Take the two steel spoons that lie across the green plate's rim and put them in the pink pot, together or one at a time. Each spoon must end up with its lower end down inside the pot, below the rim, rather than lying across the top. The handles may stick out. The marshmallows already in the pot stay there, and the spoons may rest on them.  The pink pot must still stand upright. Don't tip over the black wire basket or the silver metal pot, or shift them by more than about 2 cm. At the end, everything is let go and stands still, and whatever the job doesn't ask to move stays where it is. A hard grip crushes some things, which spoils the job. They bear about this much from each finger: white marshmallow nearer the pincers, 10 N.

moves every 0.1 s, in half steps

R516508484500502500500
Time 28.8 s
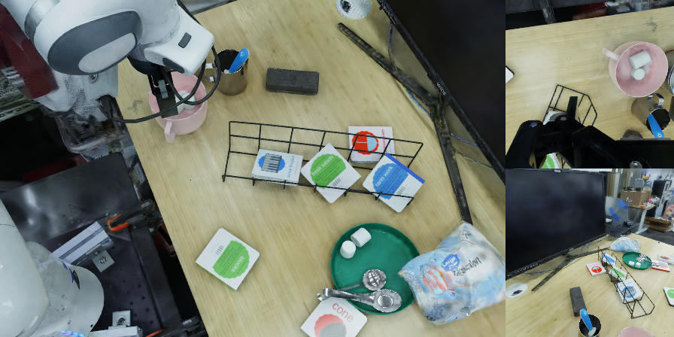C566 R464679366492598516472483594087e387579275

R530514469497504499500
R569532434496510499494
R603548402495514497494
R626560380493514498491
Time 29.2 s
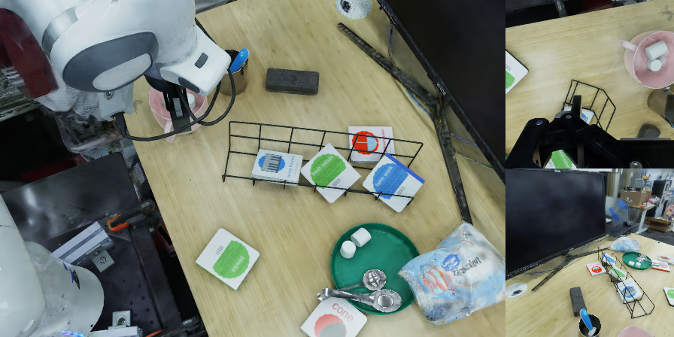C566 R470682359493599515477484596081e388579276

R633566372493516498500
R635568371491516499491
R633568372491516499495
R634568374491514499492
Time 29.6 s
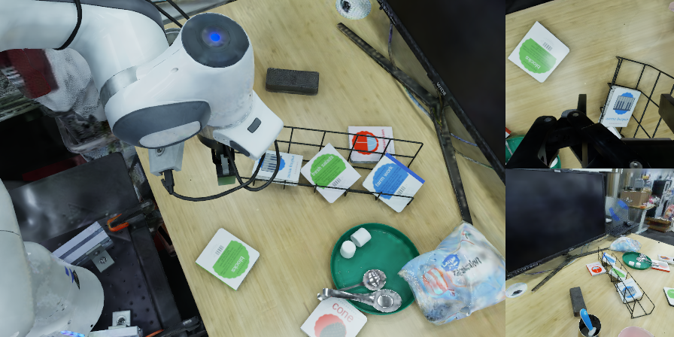C566 R491693338496599511487488599072e397576284

R637566375491514499500
R641564376491514499492
R644564377491514499495
R645566376491514499492
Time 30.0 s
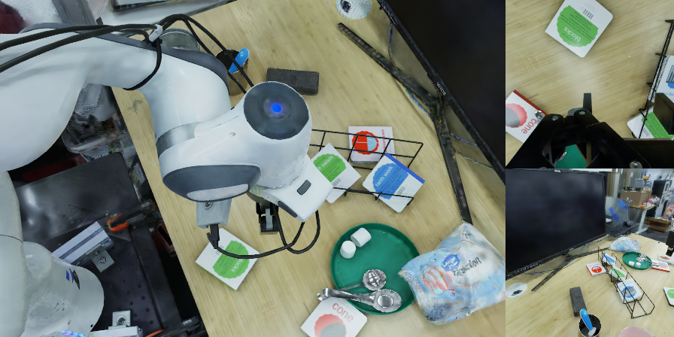C566 R510701319499600508496492600063e413574289

R647570376490514501500
R642584379490514501493
R637600383490516501500
R618614402490512501500
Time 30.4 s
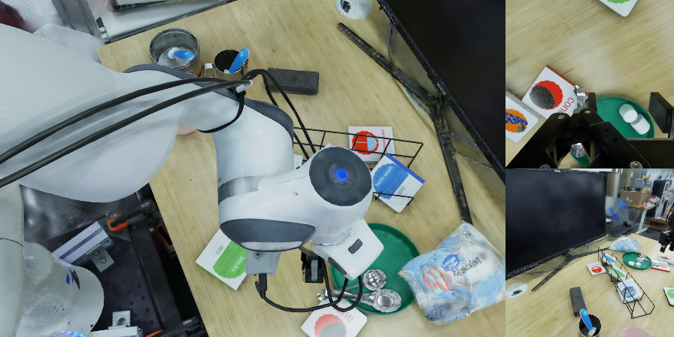C566 R528712302500600504506496600055e434576292

R599620421492510501500
R571602446494506500500
R552578465
R536544480
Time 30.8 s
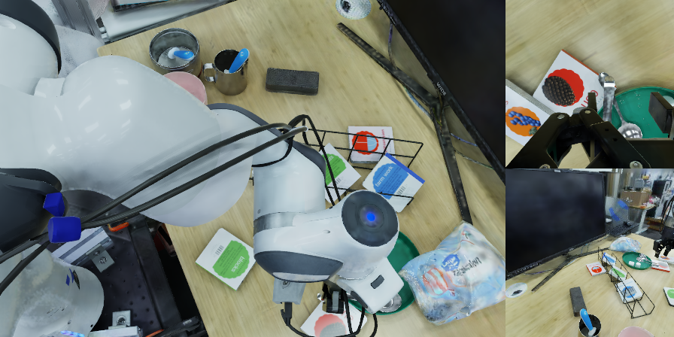C566 R536728294499600501510499599055e451582294

R525516488
R518500492
R515494493
R510494493
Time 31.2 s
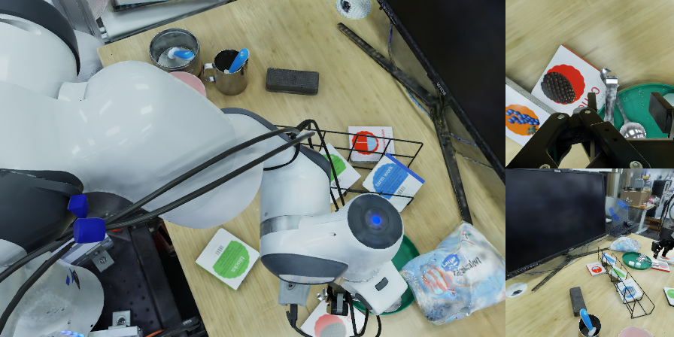C566 R538729294499600500510500599055e454584294

R508494493
R506496494
R503498495
hold
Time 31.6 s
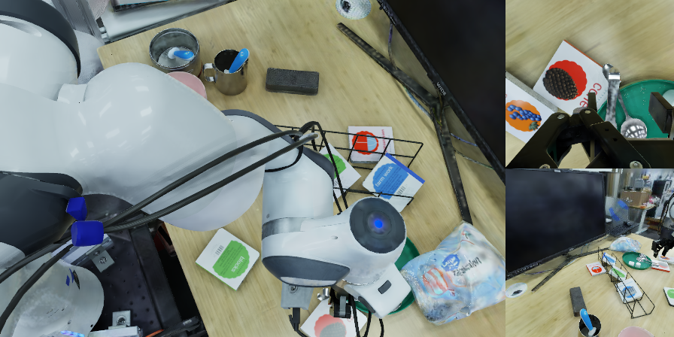C566 R539729292500600501510499600055e454584294

hold
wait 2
R498510501
R498522501
R500546500498502501495
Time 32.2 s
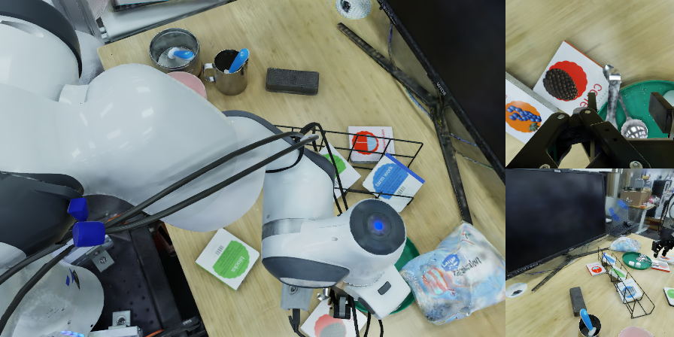C566 R539730292500600501510499600055e455584294

R502566499498502501495
R503574501498502501494
R503574503
R506558506
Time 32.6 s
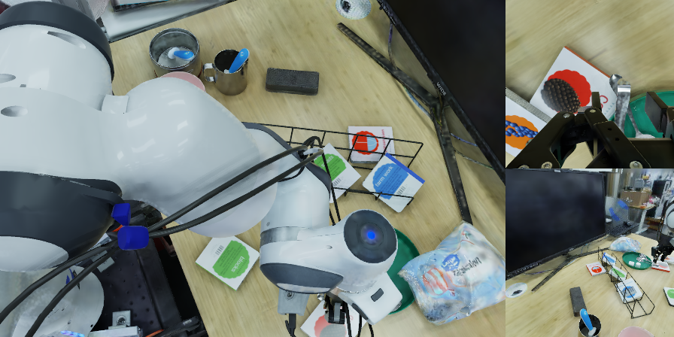C566 R538739291499600500511500599048e461588295

R509542508
R509524510
R509512508
R507504508
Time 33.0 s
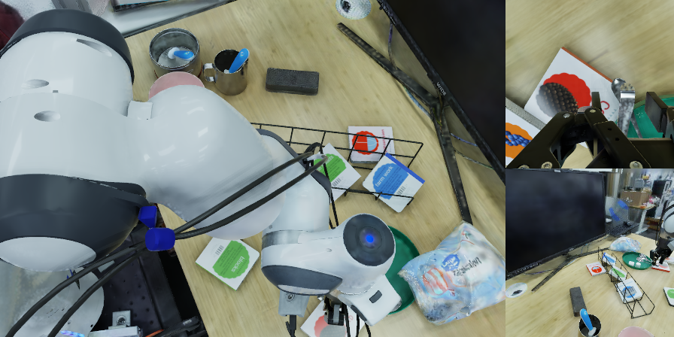C566 R538742291499600500511500599048e464590295

R505502509
R503502510
R502504508
R502504508
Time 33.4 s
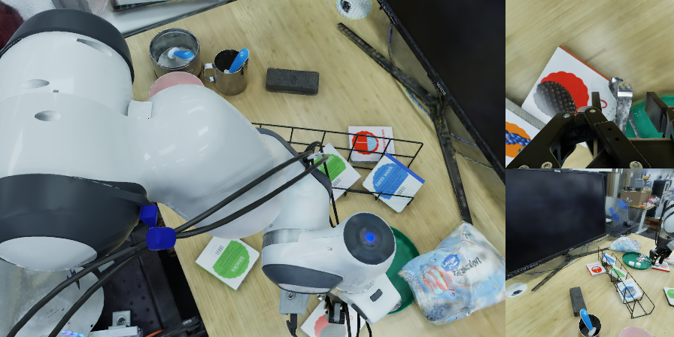C566 R539742292499600500511500599048e464590295

R501504504
R502502499502500499460
R501502497500500500460
R501500497500500500460
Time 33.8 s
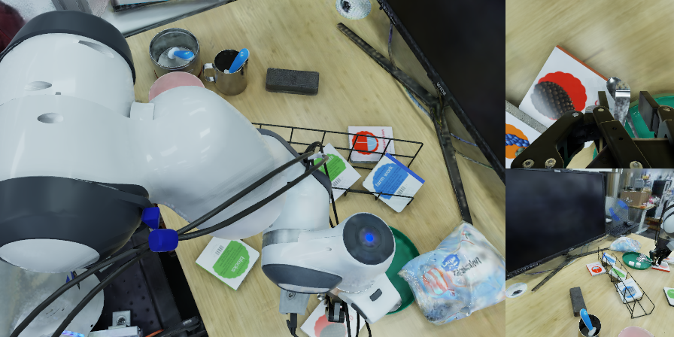C566 R539743292500600500511500599031e464590295

R500500500500500500463
R500500500500500500473
R500500500500500500482
R500500500500500500486
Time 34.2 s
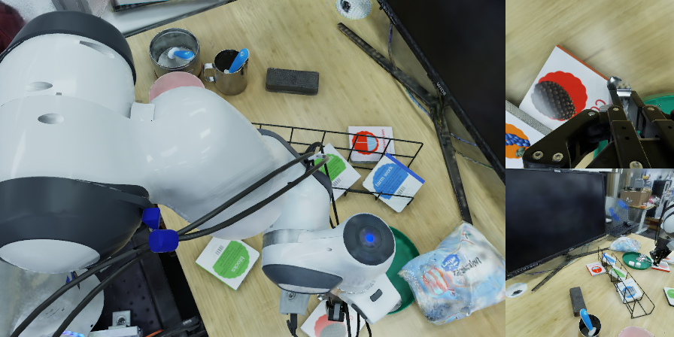C566 R539743292500600500511500599014e464590295

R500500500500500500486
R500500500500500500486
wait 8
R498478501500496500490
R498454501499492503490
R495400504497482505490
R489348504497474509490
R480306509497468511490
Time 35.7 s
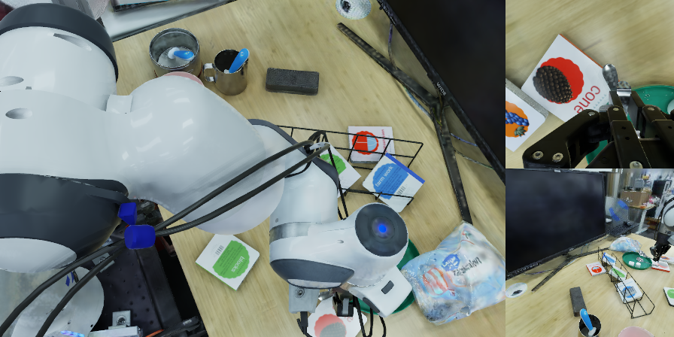C566 R541733294498600500502500600014e459587294

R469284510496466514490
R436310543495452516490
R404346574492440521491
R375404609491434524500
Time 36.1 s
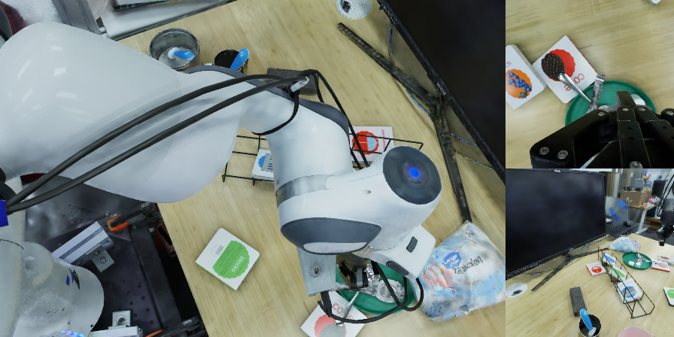C566 R536707301490600498478500598000e442578293

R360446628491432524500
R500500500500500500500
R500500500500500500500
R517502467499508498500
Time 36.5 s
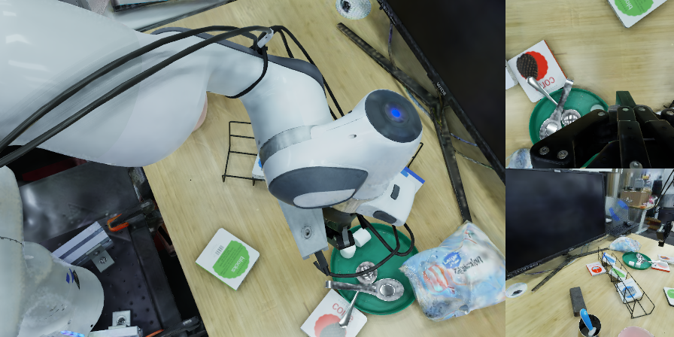C566 R530703310487599496466499594000e437577294

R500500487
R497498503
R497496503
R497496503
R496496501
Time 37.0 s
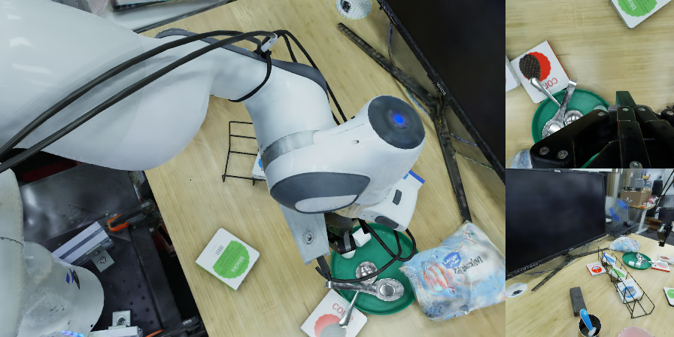C566 R530704310487599496465499594000e437577294

R496498499
R497498497
R496498495
R496498495
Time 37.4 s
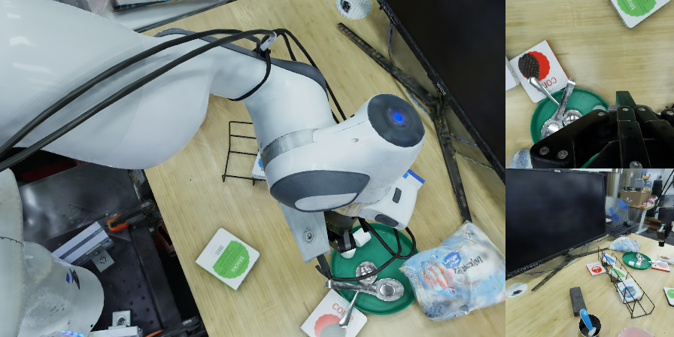C566 R530704310487599496465499594000e437577294

R497498497
R497498497
hold
hold
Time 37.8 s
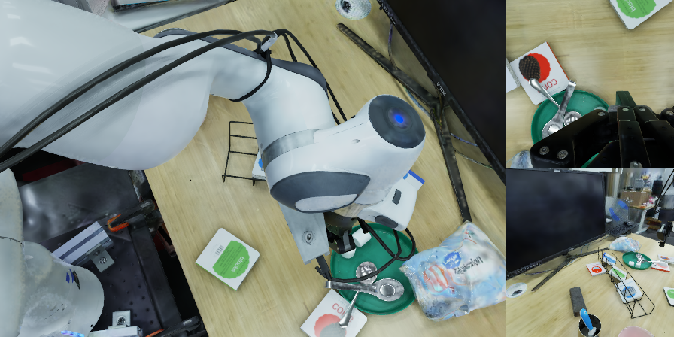C566 R529704310486599496465499594000e437577294

hold
R508514491499508498514
R515532483501516496509
R534574462501534489531
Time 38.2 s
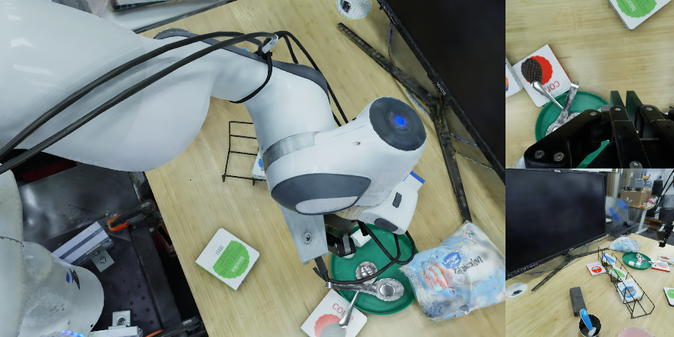C566 R530704308487599496470500595011e439577294

R554616445503548482522
R557638440504554480539
R553642441505552482529
R541612456504542486526
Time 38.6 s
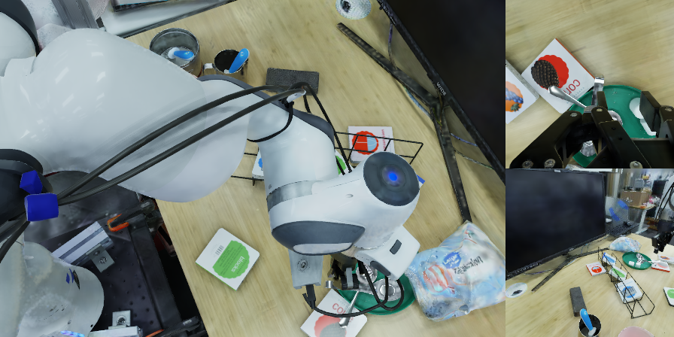C566 R537721300495600498493501600043e448581295

R533582471503532491517
R523546486504520492508
R520522496504512492500
R516510499505506494500
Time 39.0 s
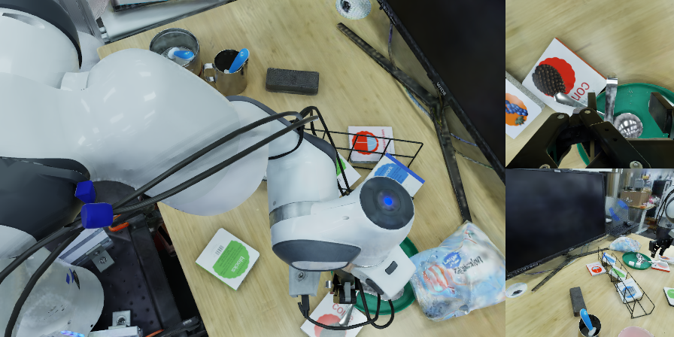C566 R539728297497600498503502600055e455584296

R512506498505504494500
R510508499505504496500
R508508498503504497500
R506508498
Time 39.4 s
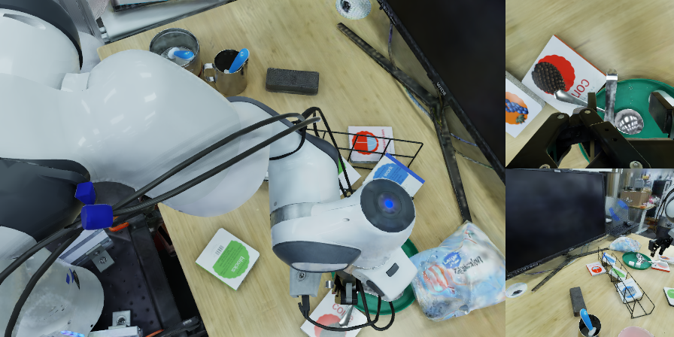C566 R541728297498600499505501600055e455584295

R504508499
R501506502
R499504504
hold
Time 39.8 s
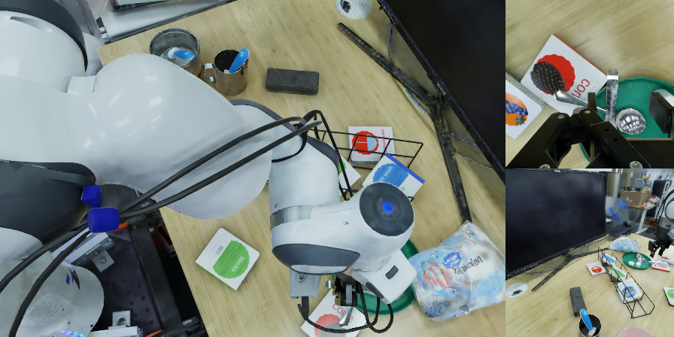C566 R541729297498600500506500600055e456585295

hold
hold
hold
hold
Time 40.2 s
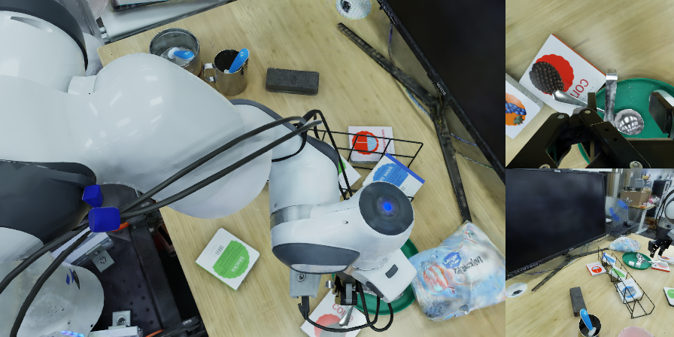C566 R541729297498600500505500600055e456585295

hold
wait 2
R499510498
R499522498
R499546498500500500494
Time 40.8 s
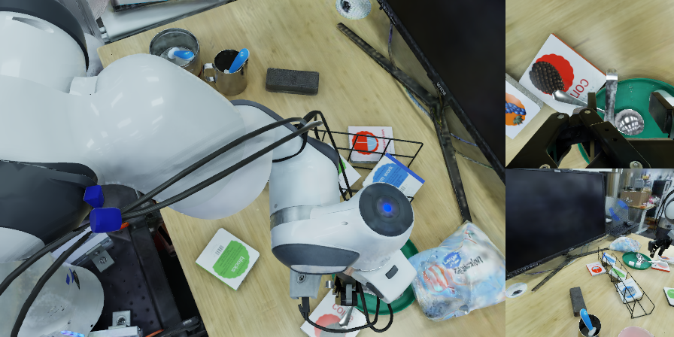C566 R541730297498600500505500600055e457585295

R499570498500500500494
R499580498500500500493
R499580498
R500562500
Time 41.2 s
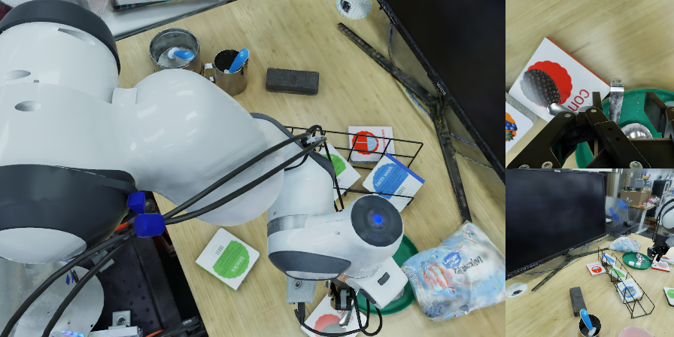C566 R540739297499600500505500600047e462589296

R504544501
R507524502
R507510502
R506504500
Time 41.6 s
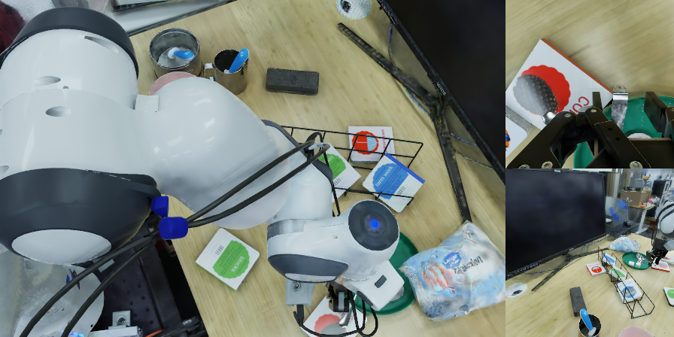C566 R540743297498600500505500600047e465591297

R504502501
R504504501
R503504501
R503504501
R502504499
R502504499500500500460
R500502500500500500460
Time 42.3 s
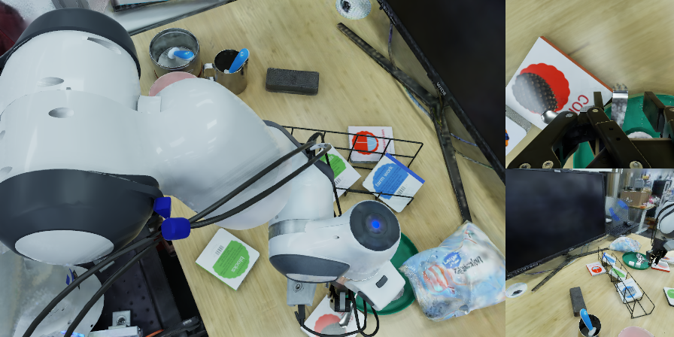C566 R541744297498600500505500600039e466592297

R500500500500500500460
R500500500500500500465
R500498500500500500474
R500498500500500500484
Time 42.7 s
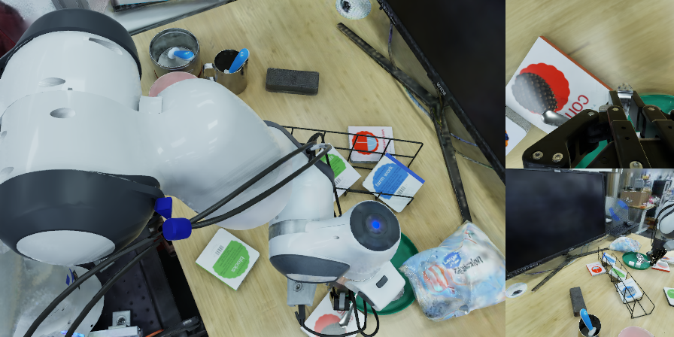C566 R541744297498600500505500600014e466592297

R500498500500500500485
R500498500500500500485
R500500500500500500485
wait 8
R496484499
R494468500
R471446501
R450426501
R417410503
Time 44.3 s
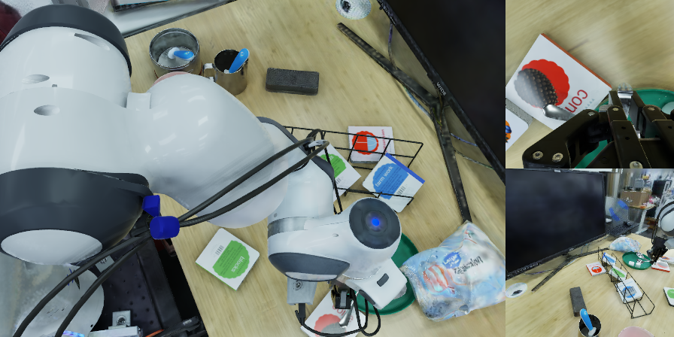C566 R540740297500600501505499600014e462589296

R392400503
R378392511497498503490
R371388518497498505490
R373374542495496510490
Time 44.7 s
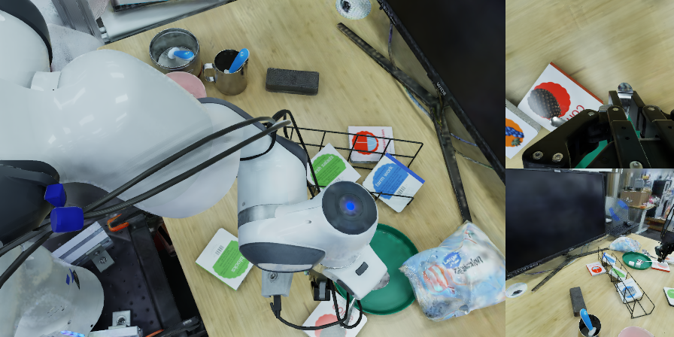C566 R529727300498600501502499600014e447581294

R375362563494494514490
R375364588493490517490
R375372602493488517490
R369400615490484522490
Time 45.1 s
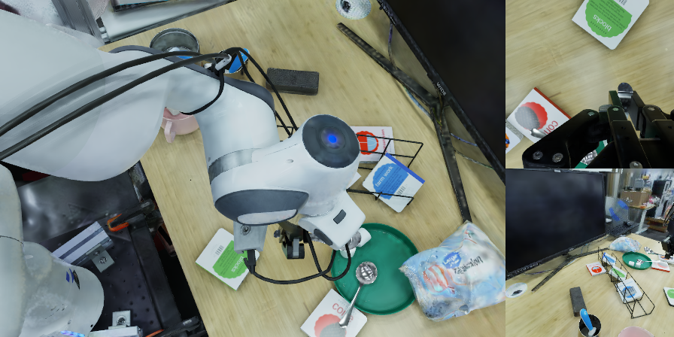C566 R514710314489599500495499600014e428575293

R365426618489482525490
R366450620488482527490
R370462625488482529490
R377466627488484529490
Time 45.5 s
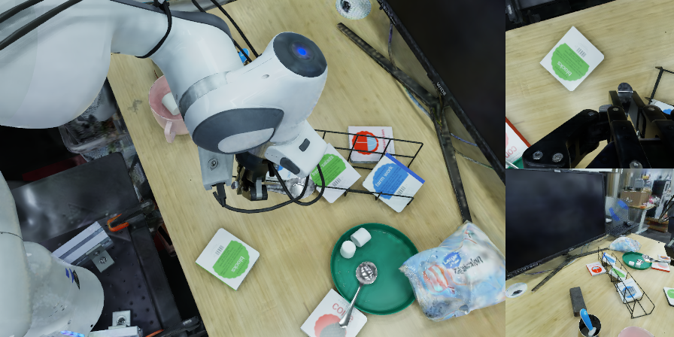C566 R495702333477597494482502598014e420574293

R382466630488484529490
R386468630488484529490
R389470632488482529490
R389474634487482531490
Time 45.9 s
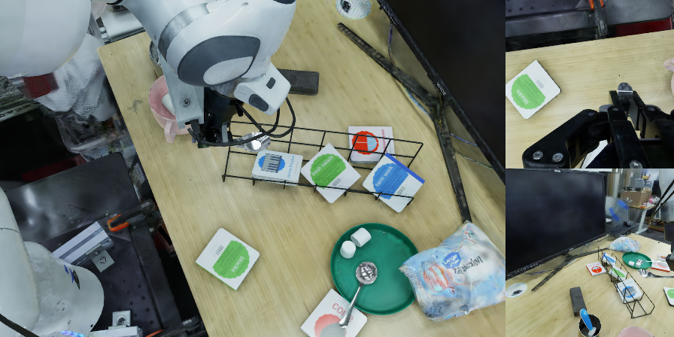C566 R479698351466594489471501596014e419574296

R391476633487482531490
R391486633485482532490
R391496633485482532490
R403514617484486528490
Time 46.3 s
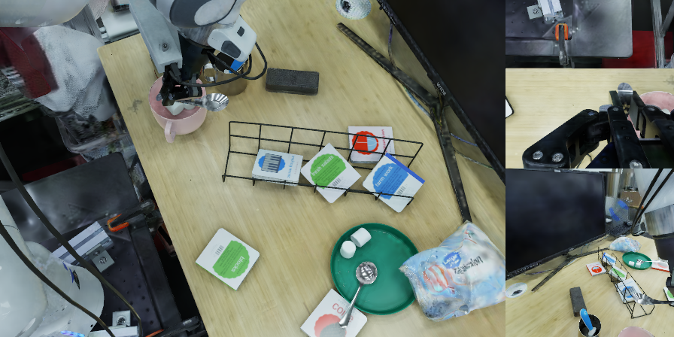C566 R460696374454587481458498591014e427576305

R412528601484490524490
R438530570485494517490
R458526545487498512490
R479512521488502508490
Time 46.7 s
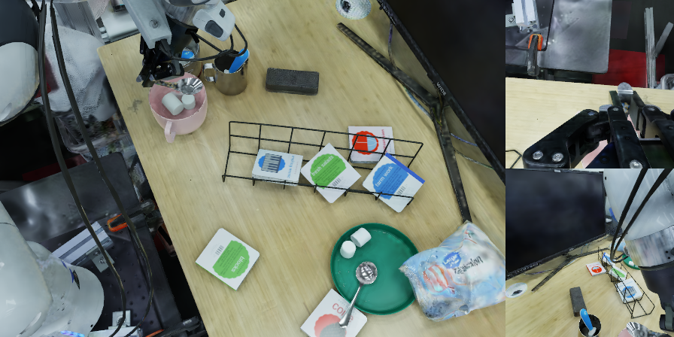C566 R450700385448582476453496588014e434580314

R490500507489504504490
R496492499490504501490
R497490497491504499490
R496490495491504499490
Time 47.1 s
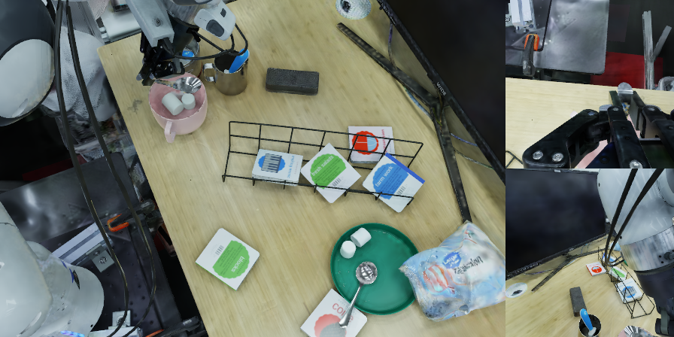C566 R450701386447581475453496588014e436581316

R494490494491504499490
R496492495491504499490
R499496496493502498490
R501498496
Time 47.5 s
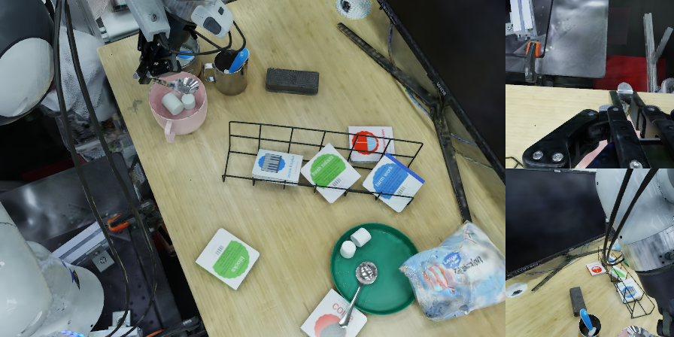C566 R449700386446580473454499589014e436581316

R505502494
R506502494
R507502496
R503502497
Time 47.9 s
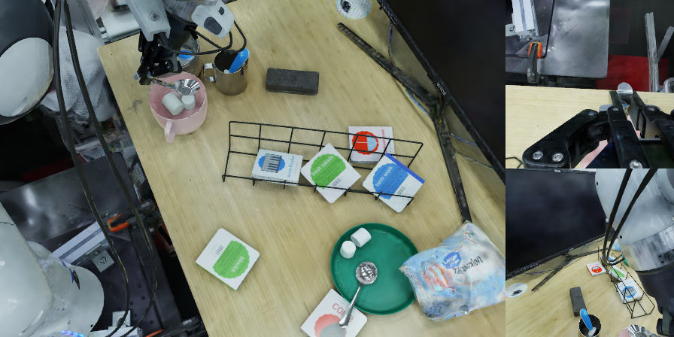C566 R449700386446580473455500589014e436581316

hold
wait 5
R500520500
R500538500
R497572499
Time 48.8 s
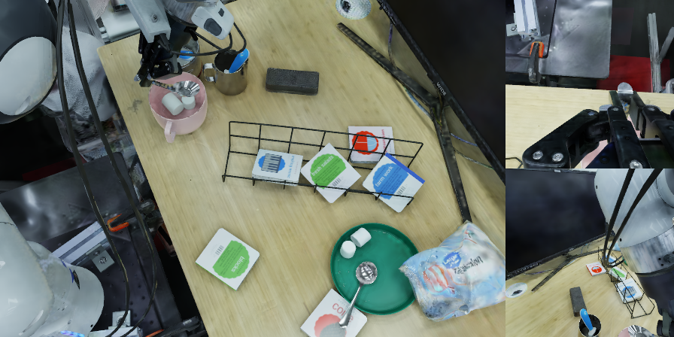C566 R449702385446580472454500589014e437582317

R496600501
R496612499
R493612498
R495588497
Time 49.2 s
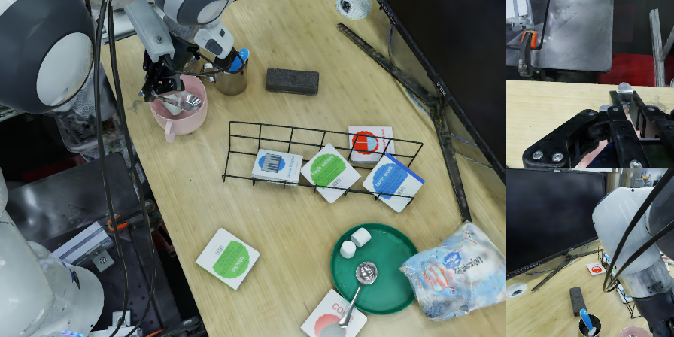C566 R448714385446579471454501589014e442585322

R497566499
R500538500
R503518501505500496490
R504508501505500496490
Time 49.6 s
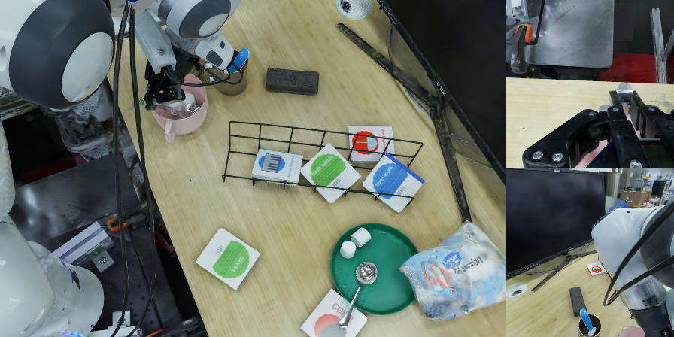C566 R448722385445579471455501589014e445588325

R504504501505498496490
R502504499505498496490
R503504501505498496490
R502504499506498498523
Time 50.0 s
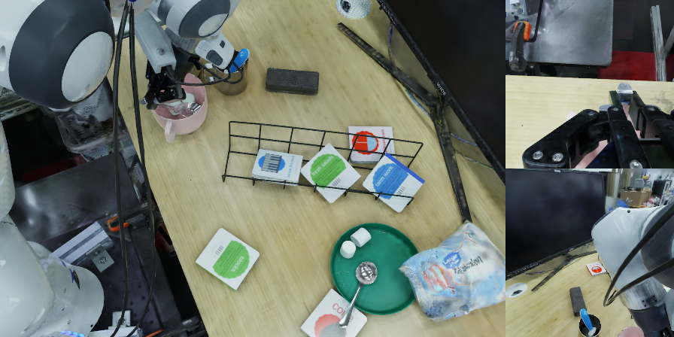C566 R448722386446579472454501589014e445588325

R501502496504498499523
R500500494504500499523
R498498494502500499515
R498496494502500499506
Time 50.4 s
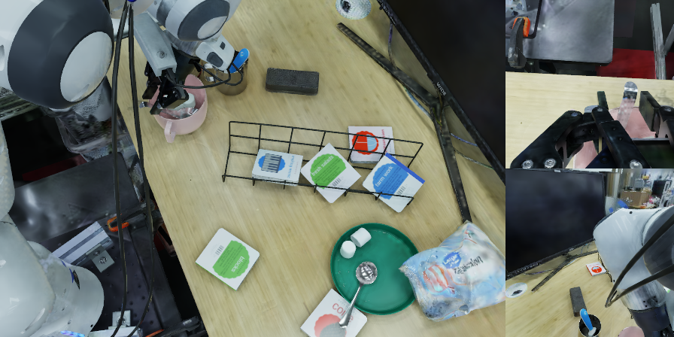C566 R448723385447580472454500589037e444588325

R497494497
R497494499
R498496501
hold
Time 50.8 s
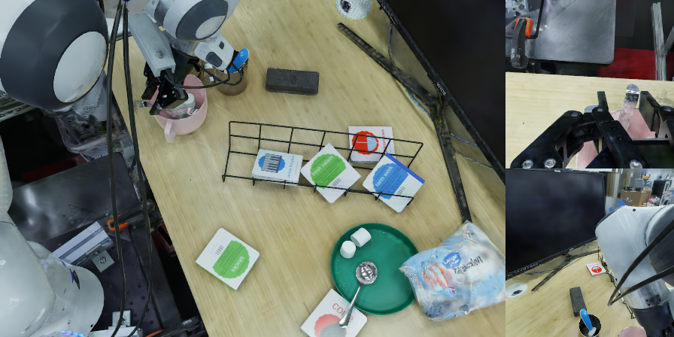C566 R448722385448581472454500589037e444587324

hold
R497502503
R497502503
R499502503
hold
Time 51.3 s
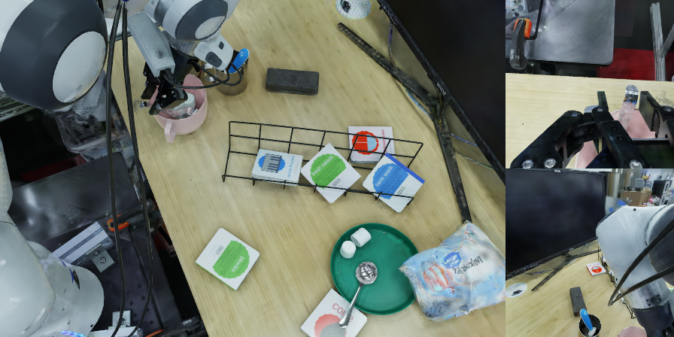C566 R448722385447580473454500589037e444587324

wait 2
R503482501
R504462499500498500500
R524426478503494497500
R542394455506490494500
R574406416509486489505
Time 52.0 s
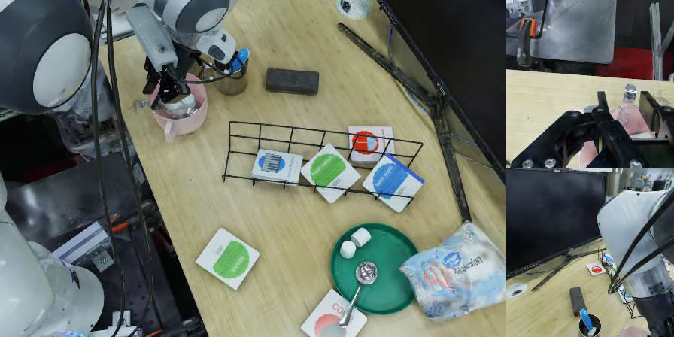C566 R452715384449582474452497588038e440584320

R599432381510484486505
R613464353510480484505
R616486342510480484500
R617498346510478484500
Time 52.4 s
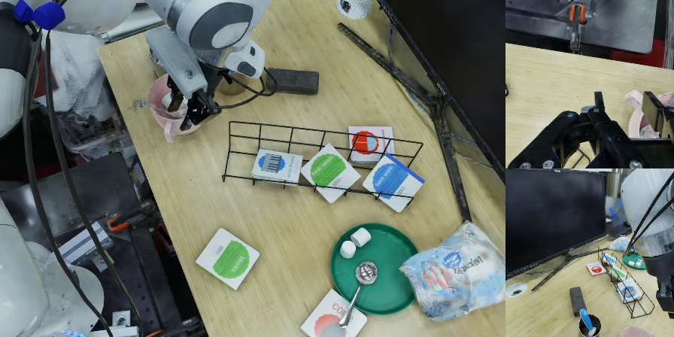C566 R468709366456587477445495583043e434579310

R617504352511478482500
R617502358511478482500
R615500361513478481500
R617498360513478481505
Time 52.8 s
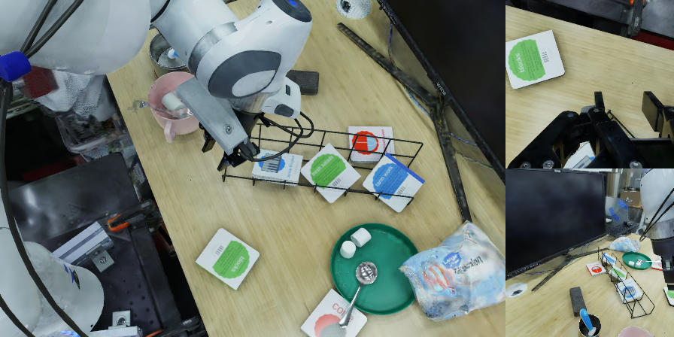C566 R486710346465591480437493577044e433577303

R617498360512478479505
R618498362510478480506
R618498364511478482500
R618500364509478482500
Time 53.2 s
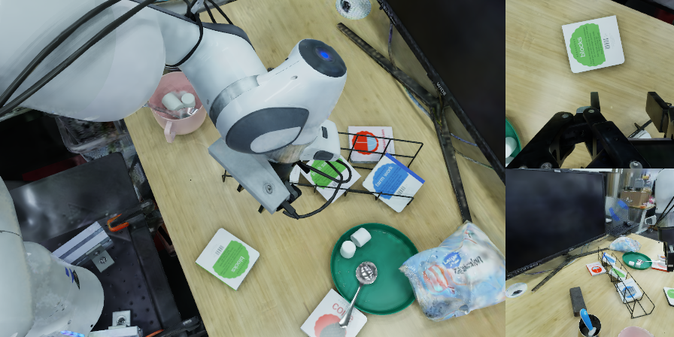C566 R502711328474595484431493572050e432576298

R620500363509478482500
R621502365510478484500
R623506365510476484500
R628512367510476484505
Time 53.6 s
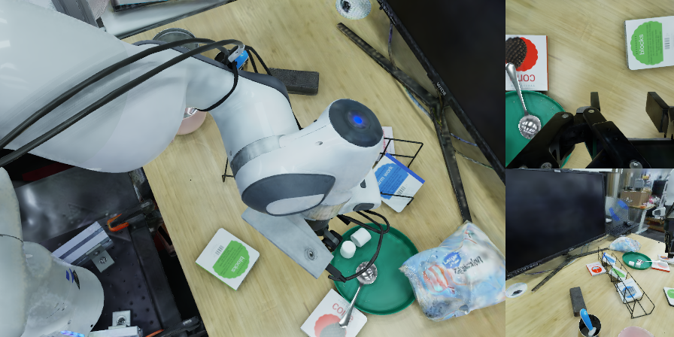C566 R518710308484598490424494564050e434576294

R634520367508476485505
R629550377508476487500
R624580387510478486500
R601606416510480491500
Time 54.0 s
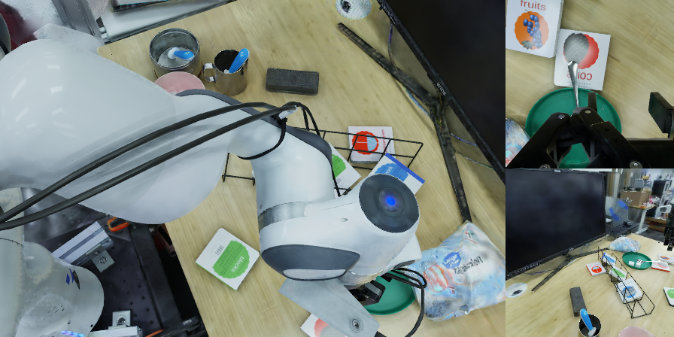C566 R535713289495600495417498556055e442578292

R581620437508482491500
R559604462505486496500
R546582481503488497500
R534550495502492499500
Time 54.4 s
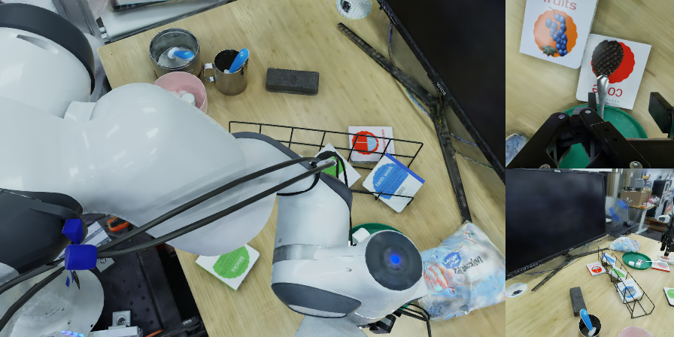C566 R542729280499600498413500550055e456585291

R528526504
R523512505
R521506506
R518506505
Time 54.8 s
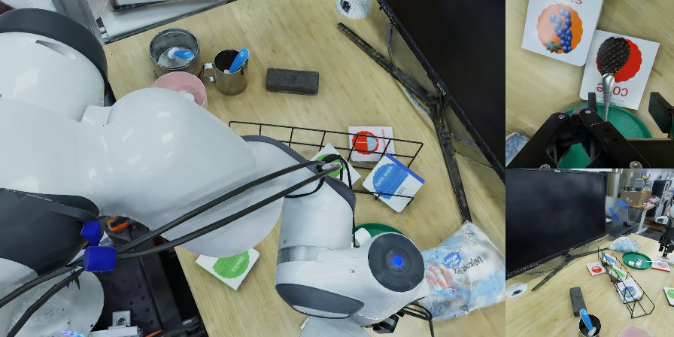C566 R544730280499600499413500548055e458586291

R513508502
R508510499
R504508499
R500504500
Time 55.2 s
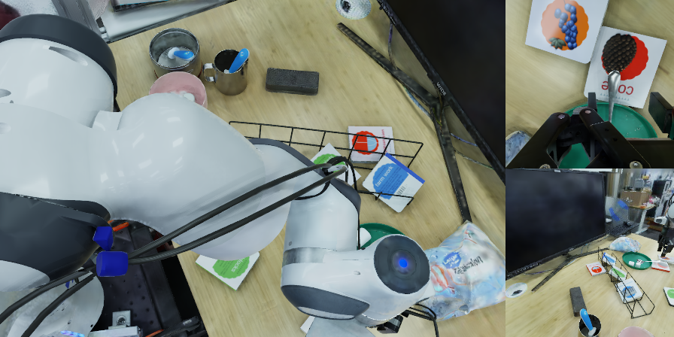C566 R546731280499600499412500548055e460587291

hold
R497496503
R496496501
R496496501
R496496501
R496496501
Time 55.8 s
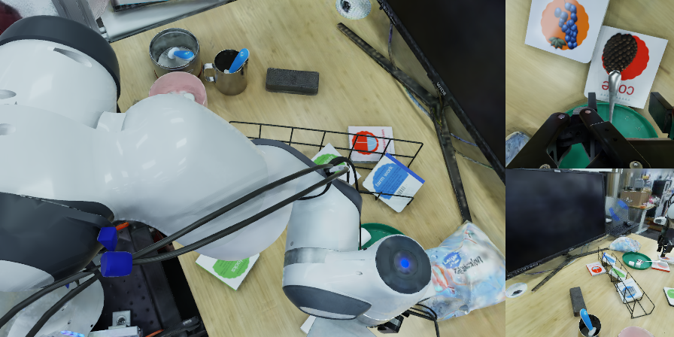C566 R546732280499600499412500548055e461587291

R496496501
R496496501
R498496501
R498506501
R498518501
R497544499500500500494
R497568499500500500494
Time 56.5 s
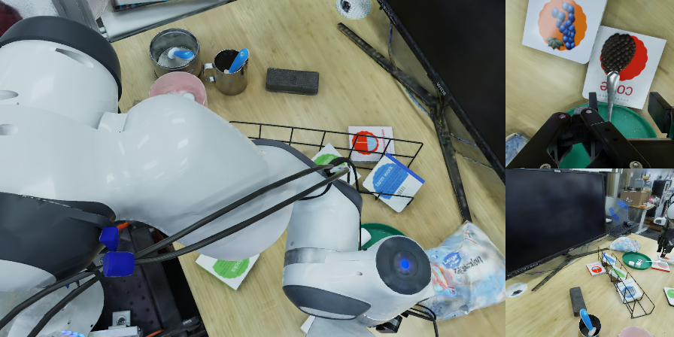C566 R545732281498600499412499548054e461588291

R499580498499500498493
R505584496
R509570495
R513554494
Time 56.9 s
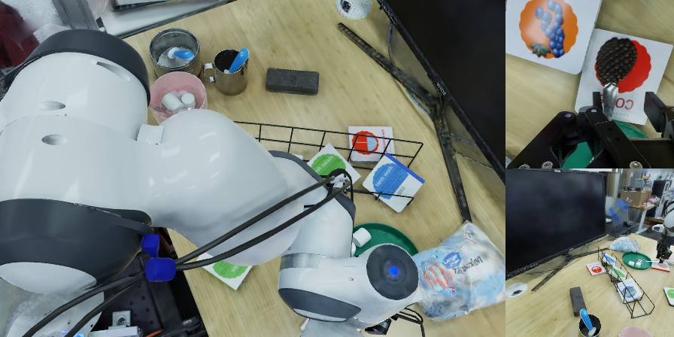C566 R543742281497600499413498548046e467592291

R515534493
R515520495
R515514495
R513512496
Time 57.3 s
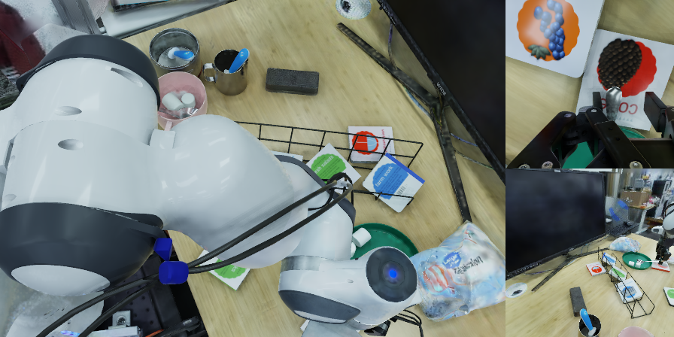C566 R544744281497600499413498549046e468593291

R511512496
R511512496
R510512497499500496460
R506510498499500498460
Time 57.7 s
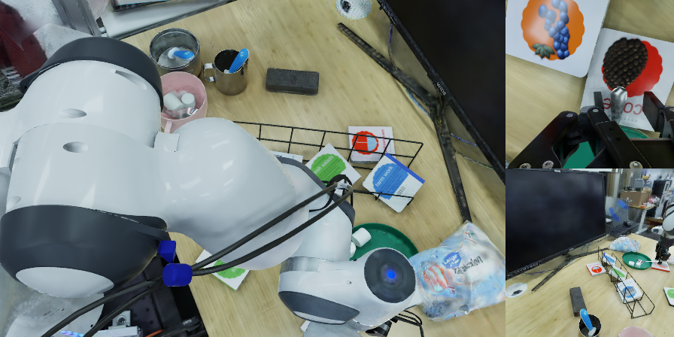C566 R545745280499600499412499548039e469594291

R504506499500500500460
R502502499500500500465
R502500499500500500475
R500498500500500500484
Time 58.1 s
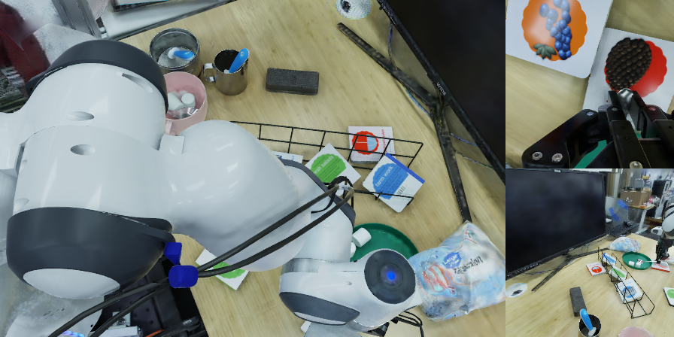C566 R545746280499600499412500548015e470595291

R500498500500500500484
R498498501500500500484
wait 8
R492478496
R484458490
R469414482
R452376473
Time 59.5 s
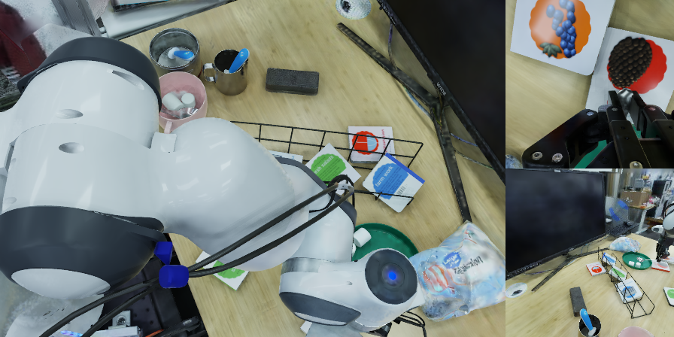C566 R546742279500600499413501549015e466592291

R427346494498508507490
R409330518495514512490
R393336559492524515490
R385350593489532518490
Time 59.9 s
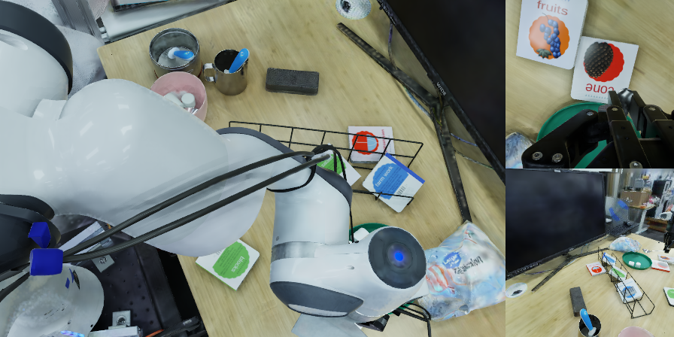C566 R540723281496600499415497552015e452582290

R376382619488538521490
R372410631486542521490
R370440633484544522490
R370462633484544522490
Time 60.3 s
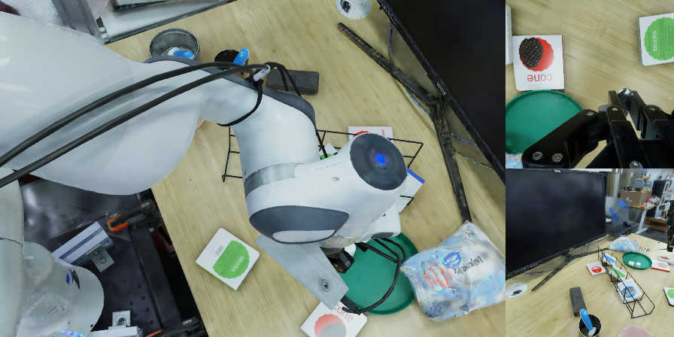C566 R524708301485599498426491567015e435576292

R373472630481544521490
R375476634483544520490
R377476635485544519490
R378474637486544521490
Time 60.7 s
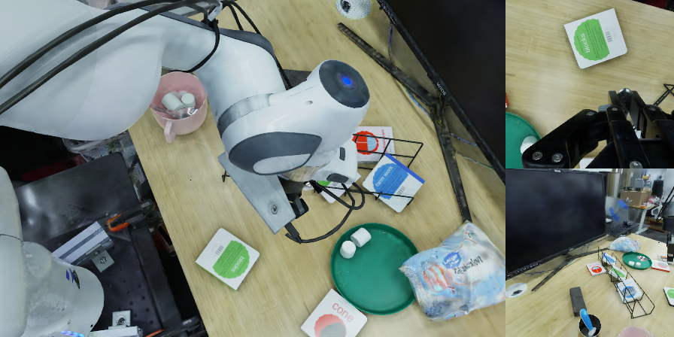C566 R505705326473596495443488581015e429575295

R379474635486546521490
R382472636484546522490
R386470637483546520490
R389470640483544520490
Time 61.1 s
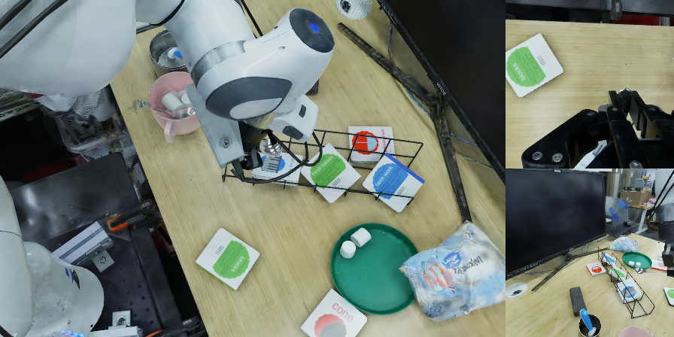C566 R487703348462593497462487592015e426575298

R392470641484544522490
R394472643482544522490
R394476643483544524490
R397480646481544525490
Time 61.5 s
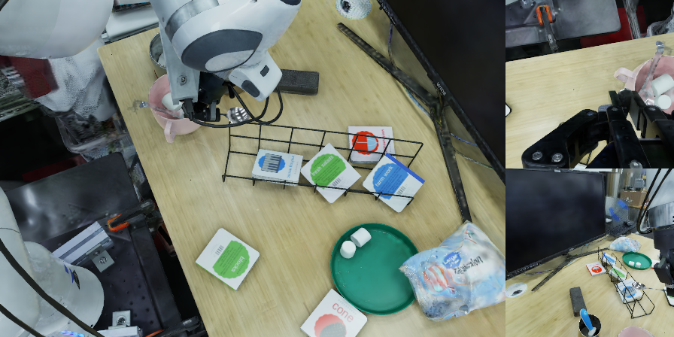C566 R470699370454589502482488598015e426575302

R395490646481544527490
R395500646481544527490
R405516631481542527490
R417532616483540524490
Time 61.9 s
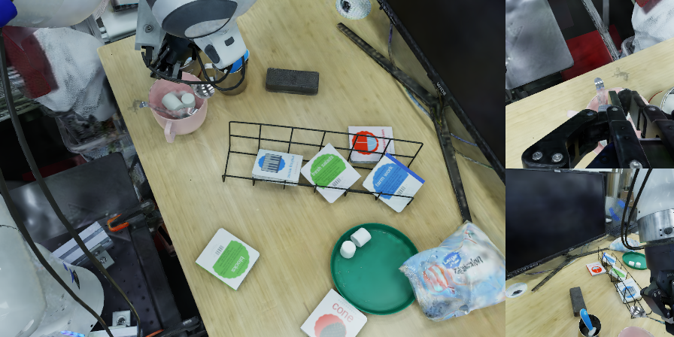C566 R454698391444583508502493600015e429577307

R444538587485532517490
R463536562485524513490
R482524537488516508490
R495512523491512505490
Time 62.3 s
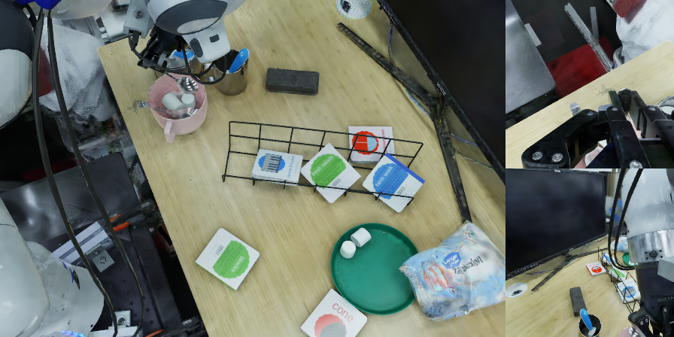C566 R448703399440579510512497599015e434579313

R500504515492510502490
R501500510494508500490
R501500508494506500490
R500502506494506500490
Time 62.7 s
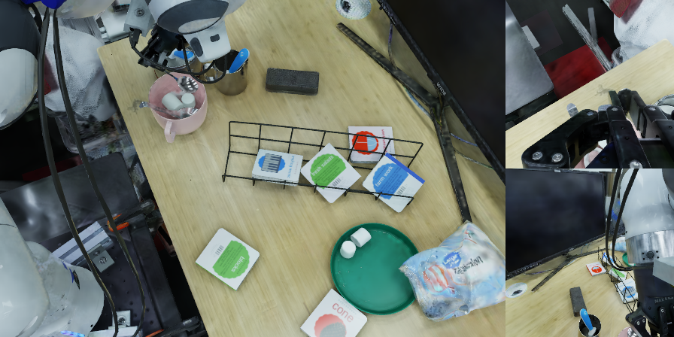C566 R448703400440579511514497599015e434580313

R499502504494504500490
R499504503
R503504501
R504504499
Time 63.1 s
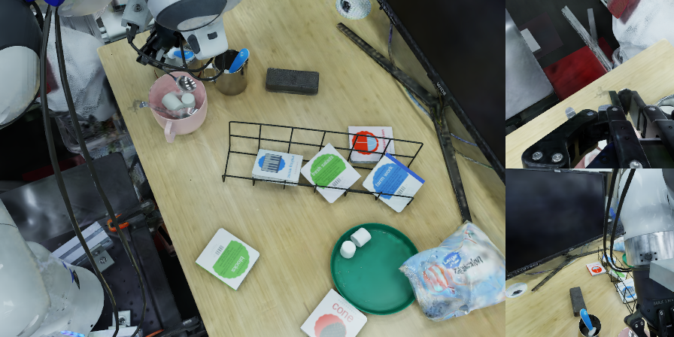C566 R447703402440579510516499599015e434580314

R505504496
R505502494
R503500495
hold
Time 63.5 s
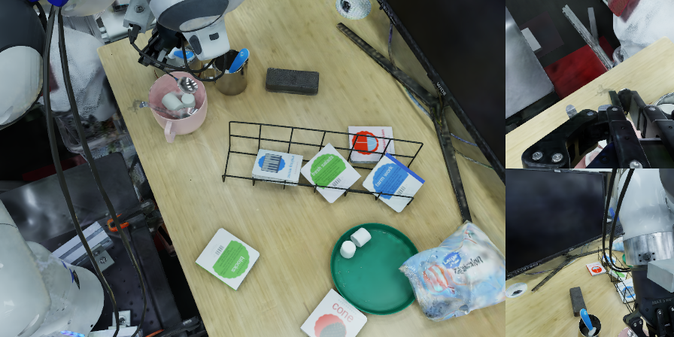C566 R448704401440579510516500599015e435580314

hold
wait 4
R499514498
R499530498
R499562498
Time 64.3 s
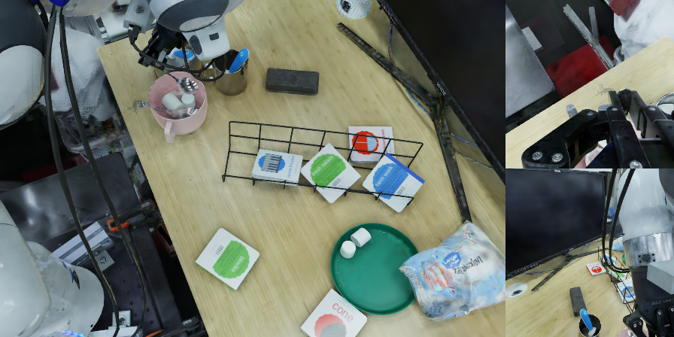C566 R448704401440579509515500599015e435580314

R499590498
R497602499
R497602497
R499580496
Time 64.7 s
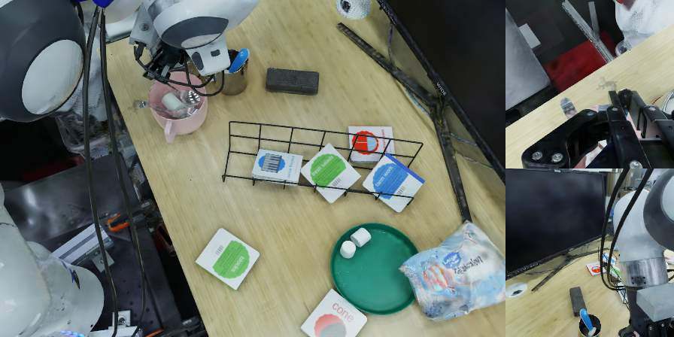C566 R448717401440579509517502599015e441584319

R499558498
R502532499
R503514501
R503506501
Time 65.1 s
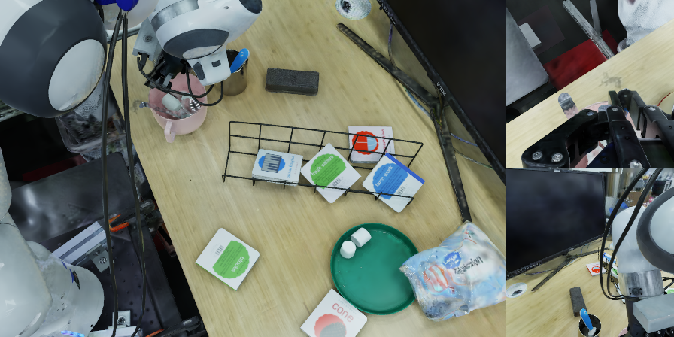C566 R447722401440579509516502599015e444586322

R503502503
hold
hold
R498502501503500501522
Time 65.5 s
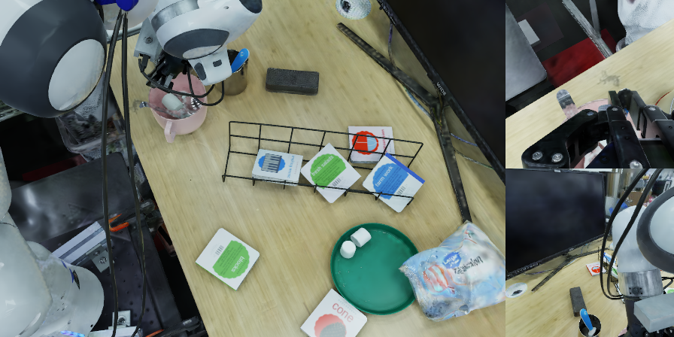C566 R448723401440580509515500599015e444586322

R498502501501502502522
R498502501501502502522
R496502501501502502514
R496502501501502502505
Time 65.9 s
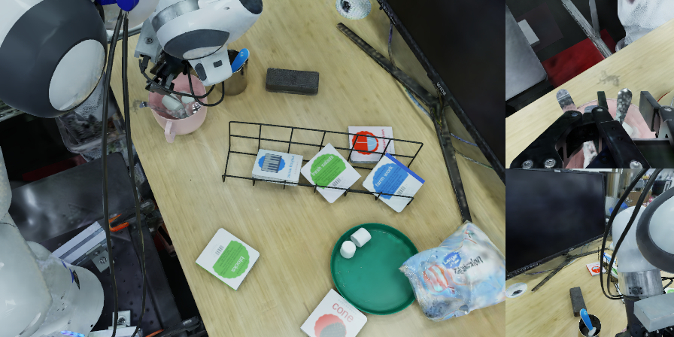C566 R448723401440579509515500599037e444587322

hold
hold
hold
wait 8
R501476497500500500506
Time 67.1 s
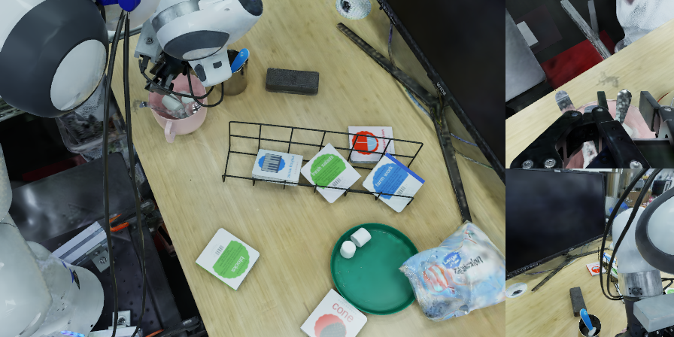C566 R448723401439579510516500599038e444586322

R505452496500500500506
R510412497500500500517
R513376494500500500512
R512376492498500501514
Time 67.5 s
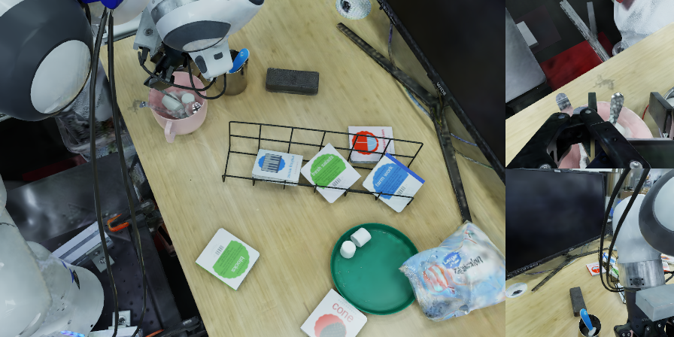C566 R449715402440579511515498599055e441584319

R512390490496502501505
R507428487494502502500
R504458486492502502500
R502478487492502502500
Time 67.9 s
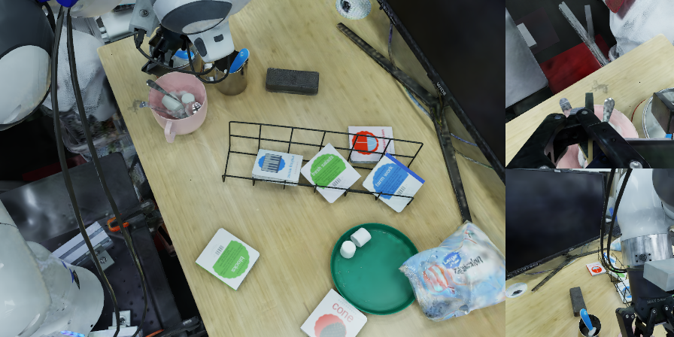C566 R450705402440579512514496599060e436581315

R502488487492502502500
R502488487492502502500
R502488487492502502500
R505488488494502502500
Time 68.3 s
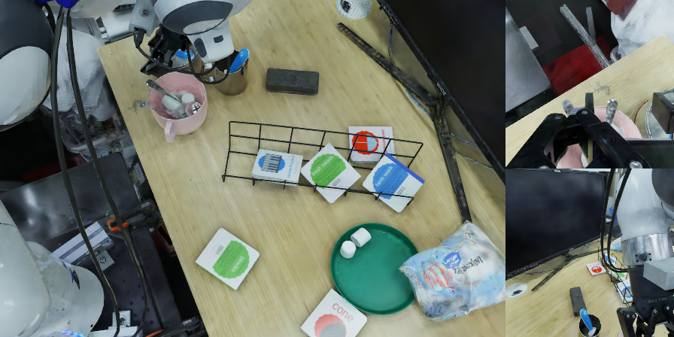C566 R449705401439579511515498599060e436581315

R506490492
R503492497
R500494500
hold
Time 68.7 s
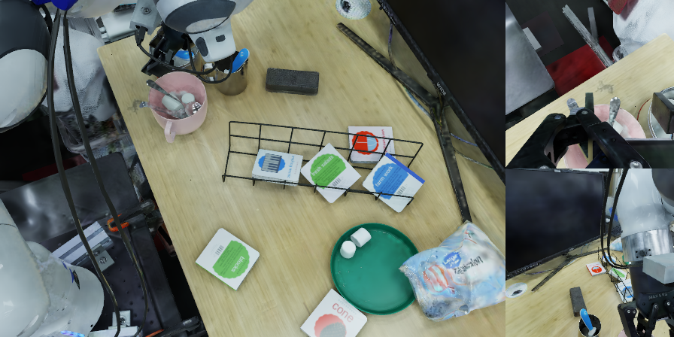C566 R450703401439579510516500599060e436580314

hold
hold
hold
hold
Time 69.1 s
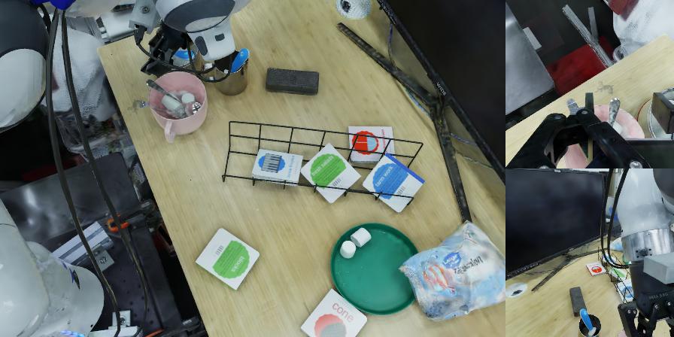C566 R450703401439579510516500599060e436580314

hold
hold
hold
hold
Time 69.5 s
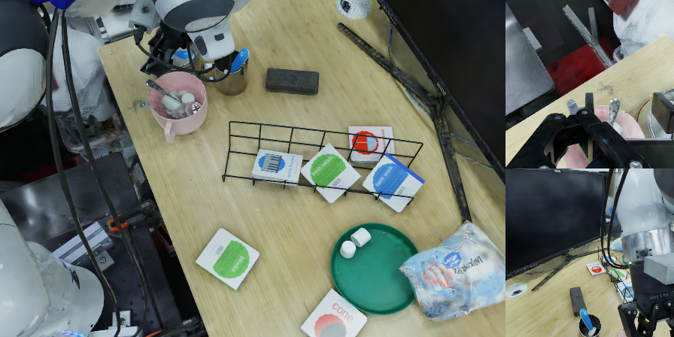C566 R450703401439579510515500599060e436580314

hold
hold
hold
hold
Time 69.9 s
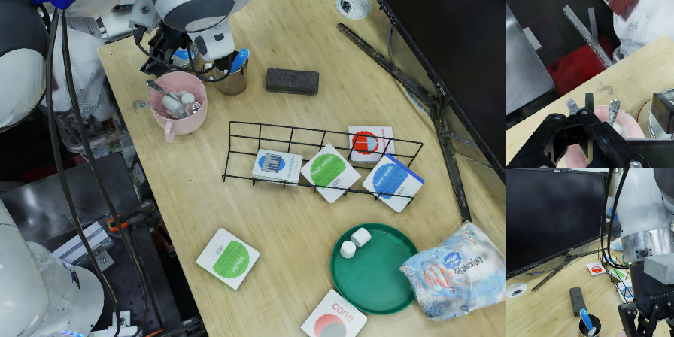C566 R450703401439579510515500599060e436580314

done
